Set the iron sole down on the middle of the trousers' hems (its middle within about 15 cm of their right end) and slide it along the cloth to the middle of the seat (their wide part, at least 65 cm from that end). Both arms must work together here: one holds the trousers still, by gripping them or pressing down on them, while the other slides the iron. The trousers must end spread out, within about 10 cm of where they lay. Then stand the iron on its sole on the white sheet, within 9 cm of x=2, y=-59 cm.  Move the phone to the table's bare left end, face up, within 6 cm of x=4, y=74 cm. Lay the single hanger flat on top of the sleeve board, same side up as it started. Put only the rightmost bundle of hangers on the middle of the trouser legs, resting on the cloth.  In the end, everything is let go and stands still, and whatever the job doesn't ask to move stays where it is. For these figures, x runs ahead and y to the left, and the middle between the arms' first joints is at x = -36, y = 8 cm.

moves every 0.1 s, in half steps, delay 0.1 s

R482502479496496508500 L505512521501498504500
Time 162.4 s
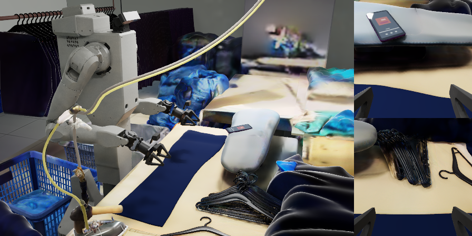C521 R488700625587540470467499406090e340683681 L530694740588535467466497406089e378684788

R464504458493490517500 L510526545503498509500
R452504441490488520500 L512534557505496513500
R450502435486490522500 L512534557507496513500
R454504448490488520500 L510534552504498511500e514500527
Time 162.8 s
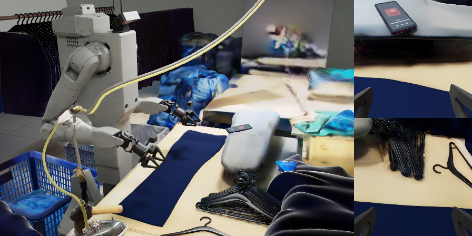C521 R482701617584547473473493404090e336682674 L532698748586540470469497405089e380684790

R456504452491486522500 L510534552504498511500e514500529
R455504450491488522494 L512534557507498513500
R452504443488490521494 L513532555507498513500
R454504446490488520495 L512532553504498511500
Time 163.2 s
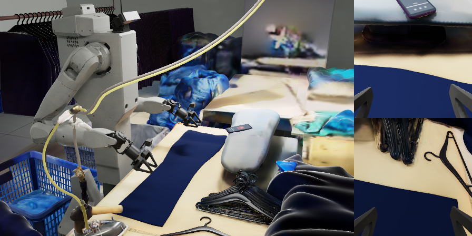C521 R473703607579557477483485403085e329677659 L535705758583548473471497404089e382684795

R452506449491488522500 L511534555504498511500
R453506444491488522500 L511534555504498511500
R453508444490488520500 L511534555505498513500
R451510445491488522500 L511532555505498513500
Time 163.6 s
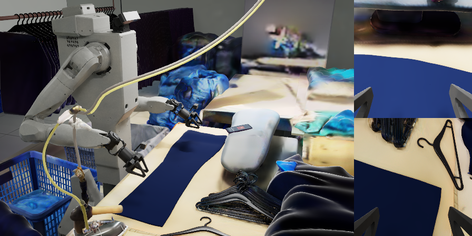C521 R463703595571567481495477403081e322669643 L537712770579556476473497404089e387684799

R452510447489488523500 L511530555504496511500
R451508445489488523495 L511532555504496511500
R451508445491488522495 L511534555504498511500
R450508443489488523500 L511532555505498513500
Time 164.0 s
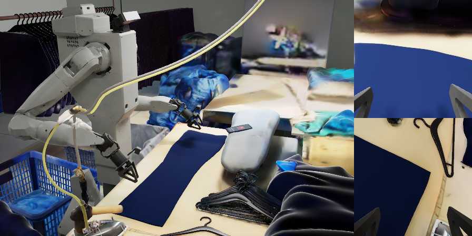C521 R454705585563576483507472404076e318659631 L540718780575562479475497403089e391685803

R450508443489488523500e486456454 L512530559507496513500
R451508445491488522500e489462463 L513530555506498511500e527494539
R455506444490490520500 L510534554504498511500e525492542
R452508447490488520495 L509538556505498515500
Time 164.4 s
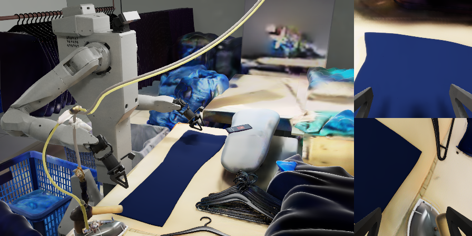C521 R445706575554582482518468407076e315652622 L542723789571568482477498403089e395684808

R454506446490488520495e494468470 L509542556507496514500
R452506443489488523500e498480482 L511546543503496509500
R455508444490490520500 L508552535
R475504466493494511500 L501536521e508492523
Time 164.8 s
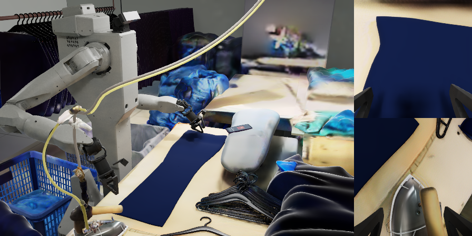C521 R435707564543588481530466411071e313645617 L544731798566574486479500402089e400684813

R476504473496494512500e504506501 L498534511e505492521
R474500467494492513500e506516506 L501532508
R476500462493496509500 L496540508
R487500475496498506500 L493530505
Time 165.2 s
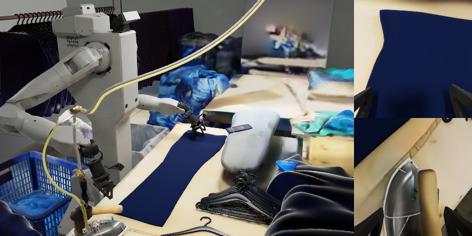C521 R430709558536591481538467414071e314645616 L546737801567573486480500402089e402683815

R490498484498496505495e510522509 L496522501
R488500483496496508495e510530518 L499520503
R490500478495500504500 L497520499
R494498483497498503500 L494522500
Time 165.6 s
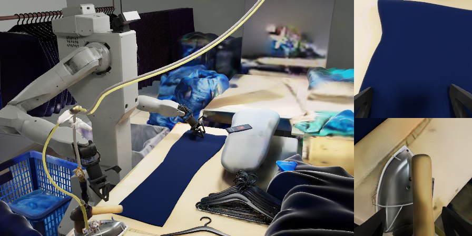C521 R426709554532593479541467415065e315648618 L546741801567573486480500402089e402683815

R495498485e510522511 L492522501e501496508
R491500486498498505500e513530519 L492526501e501496510
R493500486497500503500 L489528500
R496498489 L488526502
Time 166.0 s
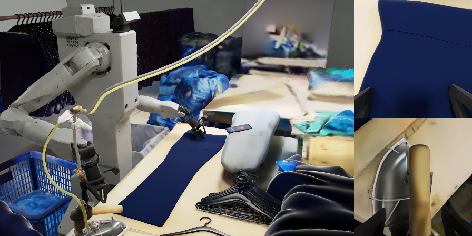C521 R425709552529593479544467416065e316651619 L547742801568572486480501402089e403683816

R499496490e508514506 L485526501
R498498494e507514508 L484524502500500506500
R502498495 L484524502500500506500
L484524502500500506500
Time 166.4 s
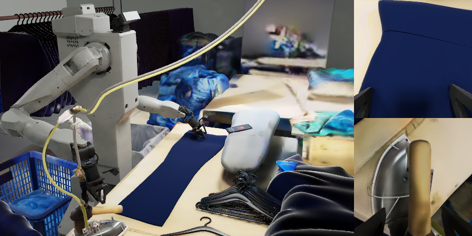C521 R423709551528594479545468417065e317652620 L548742801569571486479501402089e404683816

L484524502500500506500
R504496499 L484524502500500506500
L481524500500500506500
L481524500501500508500
R506518487498498501500 L477530502501500508500
R509534478 L474534499500500506500
R508538474 L472538499500500506500
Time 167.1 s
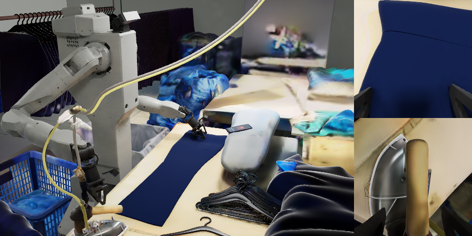C521 R424711549529593478545467417065e318653620 L548742801569571486479501402089e404683816

R505520483500498500500e522526507 L470538500499500509500
R507514489e521528512 L468538499500500511500
R509518495 L468542499500500511500
R507522495 L466544499500500511500
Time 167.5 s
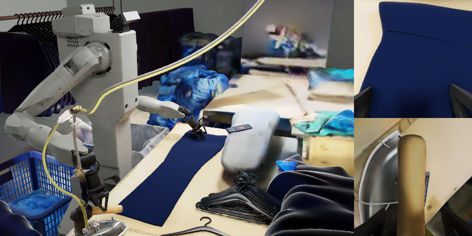C521 R426715546529593478547466418065e322657620 L548742801570570486479502402089e403683816

R503520497 L465544497500500511500
R505514496 L463544498500500511500
R504514494e513516506 L463546498500500513500
R504514494e515516507 L461548499498500513500
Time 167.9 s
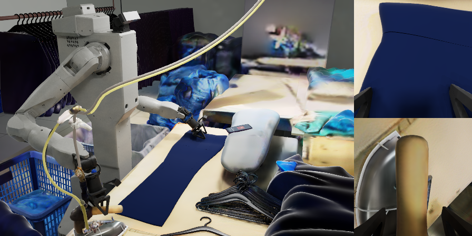C521 R427719545529593477547466418065e324659620 L548742801571569486479502402089e403683816

R506516498 L461548497498500513500
R501512502 L461548497498500513500
R498504501501500502460 L461548497498500513500
R498502501501500502460 L461548497499500515500
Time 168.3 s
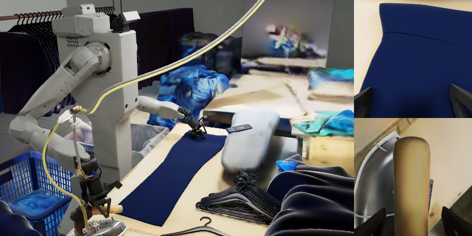C521 R428721545529593478546466418058e325661621 L548742801572569486479502402089e403683816

R499500498500500500460 L461548499499500515500
R499500498500500500470 L461548497499500515500
R499500498500500500470 L461548497499500515500
R499500498500500500470 L461548497499500515500
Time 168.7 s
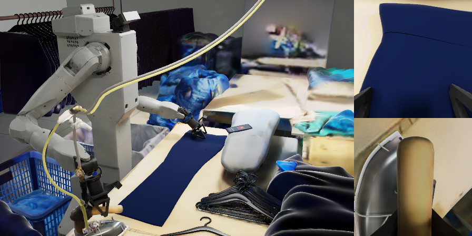C521 R427722545528594479547467418031e325661621 L548742801572568486479502402089e403683816

L461548497499500515500
L461548499499500515500
L461548499499500515500
L461548497499500515500
L461548497499500515500
L461548497499500515500
L461548499499500515500
L461548497499500515500
R500472500 L461548497499500515500
R500444500 L461548497499500515500
R504426505 L461548499499500515500
R515408507 L461548499499500515500
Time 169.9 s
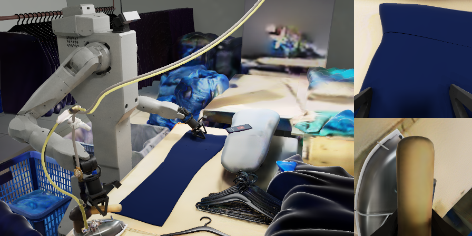C521 R425720546526595481547470417031e324660621 L548742801572568486479502402089e403683816

R543416519494488494490 L461548497499500515500
R565422528490476491490 L461548497499500515500
R572436536490472491490e512500487 L461548499499500515500
R569450539492474490490e516506490 L461548499499500515500
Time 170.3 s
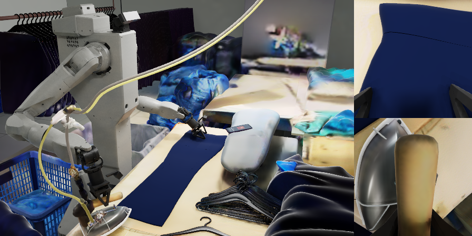C521 R428713554526596486553474420032e322657620 L548742801572568486479502402089e403683816

R568454536490476491490 L461548497499500515500
R571450532490476489490 L461548497499500515500
R576448535490474489490 L461548499499500515500
R577448539492474488490 L461548497499500515500
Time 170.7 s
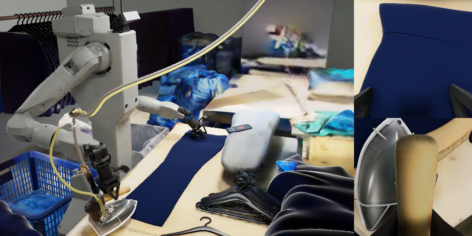C521 R436714565528596492565475428032e324657619 L548742801572568486479502402089e403683816

R577448539492474488490 L461548497499500515500
R575450539492474488490 L461548499499500515500
R575450539492474488490 L461548497499500515500
R576450541494474489490 L461548497499500515500
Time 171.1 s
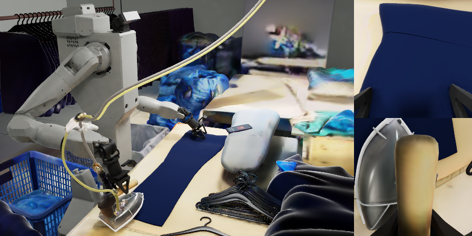C521 R444714576530595497575474439032e326657615 L548742801572568486479502402089e403683816

R574450542494474489490 L461548499499500515500
R575450546493474487490 L461548497499500515500
R573454546493472487490 L461548497499500515500
R575456546493470487490 L461548499499500515500
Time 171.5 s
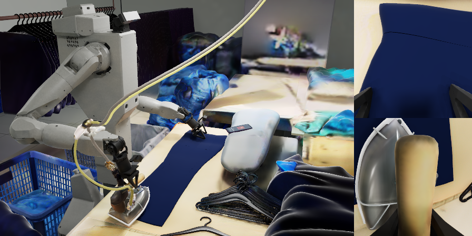C521 R454713588531595503585474454032e332657610 L548742801572568486479502402089e403683816

R564460533495478487490 L461548499499500515500
R555464523496486489490 L461548497499500515500
R543472515496494489490 L461548497499500515500
R539480516496496489490 L461548497499500515500
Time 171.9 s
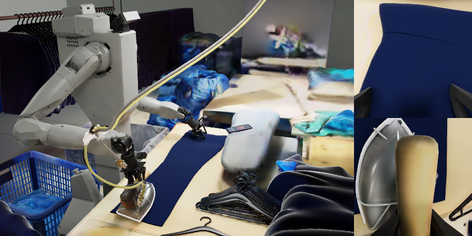C521 R460713593531595505588473462032e335658607 L548742801572568486479502402089e403683816

R538488518498496488490 L461548497499500515500
R534494520500496487490 L461548499499500515500
R531496517499498490490 L461548497499500515500
R531498517497498491490 L461548497499500515500
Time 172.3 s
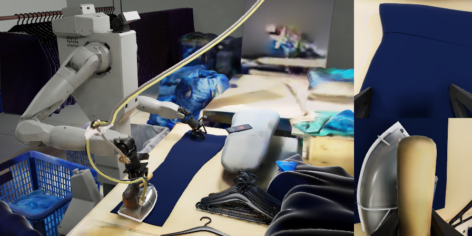C521 R462717597533594505588472463032e337660608 L548742801572568486479502402089e403683816

R531498515497498492490 L461548497499500515500
R527496512499500492490 L461548497499500515500
R525492506499502492490 L461548499499500515500
R522486501497500492490 L461548497499500515500
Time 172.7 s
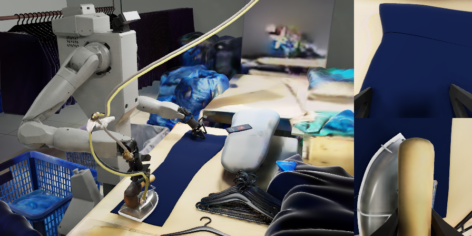C521 R464720601533594506589471464032e339662609 L548742801572568486479502402089e403683816

R522488503497500492490 L461548497499500515500
R523492505497500492490 L461548497499500515500
R524496508499500492490 L461548497499500515500
R524496508497498491490 L461548499499500515500
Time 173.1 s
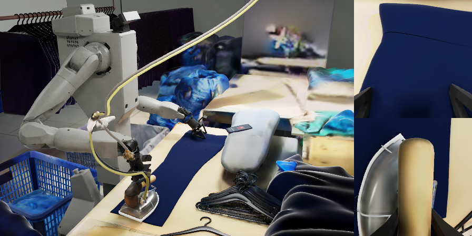C521 R465720601533594505588471463032e339662609 L548742801572568486479502402089e403683816

R524496507497498491490 L461548499499500515500
R521496505497498492490 L461548497499500515500
R519494506499500492490 L461548497499500515500
R518494509499500492490 L461548499499500515500
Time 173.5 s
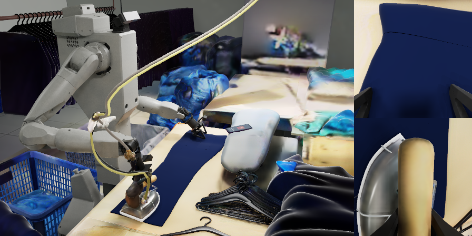C521 R466720601533594504588471463032e340663609 L548742801572568486479502402089e403683816

R517494507499498492490 L461548499499500515500
R517494505499498492490 L461548497499500515500
R517494505499500492490 L461548497499500515500
R517494507499498492490 L461548497499500515500
R517494507499498492490 L461548499499500515500
R528492532499498492490 L461548497499500515500
R538490561499498492490 L461548497499500515500
R546492583501496491490 L461548497499500515500
R543492597506494492490 L461548499499500515500
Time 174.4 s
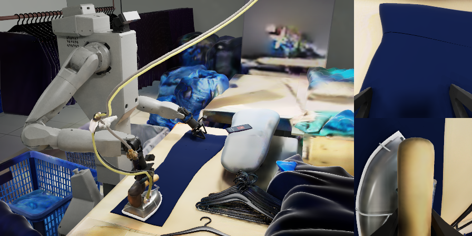C521 R470720605535594500587468464032e343665611 L548742801572568486479502402089e403683816

R540490602509494495490 L461548499499500515500
R536490602509494497490 L461548497499500515500
R534488598509496497490 L461548497499500515500
R534488598509494497490 L461548497499500515500
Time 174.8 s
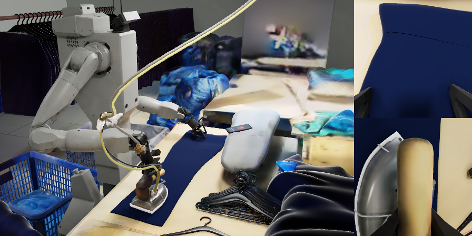C521 R477720619536593501587467464032e349670614 L548742801572568486479502402089e403683816

R534486596509494497490 L461548497499500515500
R534484598508494497490 L461548497499500515500
R534484598508494497490e539524516 L461548497499500515500
R534482598507494495490e541522515 L461548497499500515500
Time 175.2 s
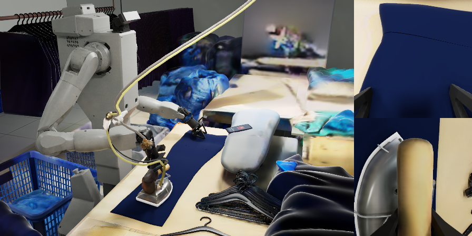C521 R482720631536593502588467465032e355675617 L548742801572568486479502402089e403683816

R533480594508494497490 L461548497499500515500
R532478591508494497490 L461548497499500515500
R536476591509494497490 L461548497499500515500
R537474589507494495490 L461548497499500515500
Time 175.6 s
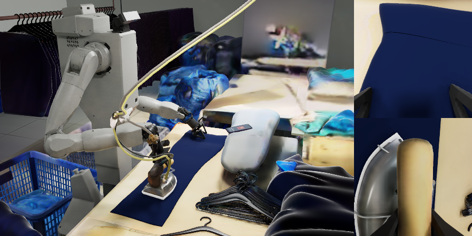C521 R487720646536593504588467467032e362679621 L548742801572568486479502402089e403683816

R539472586507494495490 L461548497499500515500
R538470584507496495490 L461548497499500515500
R540470584507496495490e548530551 L461548497499500515500
R541470585507494495490e546530558 L461548497499500515500
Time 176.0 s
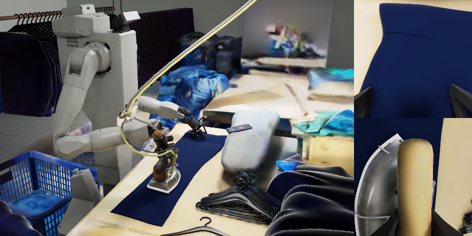C521 R492720662535593506589468468032e371684627 L548742801572568486479502402089e403683816

R540472590507490495490 L461548497499500515500
R541470587506490494490 L461548497499500515500
R540470584504490494490 L461548497499500515500
R541470581504490494490 L461548497499500515500
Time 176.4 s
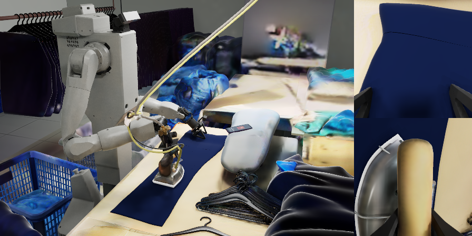C521 R497720674535593508591469472032e378688635 L548742801572568486479502402089e403683816

R543468580504490494490e548520559 L461548497499500515500
R544468582504490494490e546518564 L461548497499500515500
R539472592507488495490 L461548497499500515500
R542470589506488494490 L461548497499500515500
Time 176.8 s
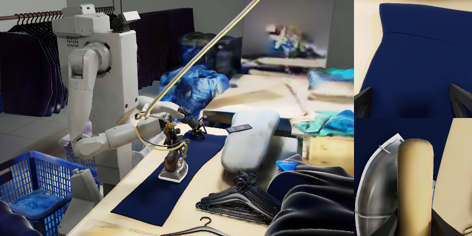C521 R504720689534594510592469478032e386691645 L548742801572568486479502402089e403683816

R541468585506488494490 L461548497499500515500
R541470585506490494490 L461548497499500515500
R541470585505490496490 L461548497499500515500
R541470587504488494490 L461548497499500515500
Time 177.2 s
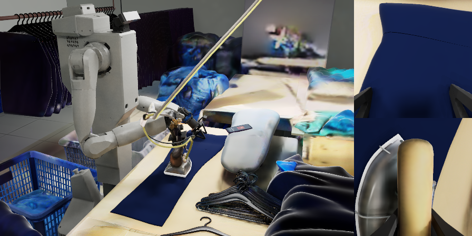C521 R509720702533594512594469483032e395692652 L548742801572568487479503402089e403683816

R541470587504488494490e546502558 L461548497499500515500
R539472586505490496490e543500561 L461548497499500515500
R539472588507490495490 L461548497499500515500
R536474591507488495490 L461548497499500515500
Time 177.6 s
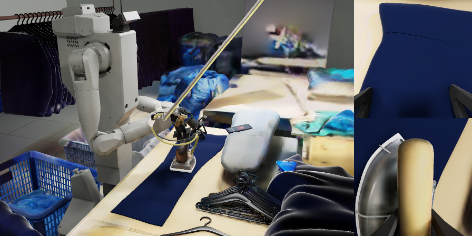C521 R516720715532594514594469489032e403692661 L548742801572568487479503402089e403683816

R536476591504488494490 L461548497499500515500
R536476591504490494490 L461548497499500515500
R534478592505488496490 L461548497499500515500
R534480592505488496490 L461548497499500515500
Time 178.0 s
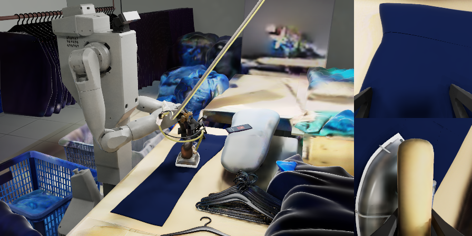C521 R521720729532593516595469494032e411691669 L548742801572568487479503402089e403683816

R532482586503490497490 L463546496499500515500
R526482575503492497490e547486524 L460548495499500515500
R521482565503492497490e541486513 L460548495497500516500
R515482542505494496490 L460548495497500516500
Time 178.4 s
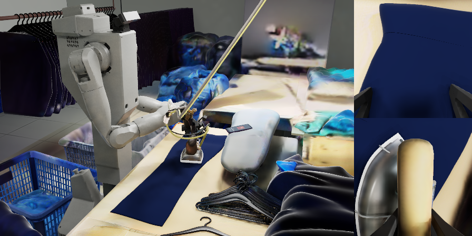C521 R526720741531593517595468499032e418689675 L548743801572569487479503402089e403683816

R514482533505496496490 L460548495499500515500
R513484536503496497490 L460546495499500515500
R514484540503494497490e525490506 L460546495497500516500
R512482540503494497490e526490501 L461548497497500516500
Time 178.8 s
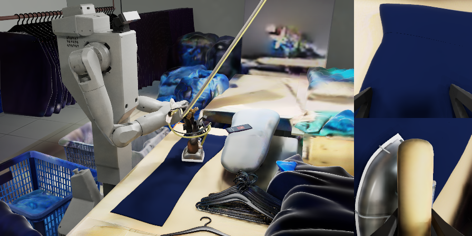C521 R528720744531593517595468500032e421688676 L548743801572569487479503402089e403683816

R508484535503496497490 L460548495499500515500
R508484529 L460548495497500516500
R507484532505496496490 L460546495497500516500
R507484533505496496490 L460546495499500515500
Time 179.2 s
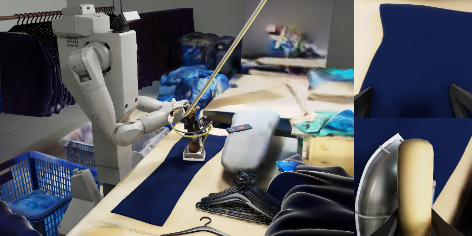C521 R529720746531593518595468501032e424686676 L548743801572569487479503402089e403683816

R504486530503496497490e518492498 L460548495499500515500
R503484527503496497490e517494494 L460548495497500516500
R503484520503496497490 L460546495497500516500
R503484514 L460546495497500516500
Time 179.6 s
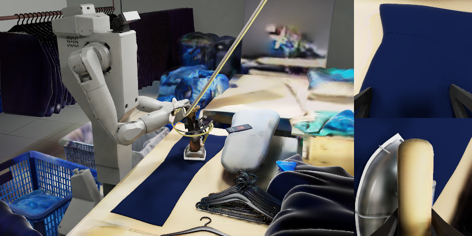C521 R530720749531593518595468502032e426686676 L548743801572569487479503402089e403683816

R501484515 L460546495499500515500
R501484515 L460546495499500515500
R501484515 L460548495497500516500
R500486513 L460546495496500514500
R502486512 L460546495499500515500
R501458502 L460548495497500516500
R500430489 L460548495497500516500
R502410480 L460546495499500515500
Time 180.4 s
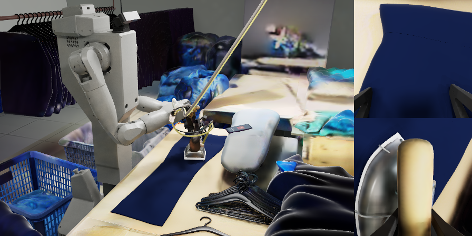C521 R528718748530594518595469505032e426686674 L548743801572569487479503402089e403683816

R503410465505504496490 L460546495497500516500
R504418450504508492490 L460548495497500516500
R502428446501508491490 L460548495497500516500
R499444437501510491490 L460546495497500516500
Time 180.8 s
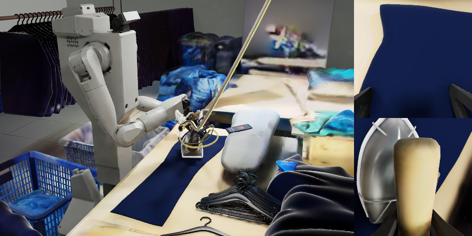C521 R524710742527595518596472503032e426686668 L548743801572569487479503402089e403683816

R499454430500512489490 L460546495499500515500
R497458425500514487490 L460548495499500515500
R494462422498514488490 L461546497497500516500
R492460424500514489490 L460546495497500516500
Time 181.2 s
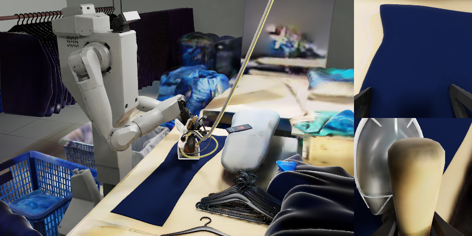C521 R518709730527595516596473497032e421687659 L548743801572569487479503402089e403683816

R493460426500514489490e455512482 L460548495497500516500
R493458426500514489490e452512489 L460548495497500516500
R490462429500514487490 L460546495496500514500
R487464433500512489490 L460548495497500516500
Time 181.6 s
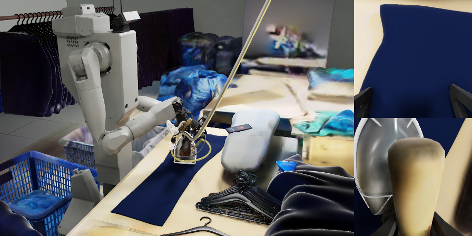C521 R513708714529595512596473489032e410690653 L548743801572569487479503402089e403683816

R486464429499514490490 L460548495497500516500
R490462423499514490490e454506484 L460546495497500516500
R493462420498514488490e451508494 L460548495499500515500
R492464422497514486490 L460548495497500516500
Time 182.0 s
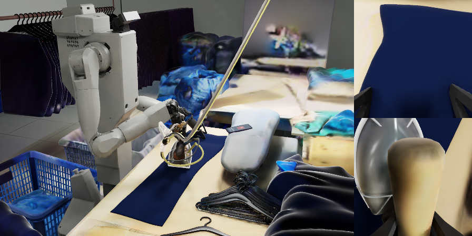C521 R507708703528595510595474483032e402690648 L548743801572569487479503402089e403683816

R487466426498514488490 L460546495497500516500
R485466427499514490490 L462546494499500515500
R487464422499514490490e456500488 L460548495497500516500
R491462419496514489490e454502495 L460548495497500516500
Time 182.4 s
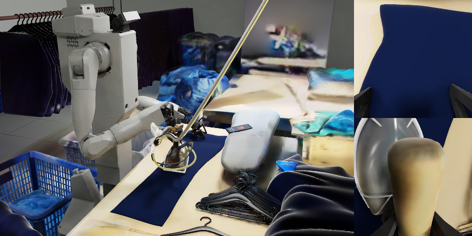C521 R501708690528596508594474476032e392691644 L548743801572569487479503402089e403683816

R489464421495514487490 L460546495497500516500
R487466426496512489490 L460546495497500516500
R484468423497512491490 L460548495497500516500
R484468419496512489490e457494485 L460548495499500515500
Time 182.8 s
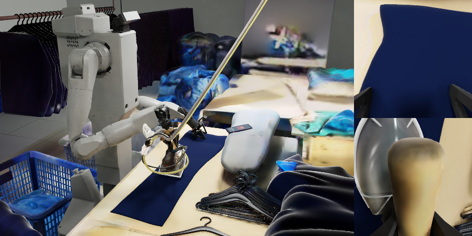C521 R496708677529596505592474470032e382690641 L548743801572569487479503402089e403683816

R487466415495512487490e456494488 L460548495497500516500
R488466417495512487490 L460548495497500516500
R486468422496510489490 L460548495497500516500
R483468421495510491490 L460546495499500515500e489496506
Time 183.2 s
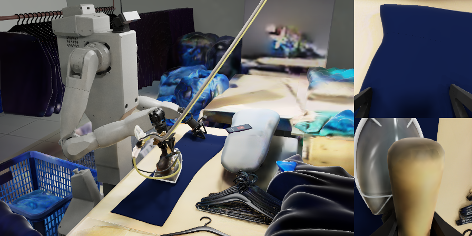C521 R490708663530595503589473464032e373688638 L548743801572569487479503402089e403683816

R484468417494510489490 L460546495496500514500e489496506
R485466416494510489490 L460548495497500516500
R485466416493510487490 L460548495499500515500
R484468417492510490490 L460548495499500515500
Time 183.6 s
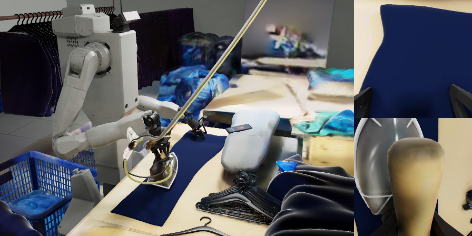C521 R484709650530595502587474459032e365686634 L548743801572568487480503402089e403682817

R484468419492510490490 L460548495499500515500
R484468419494508489490 L465524495499502515500
R484466419494508489490 L469502496497502516500
R484466417492510490490e465474466 L473486497496500514500
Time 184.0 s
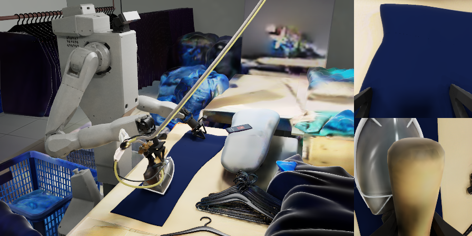C521 R478709638530595502585474454032e357683632 L547742801570570487480502402089e403682817

R483468415490510491490e466472463 L487470500498500507500
R482468413490510491490 L501454502
R482468413490510491490 L508446504
R485470414490508491490 L512446498
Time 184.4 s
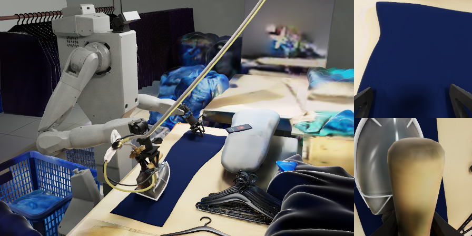C521 R472709624530595499582474449032e349678628 L545737800566574485479499402089e402681818

R485470414493508492490e472474474 L512450492e512492521
R485470414493510492490e473474471 L512452487e514492523
R481472409489510493490 L517450483
R480474405489510493490 L519454476501500497500
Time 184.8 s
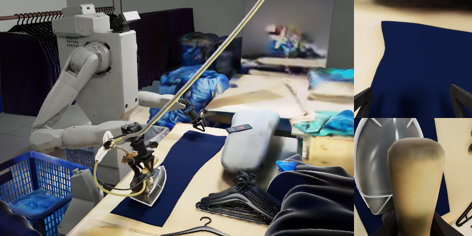C521 R466709612531595499579473444032e343675625 L547727798566574486480500402089e404680821

R481472409492510494490 L520458467498500494500
R480472412492510494490 L518466462e518504498
R480474412492510494490 L518472460499500498500e522502503
R479474410490510495490 L518470460499500498500
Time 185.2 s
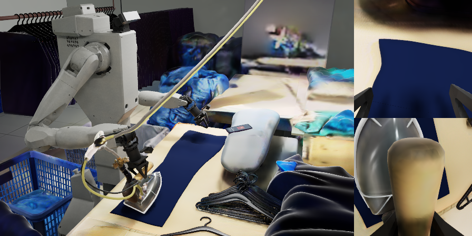C521 R461709598531595496575473440032e339672625 L551720791568572486480499402089e408682820

R478476408490510495490 L523464464501498496500
R476476407490510495490 L524466460498498494500e526506495
R476476407492510494490 L521472457e528502501
R476476409492510496490e488480479 L519472457499502498500
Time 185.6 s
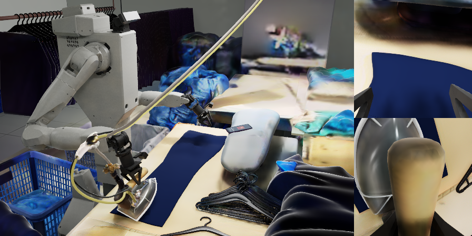C521 R454710585531595494572472436032e336671625 L556713783570570486481499402089e413683818

R479472410492510494490e491480475 L524468466502500495500
R481470409490510495490 L524468460
R476470407490510497490 L520470455499500496500e534502499
R477472404490510497490 L518472455e534498507
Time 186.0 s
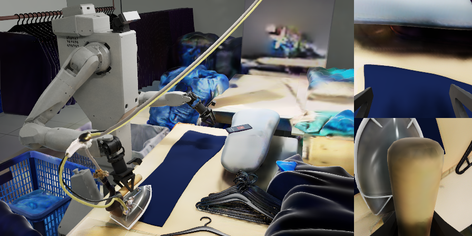C521 R448711570531595492568472432032e334668622 L561707774571569487482500402089e420685815

R478472406490508497490 L523468462499500496500
R476470407490510497490 L527464469500498494500
R475470405490510497490 L526466459e539500497
R476470407492510496490 L520472455499500496500e542496504
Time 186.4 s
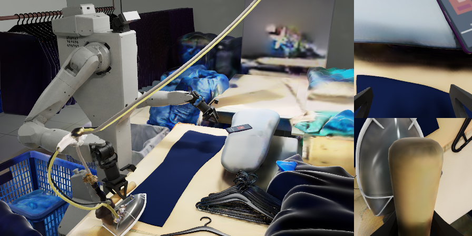C521 R442711557530595490564472428032e334667620 L565701766573567487483500402089e427685814

R475470405490510497490 L521470459
R475470405490510497490 L528464471502498495500
R479470410490510497490e503480467 L523468464499500496500e540494501
R489468432492508496490e503480471 L513482470e533486522
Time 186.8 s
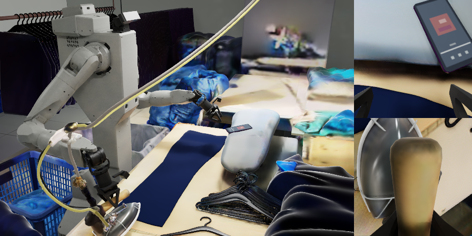C521 R436712544530595488560471425032e335665618 L569694757575565486483499402089e434685813

R490466440493506498490 L510484481501502497500
R492466446493504498490 L515482499505496496500
R491466444492504496490 L512488485e528486520
R491466444490504497490 L508490480e532480531
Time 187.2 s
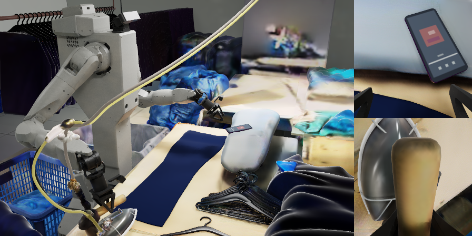C521 R434712539530595488559472424032e335664615 L571692754576564487483500402089e438683815

R495466449491506499490 L507492491499502498500
R499464456493504498490 L514486510
R500462458492504496490 L508494499e521484524
R500464458492504496490 L506496494e524480527
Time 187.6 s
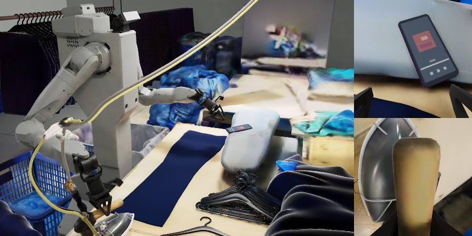C521 R432713534529595487557471423032e335663614 L572690751576563486482499402089e443681818

R500464458492504496490 L507494495
R500464458493502498490 L511490507
R500464464491502499490 L504496499e510490511
R501462468491502499490 Le507490513
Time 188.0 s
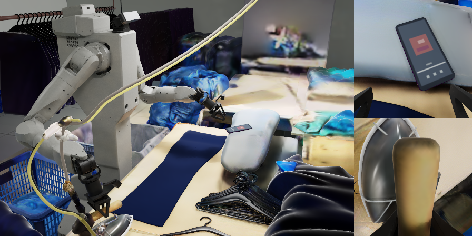C521 R431713532529595487557472423032e336663614 L573689750576563486482499402089e446679821

R505462473492502496490
R506462475492502496490 L502500506
R505462473492502496490 L501500504
R505462473492502496490
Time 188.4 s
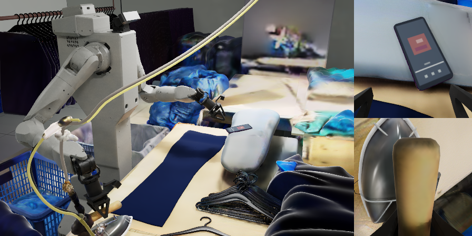C521 R430713531529595486557472422032e336663613 L572689749576563485482499402089e447678822

R508464476492502496490
R510468480492500496490
R512476485494498496490
R510484492
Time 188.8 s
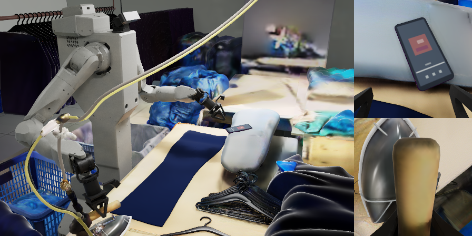C521 R430710529529595485555470422032e336663613 L573689749576563485482499402089e447678822

R508492497
R503496501
hold
hold
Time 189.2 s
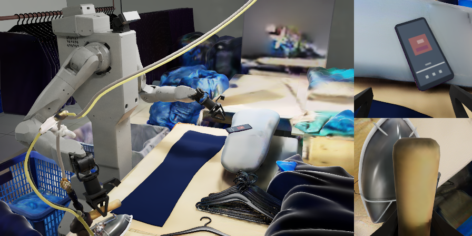C521 R431709528530594484556469423032e336662612 L573689749576563485482499402089e448678821

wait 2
R502510499 L513504493501494497500
R502522499 L525508487501486496500
R503530501 L533508478499482496500
R501534504 L529510469497484497500
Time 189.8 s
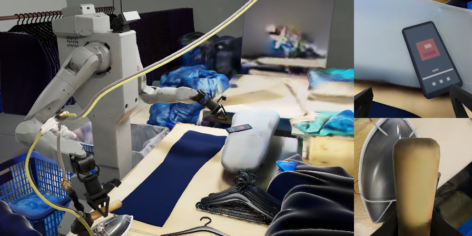C521 R432710528531594483556468423032e337663612 L576690750578562492489501401089e449679818

R500536506 L531506472497484497500e520518442
R505534507 L533506478497484497500
R508538510 L533506478499484496500
R509546514 L532508476499482496500
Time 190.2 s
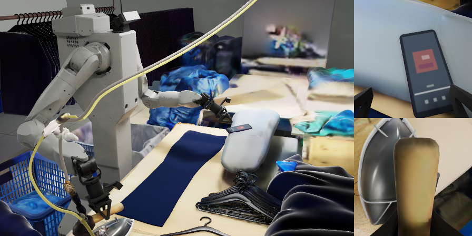C521 R434714529531593483556467424032e338664613 L583692746580560502502501400089e452684805

R509548518 L529508475497484499500e504522416
R505550520 L524506477497488499500e498522416
R501550521505502502490 L517506477497490499500
R494544519506502504490 L508506480
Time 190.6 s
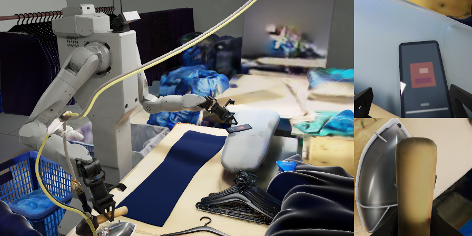C521 R437716529532593481556465425032e340665613 L588694742580559510512500401089e454687792

R492544520506502504490 L510500492499496498500e493510456
R491546522506502504490 L511500496499494498500e490512446
R493548522506502504490 L507508485496492501500
R493550524506502504490 L505512473496496501500
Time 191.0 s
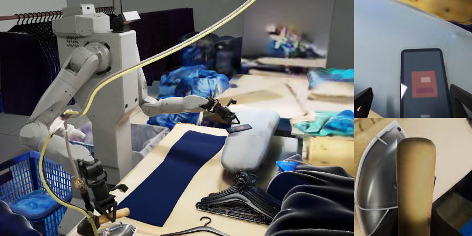C521 R438717529532593480556464425032e341666613 L590694742581558513516500401089e453688785

R494552525508502506490 L511504483499494498500
R490548525508502506490 L508500493e490506448
R487544524508502506530 L505498496e487508456
R483542523508502506530 L495504487
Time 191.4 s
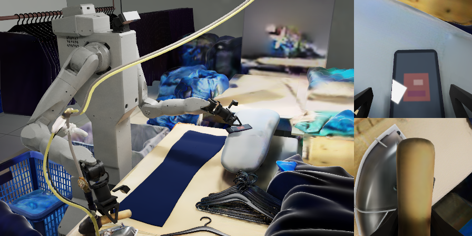C521 R440718530532592479556464425033e341666613 L593694742581556517520501402089e454689779

R483542523508502506526 L495506485
R476552528512502509506 L499502496
R472562535512502511500
R476548528510502509500
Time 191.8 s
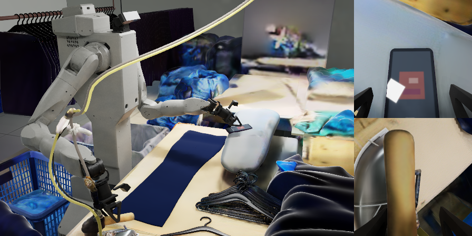C521 R441716529534591478554462425060e342666613 L592694740581557516519500402089e453689776

R483534519508502506500
R491518510
R495508504
R497504503
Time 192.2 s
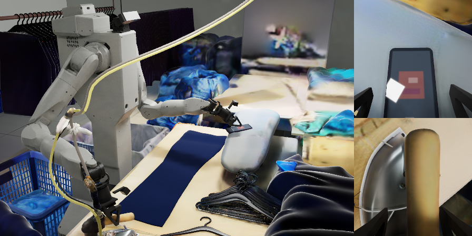C521 R439721531532593481555466424060e341667614 L592695740581557516519500402089e453689776

R497504503
R497504503
R497504503
R496504501
R498502501
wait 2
R492476503 L512522504498500501500
R487452505 L524542507
R482440510499500498500 L519548510
R485442518499498496500 L510536509e492504477
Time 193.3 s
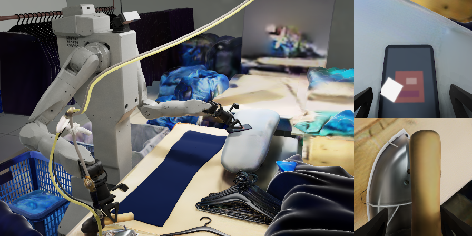C521 R437717533531593483555468423060e339666615 L594700740580558514519498402089e453689776

R487462536501498485500 L504522505e485506469
R491480554506496475500 L498516494
R489502565510494473500 L497514491
R490508556507496478500 L498514494
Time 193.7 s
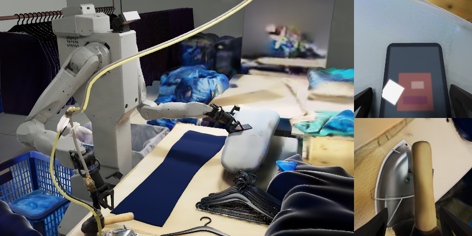C521 R434708539542589485552463423060e333667622 L596703742581557516520499402089e452689772

R496502544504498482500 L499512496e491502482
R505494526502498489500 L499512496e490502478
R503492516501498491500e490500514 L495516493
R505488513500498489500 L494516496
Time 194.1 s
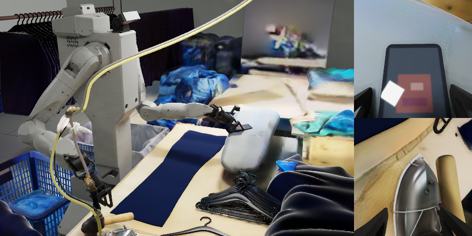C521 R432711548551585491549462421060e330670633 L596703742582556516520499402089e451690770

R502490516500498489500 L495516498
R502494516499498492500 L495516498
R502496518499498492500 L495516498e490502482
R505492515501498491500 L495516498e489502481
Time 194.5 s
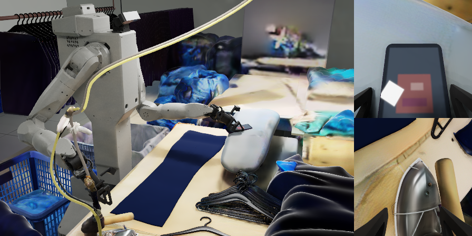C521 R431710550555583491547460421060e328670635 L596703742582555516520499402089e451690770

R503494516501498491500 L493520492
R503492509500498494500 L495518498
R506492504 L496516499499502504466
R509492501 L496514499499502504466
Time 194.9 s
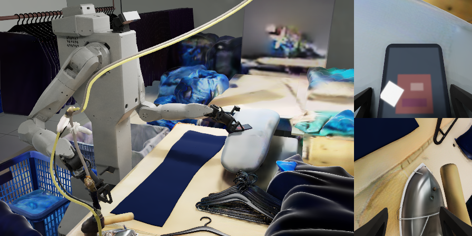C521 R431711553558581493546460421060e327671638 L597703742582555516520498402083e451690768

R508490499 L494518496499502504479
R508490499 L494516496499502504481
R508490499 L494516496499502504481
R506492498 L494516496499502504481
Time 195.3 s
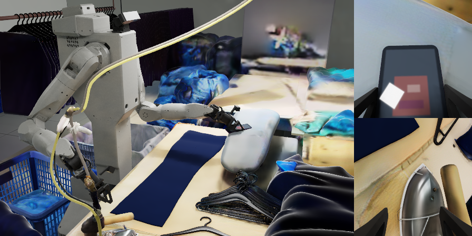C521 R431710554558581493547460421060e327671638 L597703742582555516520499402074e451690768

R504496499 L494516496
L494516496
L494514496
L494514496
L494514496
L494514496
L494516496
L494516496
L487486498
L477458502
L469444515499504503490
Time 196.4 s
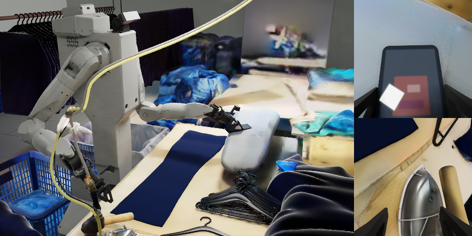C521 R432710554559581493547459421060e327671638 L595703742580558515519499402074e450690769

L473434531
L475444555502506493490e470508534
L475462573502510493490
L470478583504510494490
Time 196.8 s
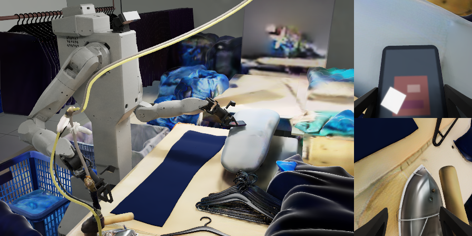C521 R432710554559581493546459421060e327671638 L587695746580559507511497401074e443691775

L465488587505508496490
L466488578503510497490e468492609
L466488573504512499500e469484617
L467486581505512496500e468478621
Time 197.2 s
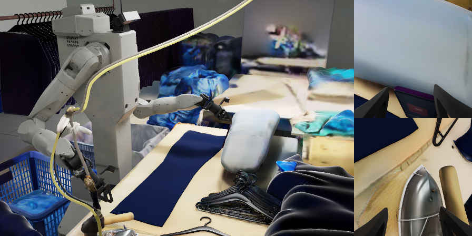C521 R432710554559581493546459421060e327671638 L581695758580560502505497400053e438691788

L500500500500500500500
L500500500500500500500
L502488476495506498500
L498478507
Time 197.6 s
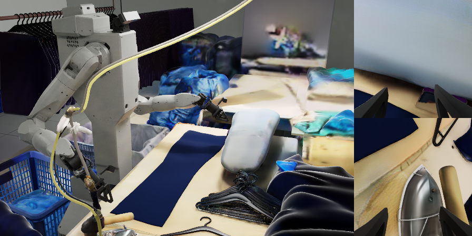C521 R432710554559581493546459421060e327671638 L578697760580561497500495400053e436690798

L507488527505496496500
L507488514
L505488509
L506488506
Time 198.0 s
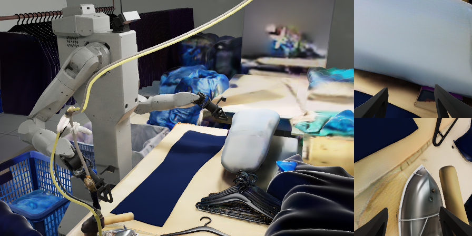C521 R432710554559581493546459421060e327671638 L577696762580560497499496400053e435689799

L504490505
L503494503
L501496504
hold
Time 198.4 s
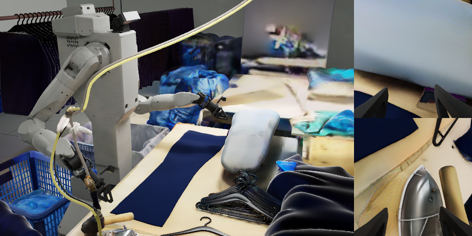C521 R432710554559581493546459421060e327671638 L578695763580560498500497400053e435689800

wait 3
L489520493499504492509
L476540487500508481509
L461560486502512480513
L456572488503512484509e443484556
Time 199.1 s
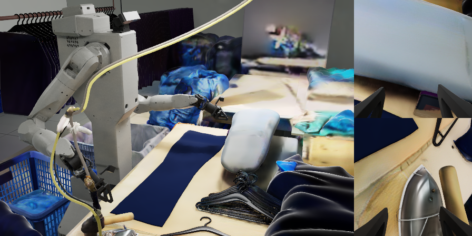C521 R432710554559581493546459421060e327671638 L575699760587549493495495400065e429688804

L465564491502512480513
L469558490501514478510
L475558490501512478510
L480562486500510481506
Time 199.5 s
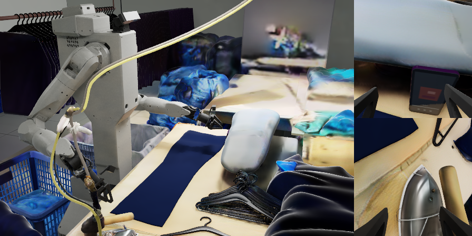C521 R432710554559581493546459421060e327671638 L570708758592536486487497401078e422686811

L486544490499506492500
L492538490499506492505
L497530486500508487505
L499536485500506487500
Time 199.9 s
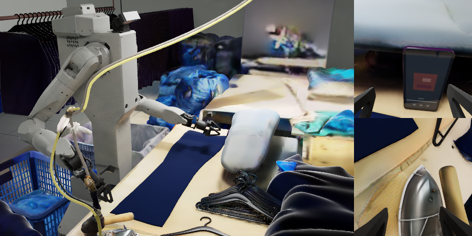C521 R432710554559581493546459421060e327671638 L568717755594527481481498402084e419686812

L497528491500504494500
L500518494501502496505
L501516491500504494505
L500514487499504492500
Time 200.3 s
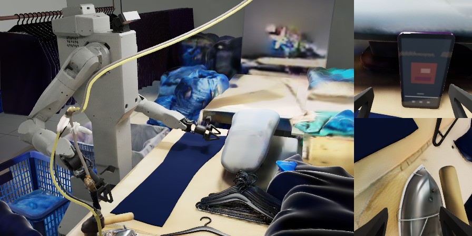C521 R432710554559581493547459421060e327671638 L567722754595522479478500402088e419686812

L497520491
L497518491499502496500
L499516490498504494500
L499516492499504496500
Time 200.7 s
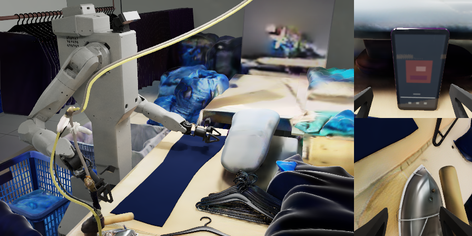C521 R432710554559581493547459421060e327671638 L567725753596517476476500403089e420687811

L500510494
L500504494
L500500494
L498500494
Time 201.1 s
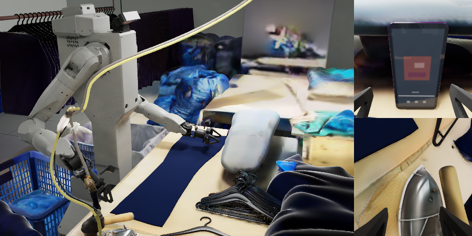C521 R432710554559581493547459421060e327671638 L567726752596516475475500403089e421687810

L499502496
L499502496
L499502496
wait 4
L513504493
L527508486502502499500
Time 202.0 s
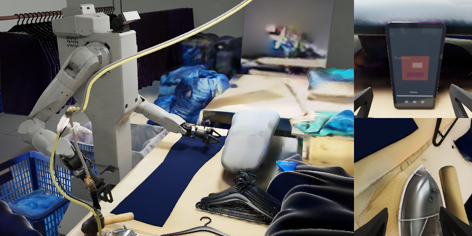C521 R432710554559581493547459421060e327671638 L568727752595517475475500403089e422687809

L536508483
L537502485500502500500
L525500491
L519502493
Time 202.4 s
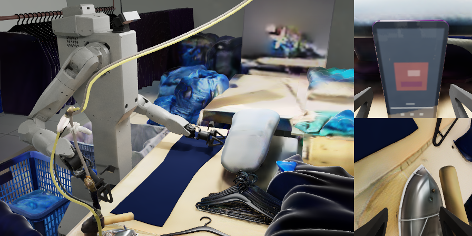C521 R432710554559581493547459421060e327671638 L574728749595516474473501404089e427688807

L518504496
L517506494
L509502497
L509500497
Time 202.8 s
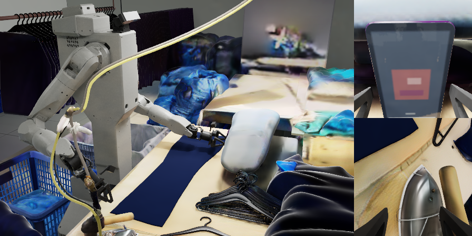C521 R432710554559581493547459421060e327671638 L577729748595517474473501404089e430688805

L512502498
L515504495
L515502495
L509502497501500502466
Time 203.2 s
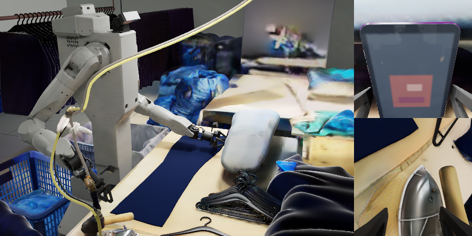C521 R432710554559581493547459421060e327671638 L579729747595517474473501404089e432688804

L502500499501500502466
L500500500500500500479
L498502501500500500481
L499502503500500500481
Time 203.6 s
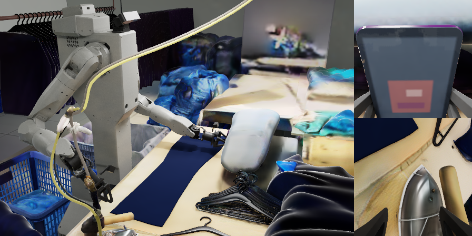C521 R432710554559581493547459421060e327671638 L580729747595517474473501404074e432688804

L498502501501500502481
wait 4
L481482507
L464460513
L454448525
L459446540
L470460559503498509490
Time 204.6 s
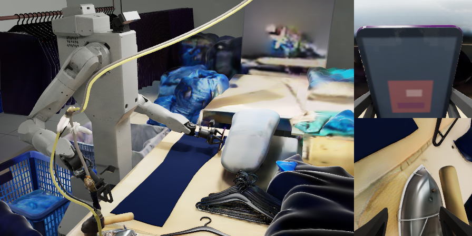C521 R432710554559581493547459421060e327671638 L572725748594520473472501404074e426687809

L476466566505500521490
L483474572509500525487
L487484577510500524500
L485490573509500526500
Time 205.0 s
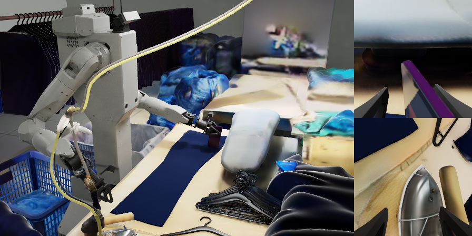C521 R432710554559581493547459421060e327671638 L568718760591534474472500404053e421682820

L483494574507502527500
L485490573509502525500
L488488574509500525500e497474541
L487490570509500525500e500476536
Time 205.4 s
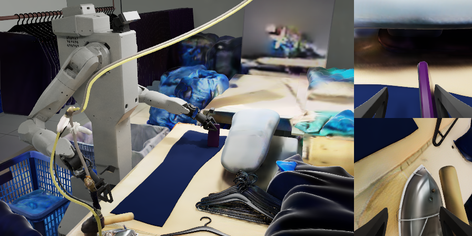C521 R432710554559581493547459421060e327671638 L565718775581553476472500404053e421676830

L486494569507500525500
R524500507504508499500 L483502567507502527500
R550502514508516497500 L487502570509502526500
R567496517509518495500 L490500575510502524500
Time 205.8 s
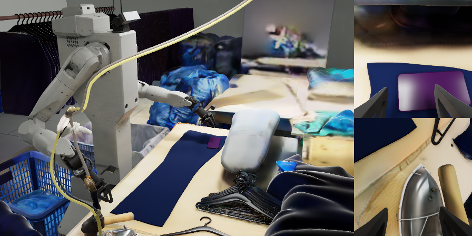C521 R433710553558581492543460419060e329672638 L561718788569569479471499404053e422671838

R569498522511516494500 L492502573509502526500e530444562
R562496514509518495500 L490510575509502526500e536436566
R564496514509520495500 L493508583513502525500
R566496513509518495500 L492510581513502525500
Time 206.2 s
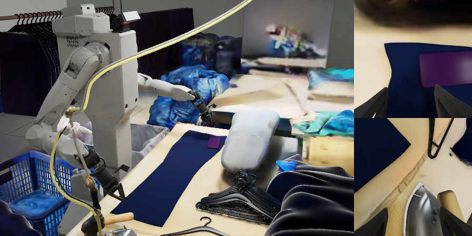C521 R446711558559580490532466412060e337677639 L558719802554582482470499405053e427662848

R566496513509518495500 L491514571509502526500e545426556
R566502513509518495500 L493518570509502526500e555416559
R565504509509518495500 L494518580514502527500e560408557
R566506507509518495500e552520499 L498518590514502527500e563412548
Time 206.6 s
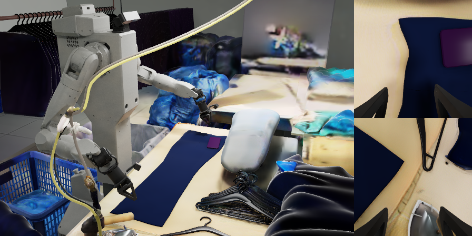C521 R460710561560579487518471406060e349683641 L555724815536592487468499405053e436648857

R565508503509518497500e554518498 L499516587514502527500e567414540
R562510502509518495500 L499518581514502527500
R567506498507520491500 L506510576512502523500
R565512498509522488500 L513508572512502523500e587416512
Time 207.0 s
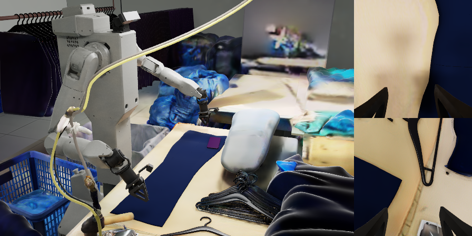C521 R472712561561577483504475403060e360687642 L550732830515599494467499406053e447635863

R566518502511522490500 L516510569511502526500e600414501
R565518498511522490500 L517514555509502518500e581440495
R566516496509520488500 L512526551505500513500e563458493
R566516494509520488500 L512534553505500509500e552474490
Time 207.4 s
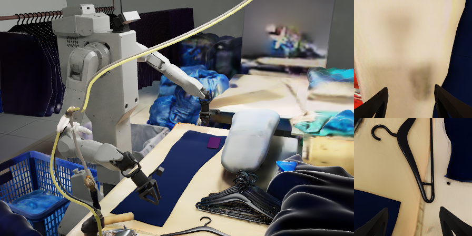C521 R483715560563574478490480402060e373691648 L550735834507600497465499406053e456627864

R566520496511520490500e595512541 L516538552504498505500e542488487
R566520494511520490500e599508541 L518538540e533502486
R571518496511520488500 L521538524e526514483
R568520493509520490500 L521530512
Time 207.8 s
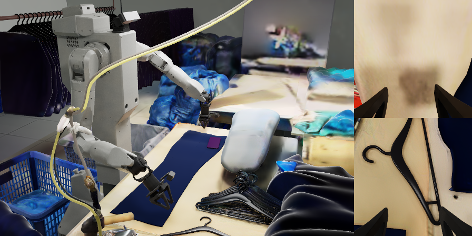C521 R496719559565571474475487404060e390693655 L549742841502600499466499406053e461627863

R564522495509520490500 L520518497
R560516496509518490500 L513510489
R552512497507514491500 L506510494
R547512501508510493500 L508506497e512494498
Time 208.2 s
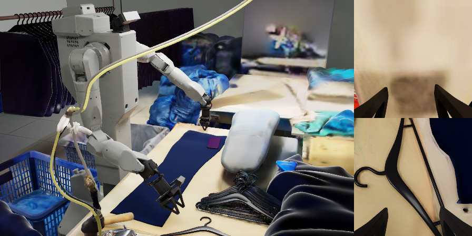C521 R507722556565569468462493408060e405692659 L551746842503600499466500406053e463629861

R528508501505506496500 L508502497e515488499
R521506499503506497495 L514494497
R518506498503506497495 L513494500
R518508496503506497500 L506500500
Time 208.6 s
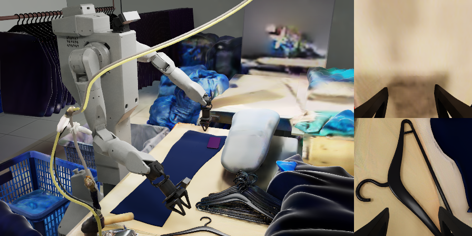C521 R512724556565568466457497410056e412690661 L551747841503600498465499406053e464628860

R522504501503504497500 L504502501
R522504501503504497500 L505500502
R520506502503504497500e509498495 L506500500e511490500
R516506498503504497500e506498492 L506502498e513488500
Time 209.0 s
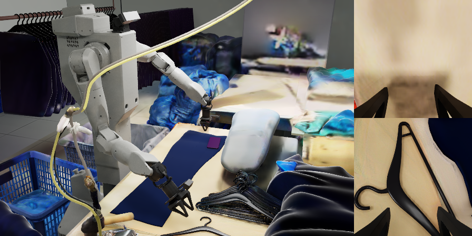C521 R516725555566567465453500412055e415689662 L551748841503600498466499406053e464628860

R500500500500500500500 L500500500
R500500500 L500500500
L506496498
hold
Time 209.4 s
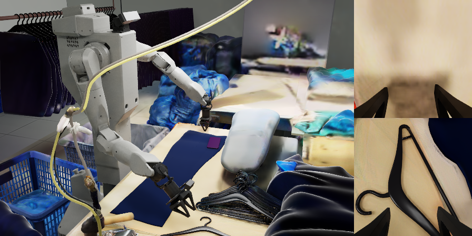C521 R517725555566566465453500412055e416689661 L551748842503600499466500406053e465627860

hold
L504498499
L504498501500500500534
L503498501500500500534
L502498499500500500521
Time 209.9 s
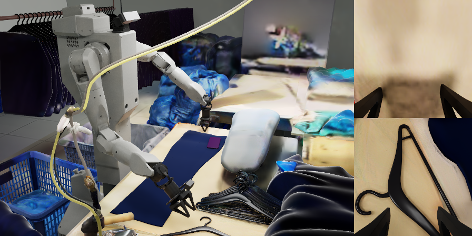C521 R517725555566566465453500412055e416689661 L551748842503600499466500406075e465627860

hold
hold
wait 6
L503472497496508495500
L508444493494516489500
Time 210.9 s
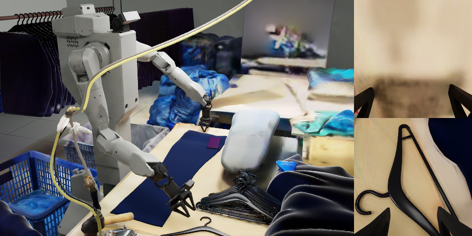C521 R517725555566567465453500412055e416689661 L551747841503600498465499406086e465626861

L512424498495522485500
L514422504498522484500
L512438492495524485500
L509456478489528487500
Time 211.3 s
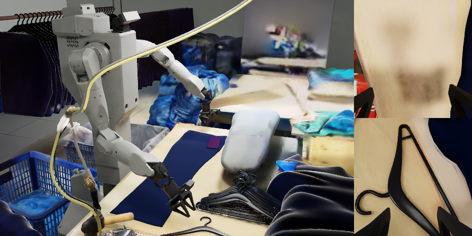C521 R517725555566567465453500412055e416689661 L555732839514599491450499413086e463615866

L510476467483530489500
L509486465480532490500
L511496464480532492500
L511502464480530492500
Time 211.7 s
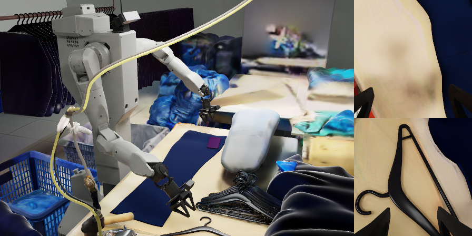C521 R517725555566567465453500412055e416689661 L556728830516595474431492428086e463611867

L516502454480530490500
L512506449480532492500
L512506449478532493500
L514506450478530491500
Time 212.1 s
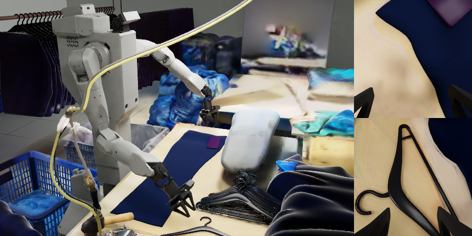C521 R517725555566567465453500412055e416689661 L558728822515590459417488445086e464615865

L513506453480530490500
L513506451480532492500
L514506449478532493500
L515506446478532491500
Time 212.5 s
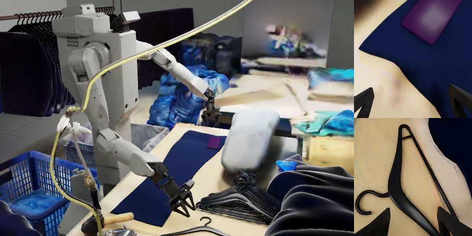C521 R517725555566567465453500412055e416689661 L560728814508582443406486467086e467623861

L515504446478532491500
L516504448478530491500
L518504447478530491500
L515504446478532491500
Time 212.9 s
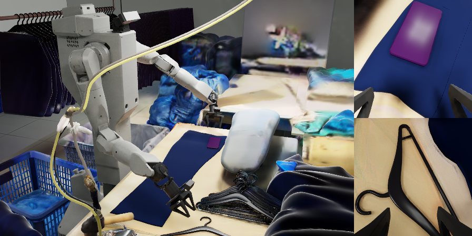C521 R517725555566567465453500412055e416689661 L562729804498572430401489492086e472633854

L514504449480528490500
L514504455483524493500
L511502464487520494500
L511500477492510496500
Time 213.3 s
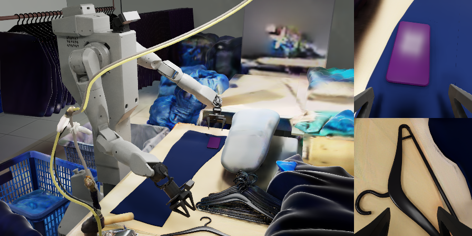C521 R517725555566567465453500412055e416689661 L564730796487563423401494512086e477641845

L507500483495508498500
L505500485492510496500
L507500485492510496500e512522473
L505502479492510496500
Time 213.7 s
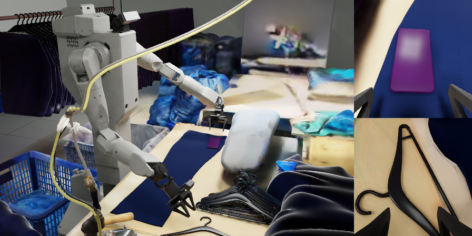C521 R517725555566567465453500412055e416689661 L565729794483559421402497519086e480644840

L503506478492510496500
L499506479493512498500
L501504485496506499500
L503500490
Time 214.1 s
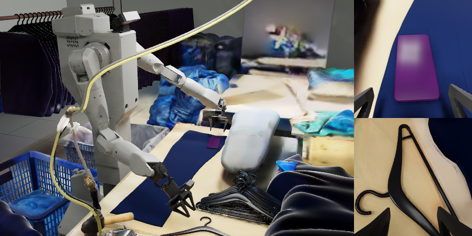C521 R517725555566567465453500412055e416689661 L566729790478556420404500527086e482647835

hold
hold
hold
L492518484502496499500
L482534468502492499500
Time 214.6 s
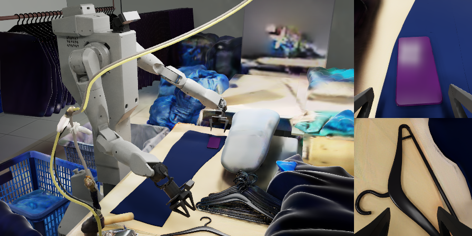C521 R517725555566567465453500412055e416689661 L568729788481556419403502525086e482648835

L477528476
L473534484503500503500
L483532483503498501500
L490526482
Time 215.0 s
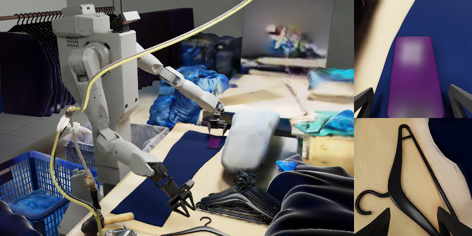C521 R517725555566567465453500412055e416689661 L564735785482557420403501523086e480649835

L491526486
L495528493
L497526497
L497518497
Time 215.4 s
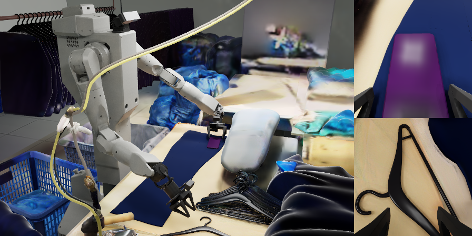C521 R517725555566567465453500412055e416689661 L563739783483557419402501521086e480651833

L499512496
L499510498
L497512499
L497512497
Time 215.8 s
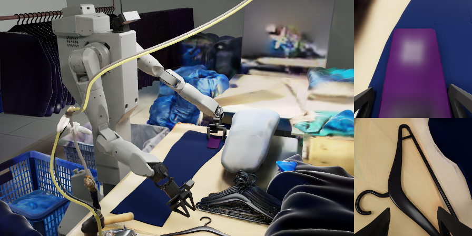C521 R517725555566567465453500412055e416689661 L563742783483556419402501521087e481653831

L497512497
L497512497
L497516497
L496514495502500499468
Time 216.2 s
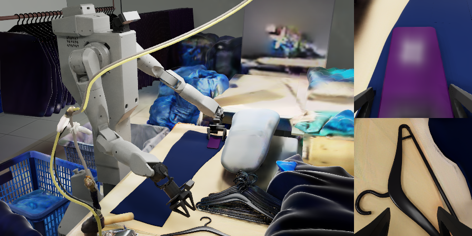C521 R517725555566567465453500412055e416689661 L563742783482556419402501522087e481654830

L499510496502498499468
L493510498503500501480
L492510501503500501480
L492510503503500501480
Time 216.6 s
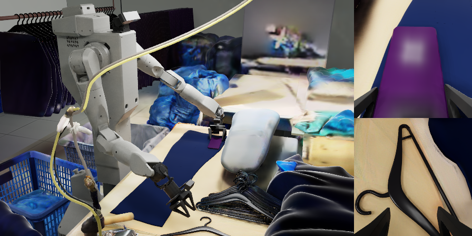C521 R517725555566567465453500412055e416689661 L564742782484556419402502521075e481654830

L491512503
L492510501
L492508501
L492508501
L492510501
L492508501
L494508500
L494508500
L492492503
L492476503
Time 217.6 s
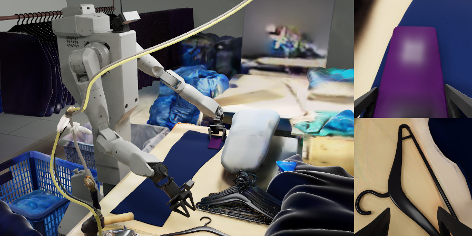C521 R517725555566567465453500412055e416689661 L564742782484556419402502521075e481653831

L492466507
L500456511
L506448511
L511442507
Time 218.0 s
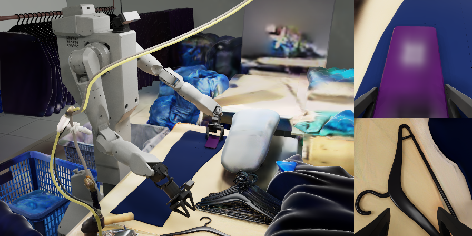C521 R517725555566567465453500412055e416689661 L559740784481559421403498522075e478651835

L518454502
L515472501
L512482498
L511484496
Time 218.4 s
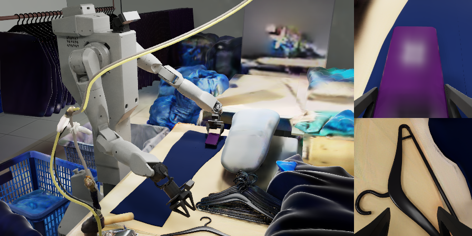C521 R517725555566567465453500412055e416689661 L560736785482559421402499522075e478648839

L513484493
L513484493
L511486494
L508490497
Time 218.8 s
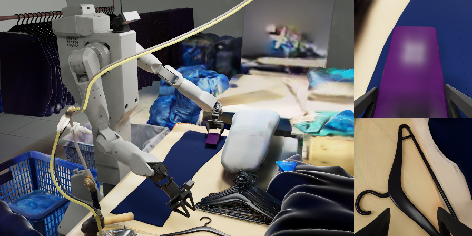C521 R517725555566567465453500412055e416689661 L561735785482558421402499521075e478648839

L504494499
hold
hold
L500488511500504483490
L498480524501506468490
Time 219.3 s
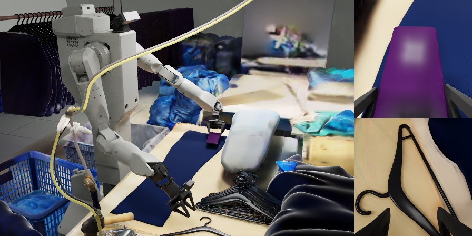C521 R517725555566567465453500412055e416689661 L562734784484558420402503522075e477647840

L493474541504506463490
L489476555506506462490
L486480551506506462490
L486480545505506465490
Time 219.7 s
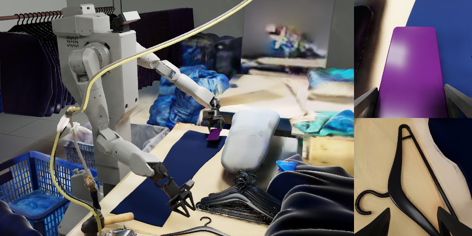C521 R517725555566567465453500412055e416689661 L562728789497561421408529525075e472639849

L485478537505508465490
L487476536504508463490
L489474540503506461490e465460540
L487478543504506463490e466460535
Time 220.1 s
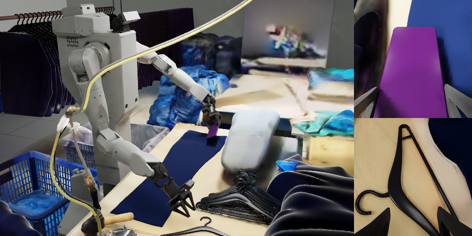C521 R517725555566567465453500412055e416689661 L561722796512561422422555530075e466630859

L485482541503506461490
L472488542505508465490
L477490542505508466490
L486484539505506465490
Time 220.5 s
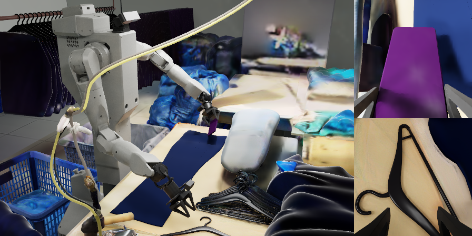C521 R517725555566567465453500412055e416689661 L560718802524556421440572533075e461623864

L492482539504506463490
L490484539503506461490
L487492543506506462490
L489492540504506463490
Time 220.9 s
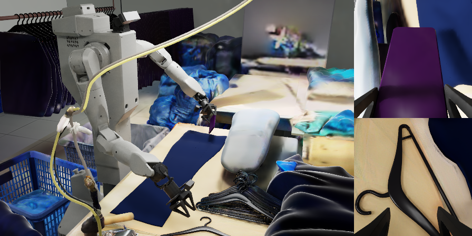C521 R517725555566567465453500412055e416689661 L559713809538548420467587537075e458615867

L490494537511504466490
L491498535521502469490
L491496535526504472490
L492492532529504473490
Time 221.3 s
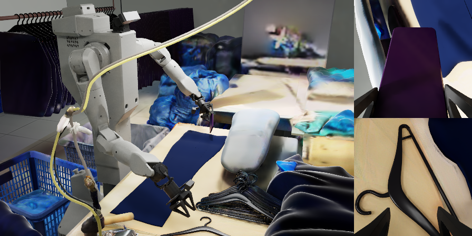C521 R517725555566567465453500412055e416689661 L558713815546547425488587548075e458609869

L492496532531502472490
L490498531531502472490
L490502533531504472490
L490502531531504472490
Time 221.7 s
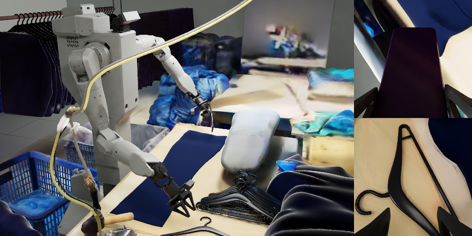C521 R517725555566567465453500412055e416689661 L557712821555551434503578563075e458601871

L492504532531502472490
L492504530529502473490
L492506530529504473490
L492506530531504472490
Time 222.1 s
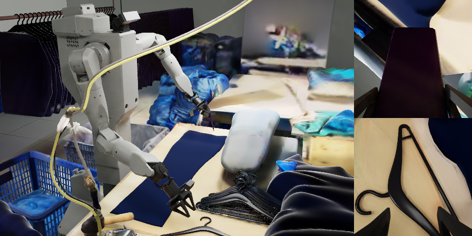C521 R517725555566567465453500412055e416689661 L556713827565552445517561577075e459597871

L492506532531502472490
L492504530529502473490
L492504530529504473490
L492506530531504472490
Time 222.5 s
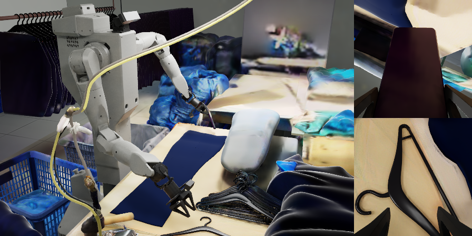C521 R517725555566567465453500412055e416689661 L556714834575549456529536589075e458596871

L493506528527502474490
L491506522522502478490
L491506516517504483490
L491506512509502490490
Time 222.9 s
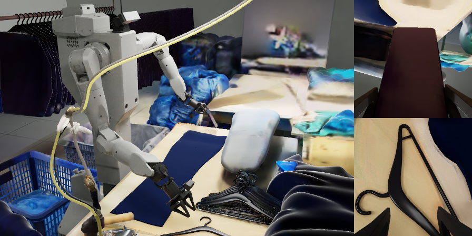C521 R517725555566567465453500412055e416689661 L555715838581544462534518593075e458597871

L495502510509502490490
L497502516514502486490
L495502517516502484490
L493504517514502485490
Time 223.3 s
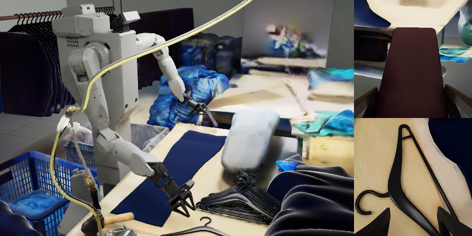C521 R517725555566567465453500412055e416689661 L555715840585540466535505593075e457598871

L493506509507502491490
L493504505
L496500501
hold
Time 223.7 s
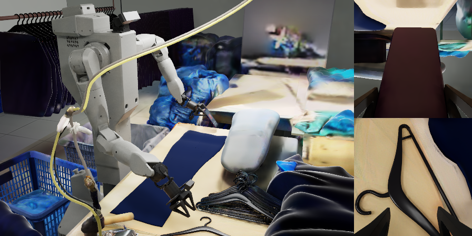C521 R517725555566567465453500412055e416689661 L554717841586539466536502593075e456600871

L501496502
L501496502
hold
hold
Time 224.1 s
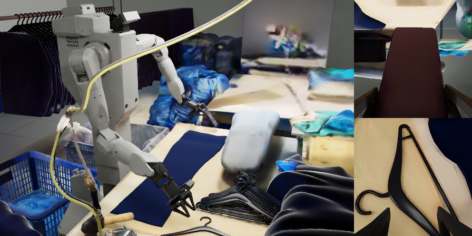C521 R517725555566567465453500412055e416689661 L554716841586538466536502593075e456600871

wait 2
L499512503
L499524503
L500532500
L499534492
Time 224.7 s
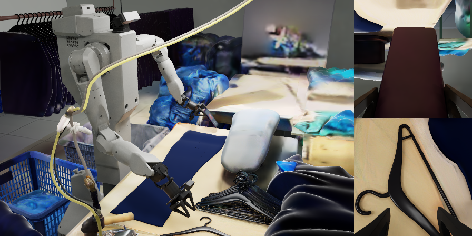C521 R517725555566567465453500412055e416689661 L554718843586538467536500593075e456602871

L501522491
L501514491
L504512492
L506514498
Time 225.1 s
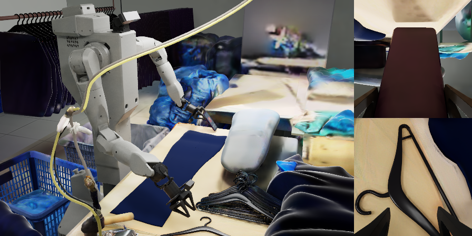C521 R517725555566567465453500412055e416689661 L553723842586538467536500593075e454608871

L504510494
L501510491
L500510494
L502508493
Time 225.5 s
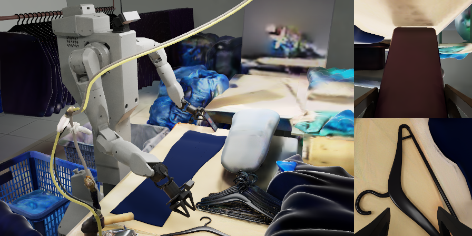C521 R517725555566567465453500412055e416689661 L553725842586538467536501593075e453610871

L503508497
L502506495
L501504496
L500504494
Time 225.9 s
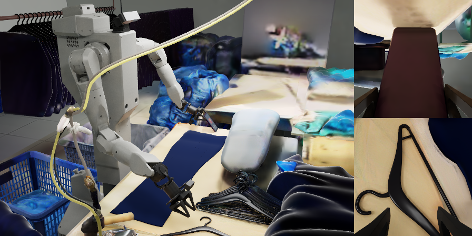C521 R517725555566567465453500412055e416689661 L554726842586538467536500593075e453611871

L500504494
L500504494
L498504494
L499504496
L499504498
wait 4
L497502499501500502508
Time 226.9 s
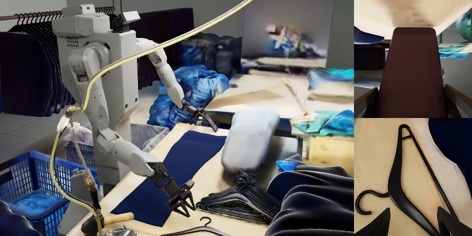C521 R517725555566567465453500412055e416689661 L554726842587537467536501593075e453612870

hold
hold
hold
hold
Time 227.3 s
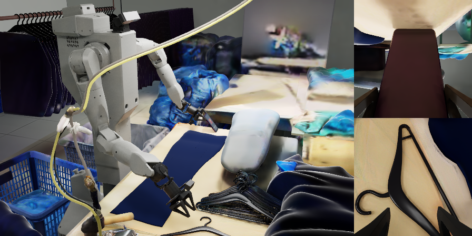C521 R517725555566567465453500412055e416689661 L554726842586538467536501593076e453611870

L491508505505500509500
L483516506509500518500
L482514509510500522500
L480514509508500523500
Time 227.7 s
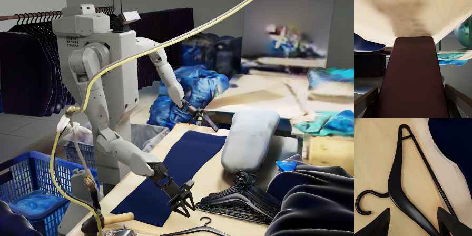C521 R517725555566567465453500412055e416689661 L553728842583546468536500593076e454609871

L480518509508500523500
L480520509510500522500
L482522509510500522500
L486522507509500525500
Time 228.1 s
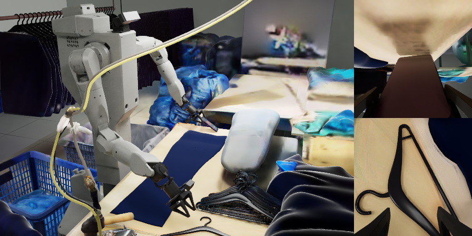C521 R517725555566567465453500412055e416689661 L548733844574561471536500593075e455605871

L487522507508500523500
L491518505509500520500
L491520505510500522500
L495522504510498522500
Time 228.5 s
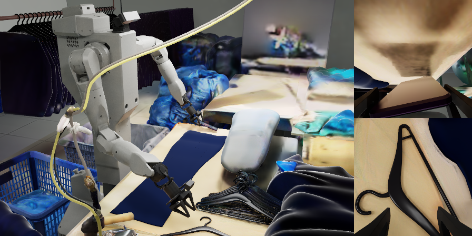C521 R517725555566567465453500412055e416689661 L543739845561575476536501593075e455605871

L501520502509498518500
L502518499506500517500
L499512498504500511500
L503508497503498508500
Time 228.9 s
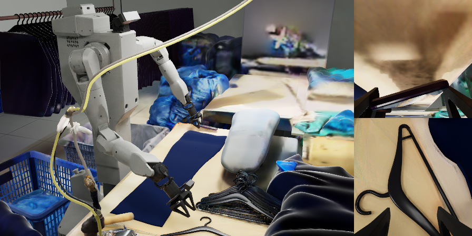C521 R517725555566567465453500412055e416689661 L542743846549585480536500593074e456606871

L501512497503498509500
L504510499503500508500
L504508499502500506500
L502506499502500506500
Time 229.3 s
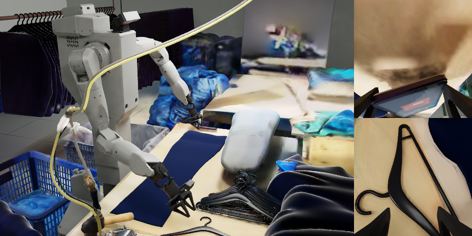C521 R517725555566567465453500412055e416689661 L541746846543588483536500593074e456609870

L506506498502498506500
L506508498502498506500
L503508497
L499506496
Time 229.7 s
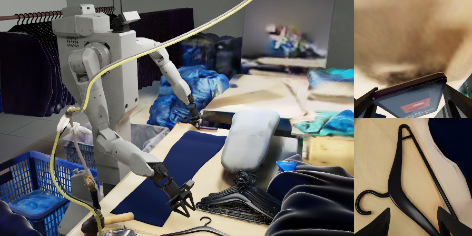C521 R517725555566567465453500412055e416689661 L542746846540590485536500593074e456610870

L499504496
L499504496
L499504496
L497504497
L497504497
L499502496
L499502496498500501516
L499502496498500501516
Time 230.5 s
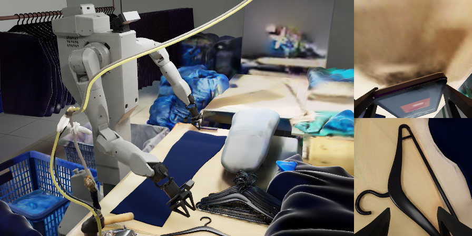C521 R517725555566567465453500412055e416689661 L542746846540590485536500593077e456611870

L499500498500500500510
hold
L501498504
L503498503
R522512501502502499500 L499476503
R540522501 L493454505
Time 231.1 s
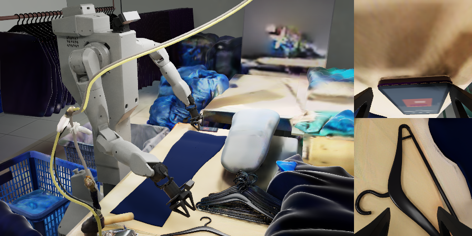C521 R517726555566567465453500412055e416689661 L542747845540590484535501594089e456610870

R556526502 L494436508
R560518502 L495434515
R539510503e516492484 L493462511
R534512505e509494484 L493468509
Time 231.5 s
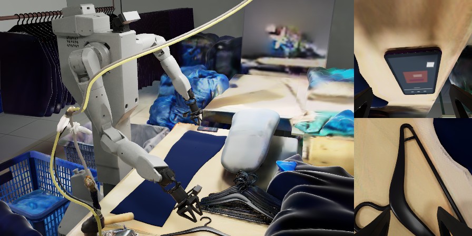C521 R526731555565567464452500412055e422687659 L542735846541590484536500593089e458598871

R530516502 L492470501
R523520494 L490466501
R517508494 L500474506
R520500497501502497496 L500478506
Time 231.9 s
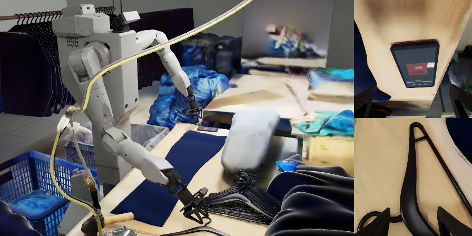C521 R531735557565567466453501412055e425686657 L540730846540590484536501593089e459591871

R518502498499502498495 L497482503
R519506500e500498483 L494484502
R518506502e496498482 L497482503
R512508498 L499482503
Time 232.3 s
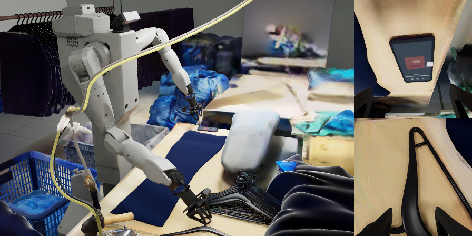C521 R535735557566566465452501413050e427685656 L540727847540590484536500593089e460586871

R508506493 L497484503
R512508498 L496484501
R512500498 L499490503
R508496497 L501494502
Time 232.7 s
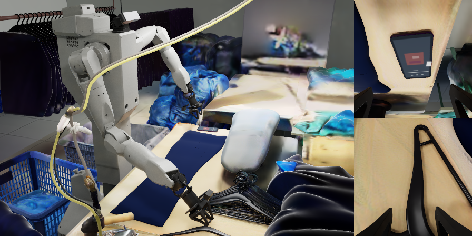C521 R537737557566567465452501412050e427684654 L539724847540590485536500593089e461583871

R502496499
hold
hold
R509514488
R515528482502502499500
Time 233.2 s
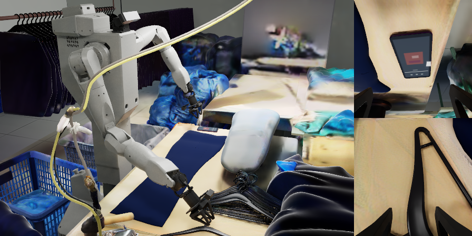C521 R538737557566567465452501412050e428684653 L539724847540590485536500593089e461583870

R514530480
R510512486
R506510494
R503516497
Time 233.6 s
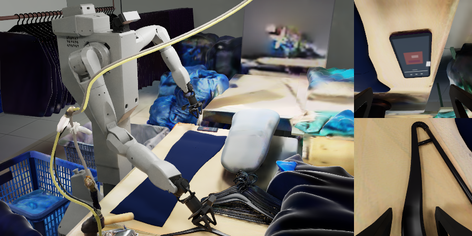C521 R540742554566567465451501413050e431682650 L539724847540590485535500593089e461582870

R499520498
R500510500e492500488
R501504497e492502488
R498508494
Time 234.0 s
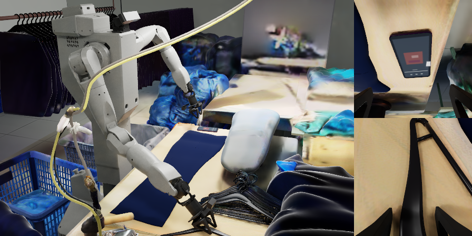C521 R541744554566567465451502413050e431681649 L539724847540590485535500593089e461582870

R499510496
R498514501
R498512501
R499516503
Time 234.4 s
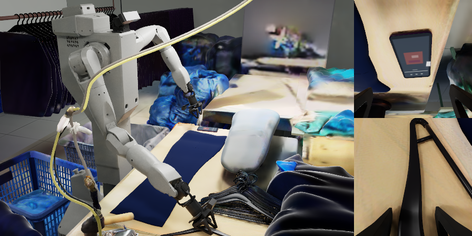C521 R541746553566566464451502413050e431681647 L539724847540590485535500593089e461582870

R497514503501500502460
R497512503501500502460
R494510500501502502465
R491508499499502504486
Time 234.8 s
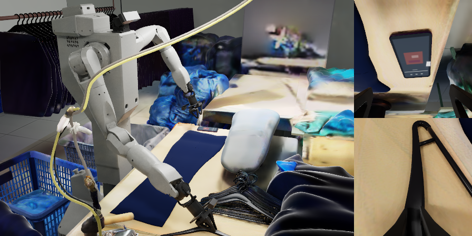C521 R542746554567565465452503412008e432681647 L539724847540590485535500593089e461582870

R491508499499502504493
R492508501499502504493
R492508501501502504493
R491508499
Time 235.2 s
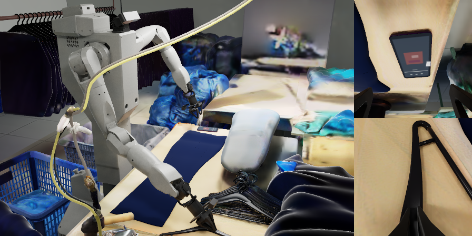C521 R542746553567565464451502413008e432681647 L539724847540590485535500593089e461582870

R492508501
R492508501
R492508501
R494506500
R494506500
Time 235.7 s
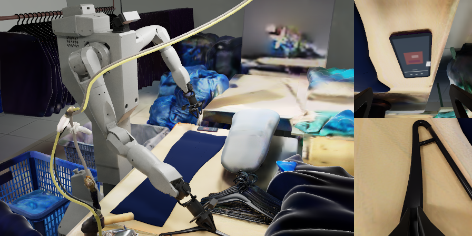C521 R541746553566566464451502413008e431681647 L539724847540590485535500593089e461582870

R496506499
R496506499
R496506501
R491462505499488496493
R486418509498478494493
R486390509497472491493
R491376499492472488493
R499368503493472486493
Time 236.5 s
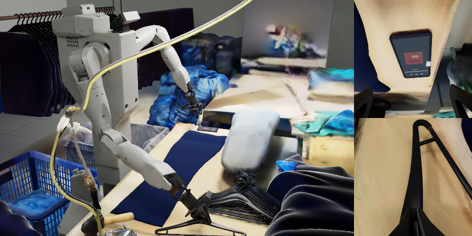C521 R536735556571566475463504407008e422685647 L539724847540590485535500593089e461582870

R500372511493470487493
R501382527493468487493
R503386539493466487493
R511402562497464491493
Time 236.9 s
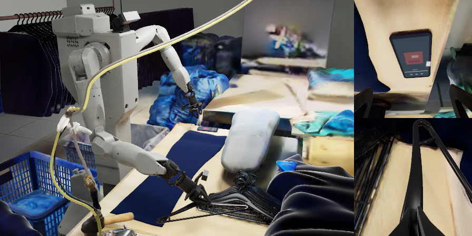C521 R535712559579560488483502401008e414686640 L539724847540590485535500593089e461582870

R520414580497462492493
R524434581497468492493
R524452574498472494493
R523466572501476496493e493496486
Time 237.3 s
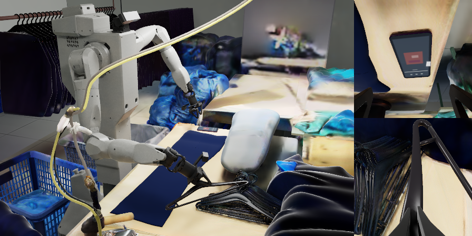C521 R537699572581558504505501400008e408686635 L539724847540590485535500593089e461582870

R525472576501476496493
R524472574499476496493
R526474574499478496493
R527472571498478494493
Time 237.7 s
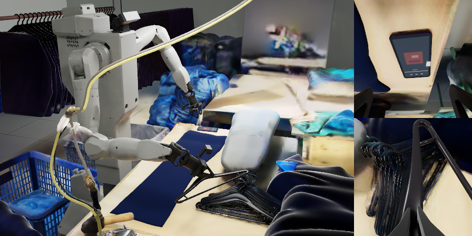C521 R541697588579558517519502402008e407686635 L539724847540590485535500593089e461582870

R526472575500476494493
R527472577501476496493
R528468575500478494493
R530466574498478494493
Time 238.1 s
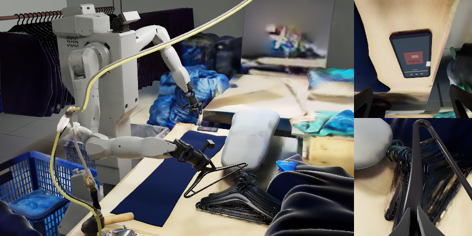C521 R544696603576558528533503406008e408686635 L539724847540590485535500593089e461582870

R528468575498476494493
R527470577500476494493
R528468573500476494493
R528470573501478496493
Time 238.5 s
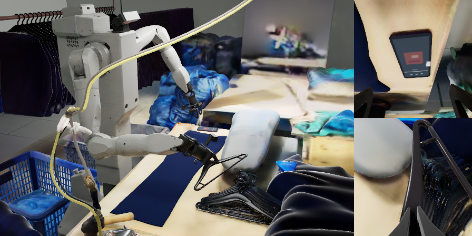C521 R548694617571558539546503411008e411685635 L539724847540590485535500593089e461582870

R531470572500478494493
R531472576500476494493
R530476574501476496493
R533476575501480496493
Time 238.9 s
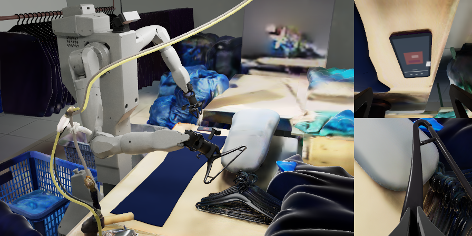C521 R552692628567558547556502417008e415684635 L539724847540590485535500593089e461582870

R537474574500482494493
R537476574500482494493
R537478576500486494493
R541478575498492494493
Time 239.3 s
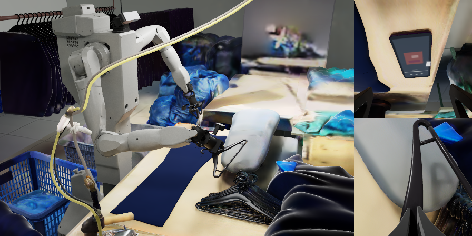C521 R558691642562558553564502423008e421683638 L539724847540590485535500593089e461582870

R541480575500492494493
R542482577501492496493
R542482572500494494493
R543480570500494494493
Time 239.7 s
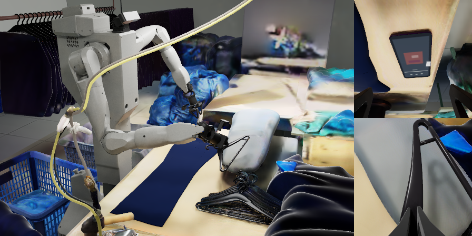C521 R564692654562558553565500424008e426682644 L539724847540590485535500593089e461582870

R543482574500492494493
R547482575498492494493
R546480571500494494493
R547480573500494494493
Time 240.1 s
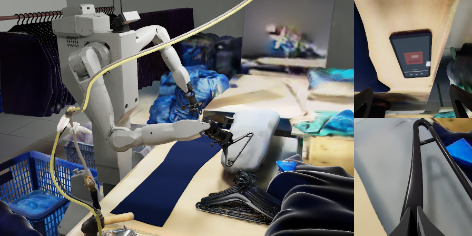C521 R573692668561558553567498425008e434680651 L539724847540590485535500593089e461582870

R545482575500492494493
R545482573500492494493
R545480573500492494493
R547480573500494494493e542476517
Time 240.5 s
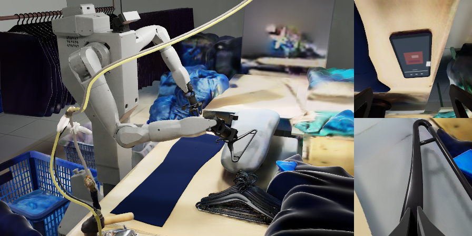C521 R580693678561558554568497426008e440678656 L539724847540590485535500593089e461582870

R544480571500494494493e541474513
R544480571501492496493
R548480570500494494493
R546478571500494494493
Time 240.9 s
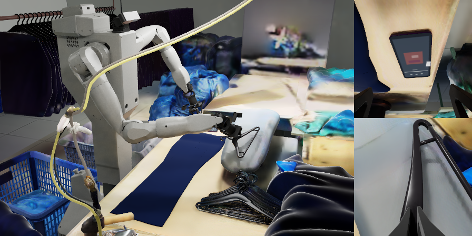C521 R587694691560559554569496428008e447674661 L539724847540590485535500593089e461582870

R542486572500492494493e542468517
R538496567500492494493e539470510
R529496547501494496493
R520504521
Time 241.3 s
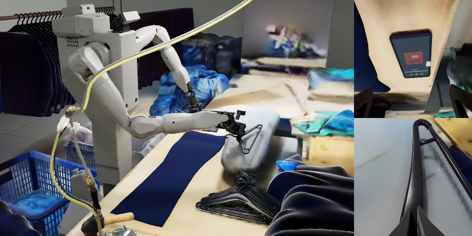C521 R595697704560559555570494429008e453669665 L539724847540590485535500593089e461582870

R512508517502496495493
R508510510501496496493e507492485
R505506509e507492478
R507498502501496496493
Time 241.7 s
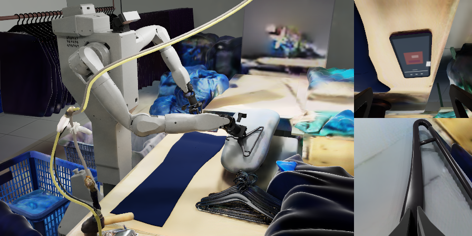C521 R595701706560559555570494429008e455668666 L539724847540590485535500593089e461582870

R510494499
R508494504
R505494507
R505498507e506492481
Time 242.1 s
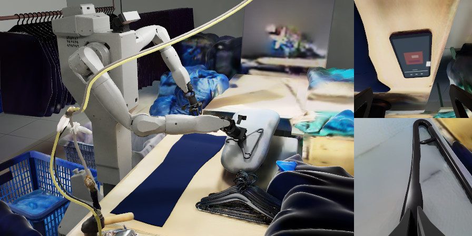C521 R596703705560558555571494429008e455668664 L539724847540590485535500593089e461582870

R505502507e507492478
R503500503
hold
R503494501
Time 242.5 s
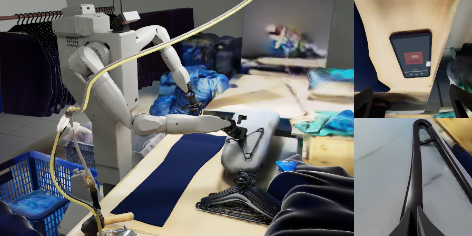C521 R597703706561557556571493430008e456667662 L539724847540590485535500593089e461582870

R503494501
R503494501
R500496500
hold
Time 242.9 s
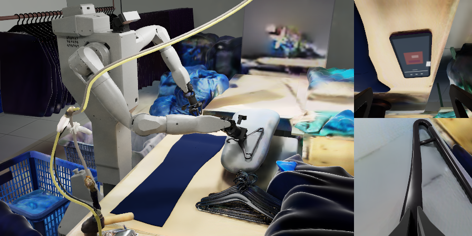C521 R597703706561556556571493430008e456667662 L539724847540590485535500593089e461582870

R501498502500498500533
R501498502500500500533
R499500503500500500526
R499500504500498500506
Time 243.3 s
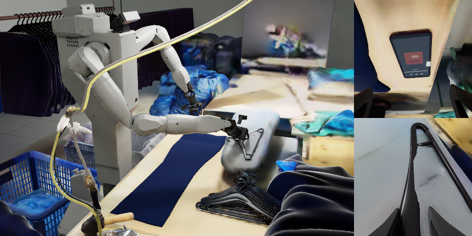C521 R597703705561556556571493430039e456667662 L539724847540590485535500593089e461582870

R499498504
hold
hold
R491472493
R481448481
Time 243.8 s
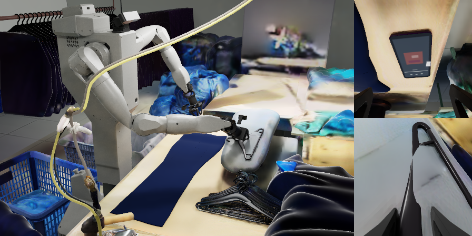C521 R597703706560557556571493430040e456667661 L539724847540590485535500593089e461582870

R467448465501504497500
R459464455502508499500
R445494447503512501500
R443512446503514501500
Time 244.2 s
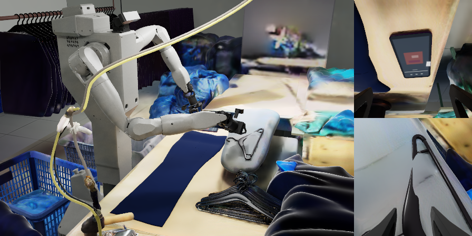C521 R590693700562556555570492429040e449671656 L539724847540590485535500593089e461582870

R440516449503514501500e429540468
R440516451503512501500e432536471
R443510446503512501500
R445510445504514501500
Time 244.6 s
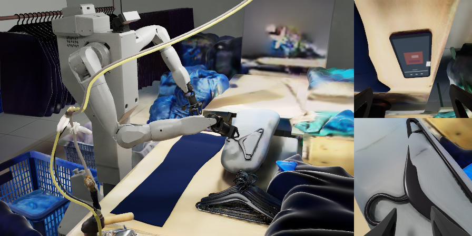C521 R578694689567555549562494422040e435680650 L539724847540590485535500593089e461582870

R445512452504514501500
R443514452503514501500
R441514453503514501500
R441512453504512501500
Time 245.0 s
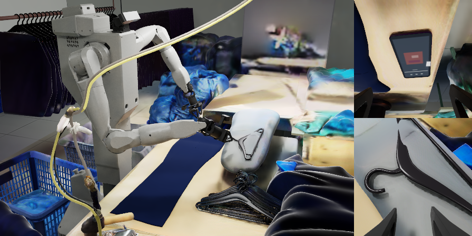C521 R569695680571554544555496417040e424684648 L539724847540590485535500593089e461582870

R443512452504512501500
R442514450503514501500
R444514450503514501500
R445516452504512501500
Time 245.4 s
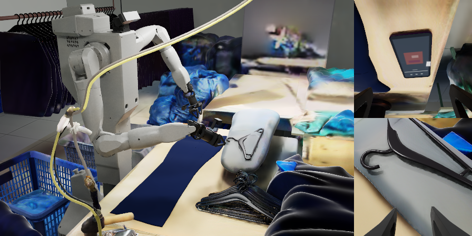C521 R559697670575553539547498412040e412688647 L539724847540590485535500593089e461582870

R448518448504514501500
R450520448503514501500
R452522449503516501500
R454522448503518501500
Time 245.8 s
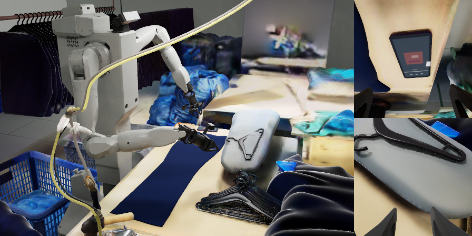C521 R550700660579552532538500408040e400691647 L539724847540590485535500593089e461582870

R456524446503522501510
R457526449503524503510
R461528448501526504512
R464528453501526504508
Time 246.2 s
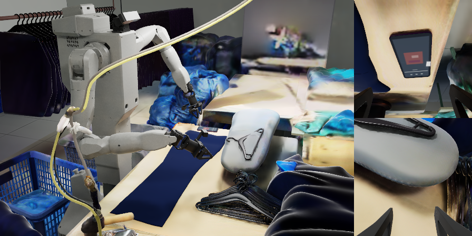C521 R541705645583553517520500402052e390692652 L539724847540590485535500593089e461582870

R466530451503526501511
R468534450503526501507
R468534445501526502510
R471534449501526504507
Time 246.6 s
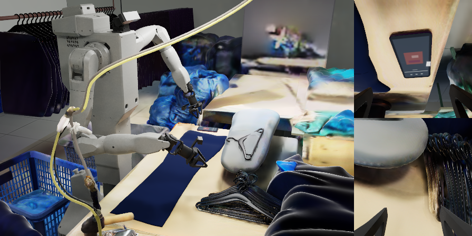C521 R535710635584554503503501400063e385693658 L539724847540590485535500593089e461582870

R473534448503526501511
R473534448503526501508
R473534452501524504511
R478528461501520504507
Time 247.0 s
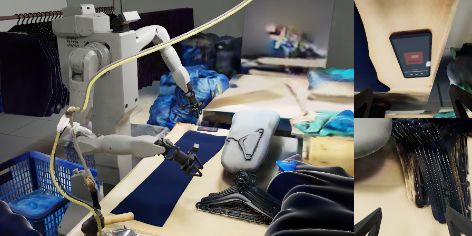C521 R530716624582555488485501401076e383694665 L539724847540590485535500593089e461582870

R485522469503516501500
R491514482502510499500
R490512484500508500507
R490512482500508500507e495500498
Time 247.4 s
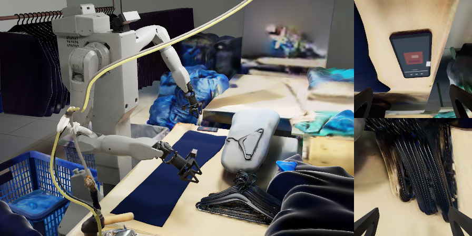C521 R528719618580556480475501403084e384694669 L539724847540590485535500593089e461582870

R491512482500508500500e494500496
R492512484501506502500
R492510484501506502500
R492506484500506500500
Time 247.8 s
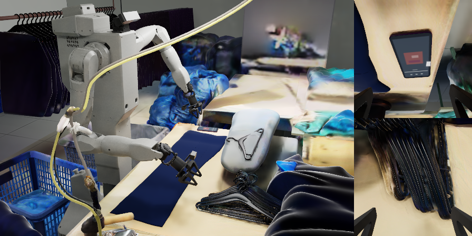C521 R527721615579557477471502404087e383694670 L539724847540590485535500593089e461582870

R493508486500506500500
R493508487500506500500
R495508493
R497504499e495500493
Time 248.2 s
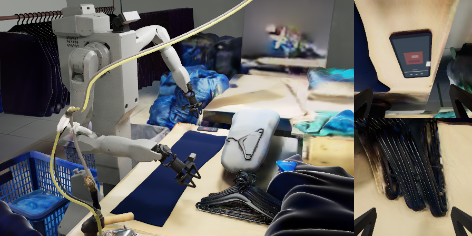C521 R525722612578557474468501405087e383694670 L539724847540590485535500593089e461582870

Re495500491
hold
hold
hold
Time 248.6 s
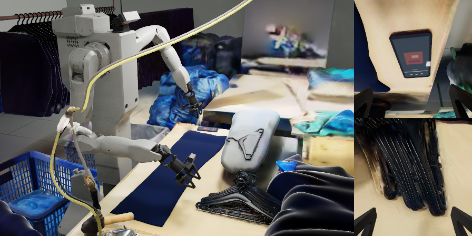C521 R525722612578557473467501406087e385694669 L539724847540590485535500593089e461582870

hold
R526502489501502504500
R550502478503502508500
R570494471505500507500
R580480468504500505500
R576486469502502506500
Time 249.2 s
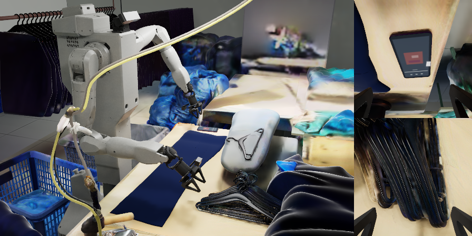C521 R533725608574562474465502406087e393694666 L539724847540590485535500593089e461582870

R570492471503502508500
R569494474503500508500e575484461
R572492470503500508500e577480458
R569494467503500508500
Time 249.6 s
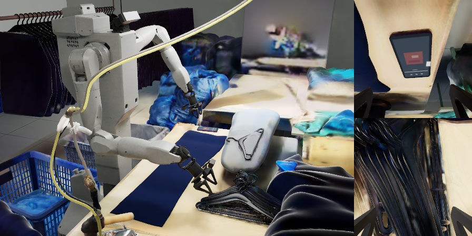C521 R548725604570567476466502406087e409691659 L539724847540590485535500593089e461582870

R567496466502502506500
R553504471
R542514475
R527514480
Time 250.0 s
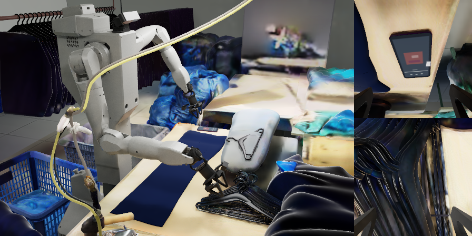C521 R558726598568569476465502406087e420687655 L539724847540590485535500593089e461582870

R514518485
R505512490
R500508494
R496510495
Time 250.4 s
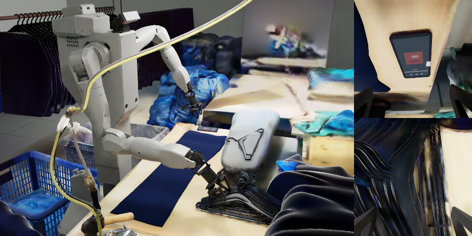C521 R560729596569569476465502406087e423686653 L539724847540590485535500593089e461582870

R494512496
R493514492
R492514490
R492516488
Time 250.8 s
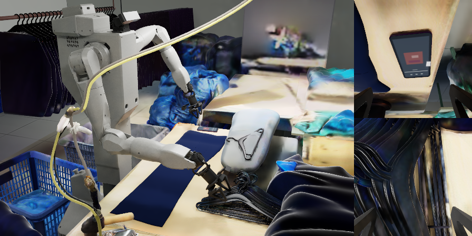C521 R560729596570567477466503406088e423686652 L539724847540590485535500593089e461582870

R489518487
R488520483
R485520482498502507500
R482520472498500507500
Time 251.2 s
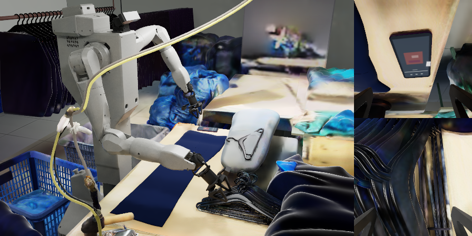C521 R560730595571567478466504406088e423685651 L539724847540590485535500593089e461582870

R479522465498496507500e486496460
R475522452496492508500e483494445
R469520437494490508500
R469520430494492508500
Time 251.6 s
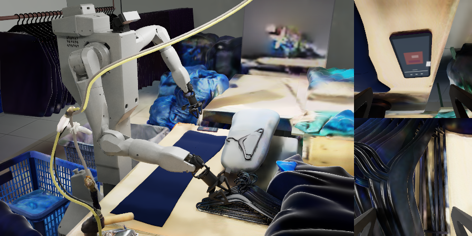C521 R560730592572567483473505404088e421685645 L539724847540590485535500593089e461582870

R475514441496492506500
R491500461496492501500
R499492479
R503490484497496499500
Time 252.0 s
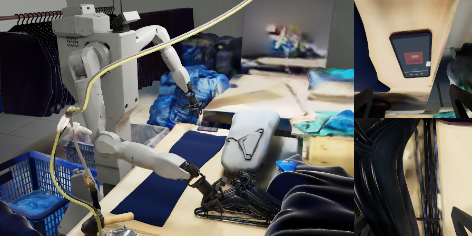C521 R554735581570570485477502403088e418683636 L539724847540590485535500593089e461582870

R502494489
R501498485500494500500
R499496479500494500500
R497492473500496500500
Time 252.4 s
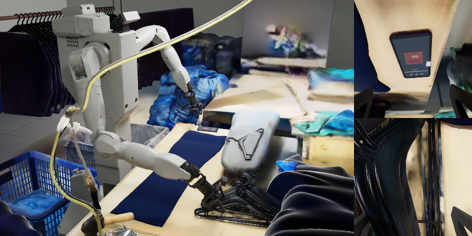C521 R554735582571570489482503402088e419682634 L539724847540590485535500593089e461582870

R498492475497498499500
R502494487
R502496493
R503496497
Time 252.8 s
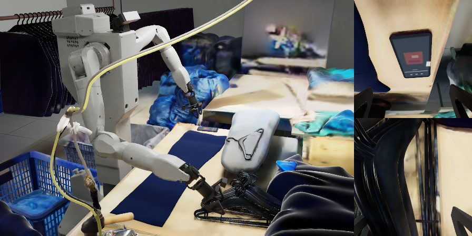C521 R554734578571569489483502401088e418681631 L539724847540590485535500593089e461582870

R503496497
R503496497
R501496497
R501496497
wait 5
R496494508487504505500
R494488513473510507500
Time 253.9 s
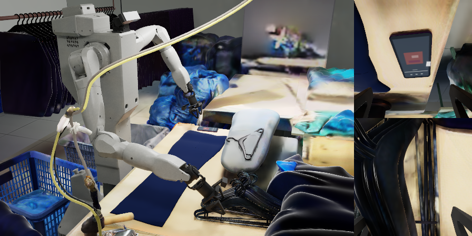C521 R554734577571569487482500402088e418681632 L539724847540590485535500593089e461582870

R495484523468512507500
R494496538471510508500
R494506536469504509500
R493506524469502509500
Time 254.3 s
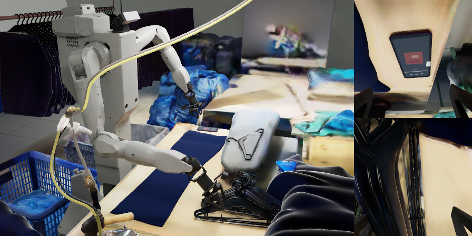C521 R553729578565567464474475407088e417684636 L539724847540590485535500593089e461582870

R495508510467500509500
R496508499467500509500
R494514489481500507500
R491518482494502502500
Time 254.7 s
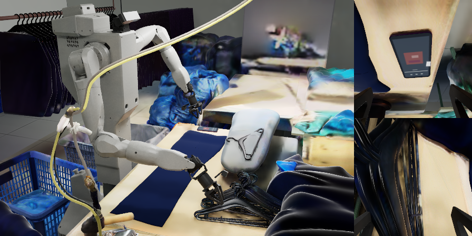C521 R552731581561561449477452415088e416685639 L539724847540590485535500593089e461582870

R494516483
R497510484
R498506494
R501506502500500500462
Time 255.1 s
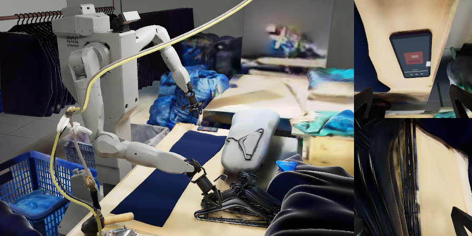C521 R551734578561561449477452416088e416685639 L539724847540590485535500593089e461582870

R503512508500500500462
R503512508500500500477
R499504504501500502475
R501494504500500500481
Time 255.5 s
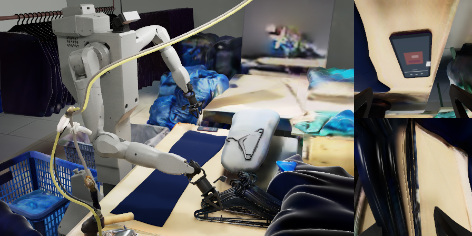C521 R551735577560561448477451416043e416685638 L539724847540590485535500593089e461582870

R501496504500500500462
R501498504502500499474
R501500502502500499482
R501500504502500499482
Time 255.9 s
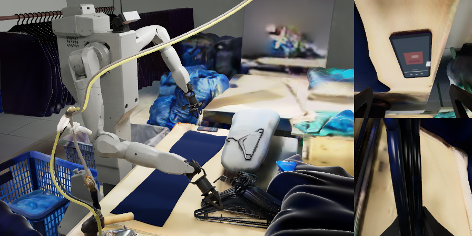C521 R551735578560561448477451416019e415685638 L539724847540590485535500593089e461582870

R502500506500500500482
R501500504
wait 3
R484478502
R465456504
R457442504
R444446492
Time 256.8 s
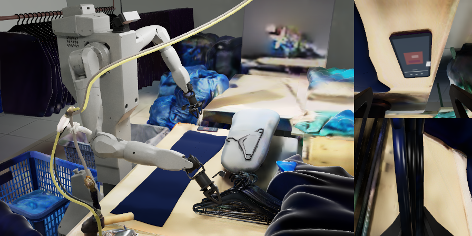C521 R549729581560562450477453415019e412686638 L539724847540590485535500593089e461582870

R437458497497496499490
R438464509497490497490
R434478517495484498490
R428486517496482499490
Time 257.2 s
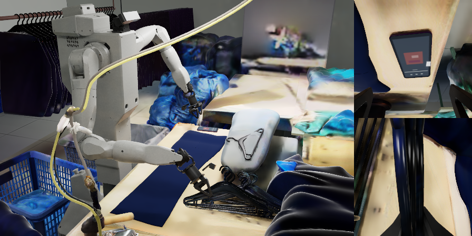C521 R536720583564561453482452414019e395687634 L539724847540590485535500593089e461582870

R426490518495480498490
R429490516494482496490
R430490518495482498490e409490488
R430492523495482498490
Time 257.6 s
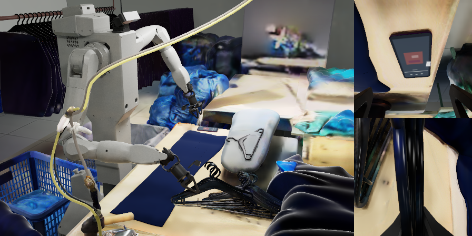C521 R521720588570560461493452413019e377686630 L539724847540590485535500593089e461582870

R431490522494482496490
R432494524495482498490
R429494521495482498490
R431492522495482498490
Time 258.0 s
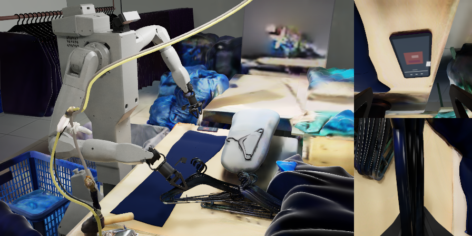C521 R510719593575558468501450413019e362682628 L539724847540590485535500593089e461582870

R434494529495480498490
R435496533495478498490
R437498539495478498490
R440502540495478498490
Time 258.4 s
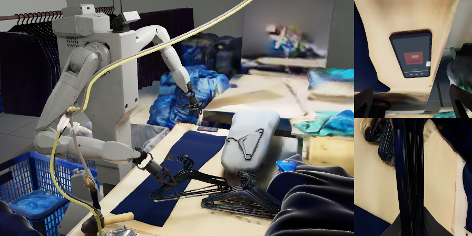C521 R496718600581555478514447416019e345675624 L539724847540590485535500593089e461582870

R447506548492470496490
R452506551492464496490
R460508550490462497490
R467508552488462496490
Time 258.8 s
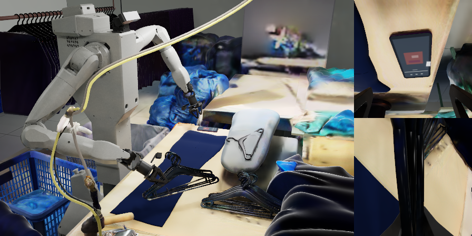C521 R486720610585553495531444423019e335666619 L539724847540590485535500593089e461582870

R477512557488460496490
R481514560490460495490
R486514558490460495490
R489516555490462495490
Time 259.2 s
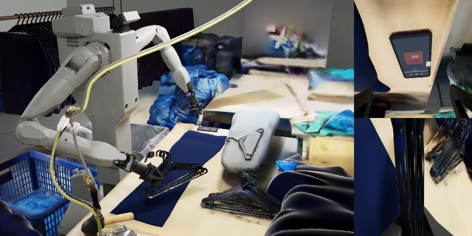C521 R482723622585551513547438437019e333660612 L539724847540590485535500593089e461582870

R491516554490462495490
R496512550492464494490
R501504527494478496490
R503508516494486496490
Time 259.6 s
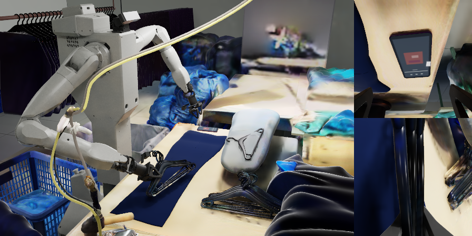C521 R479727634580551532560434455019e335658607 L539724847540590485535500593089e461582870

R502514518496486495490
R502516518497486497490
R504518511499492498490
R506514500
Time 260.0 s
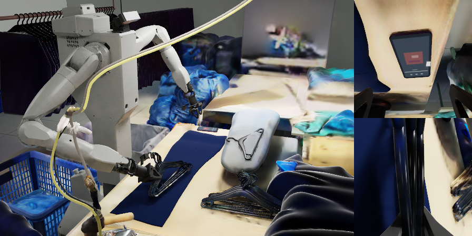C521 R478731637577551537563433462019e337659607 L539724847540590485535500593089e461582870

R508510493
R508508497
R505506502
R506508500
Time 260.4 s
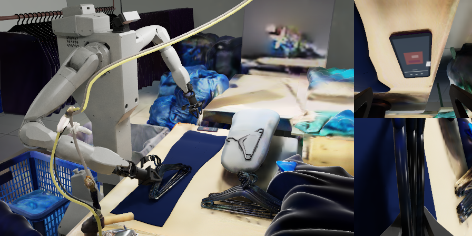C521 R479734637577551537563432462019e338660607 L539724847540590485535500593089e461582870

R504510499
R504508499
R501506497499500498533
R501502497499500498533
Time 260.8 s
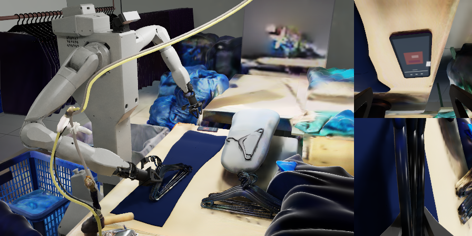C521 R479735637578550537562432462023e339661608 L539724847540590485535500593089e461582870

R501500497499500498527
R501502497500500500507
hold
hold
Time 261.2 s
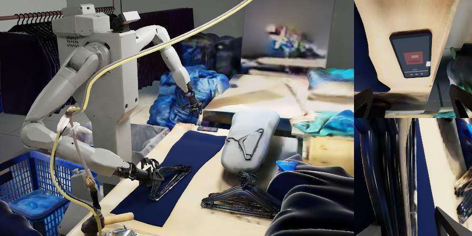C521 R480735637578550537562431462049e339661608 L539724847540590485535500593089e461582870

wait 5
R478484491
R457468481
R441460478
R441460476
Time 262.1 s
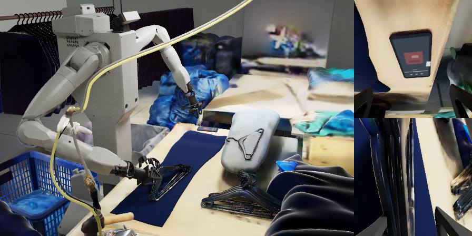C521 R474730633579549537561431461049e335655605 L539724847540590485535500593089e461582870

R449452486
R454446491
R460444495
R464444494
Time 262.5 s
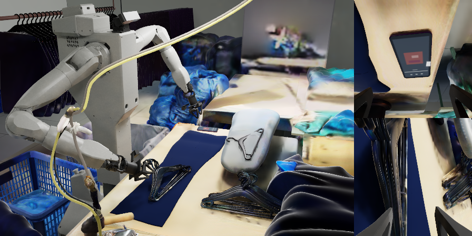C521 R467718629579549537561431461049e329642598 L539724847540590485535500593089e461582870

R475470500
R483496506
R491506505
R497502503
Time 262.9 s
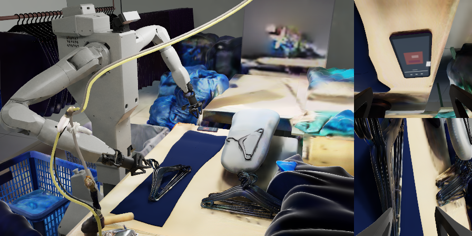C521 R465713629579549537561431462049e327635594 L539724847540590485535500593089e461582870

hold
hold
hold
hold
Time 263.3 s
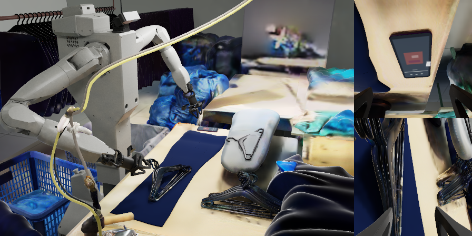C521 R464714629579549537561431462049e327635594 L539724847540590485535500593089e461582870

hold
hold
hold
hold
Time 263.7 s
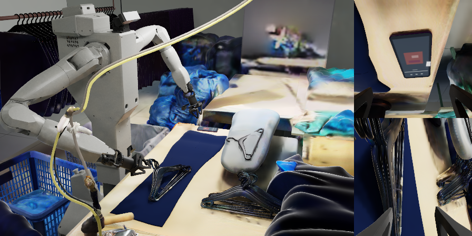C521 R464714629579549537561431462049e327635594 L539724847540590485535500593089e461582870

hold
hold
hold
hold
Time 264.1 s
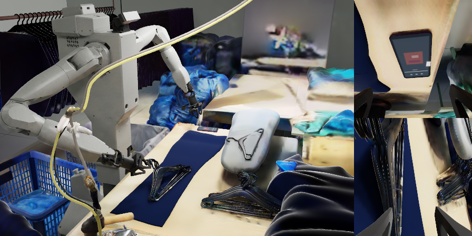C521 R464714629579549537561431462049e327635594 L539724847540590485535500593089e461582870

hold
hold
hold
hold
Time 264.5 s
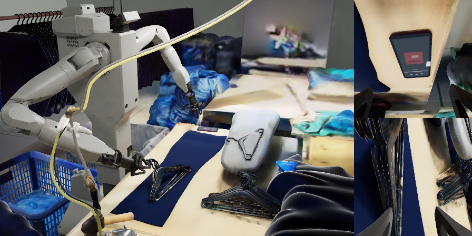C521 R464714629579549537561431462049e327635594 L539724847540590485535500593089e461582870

done
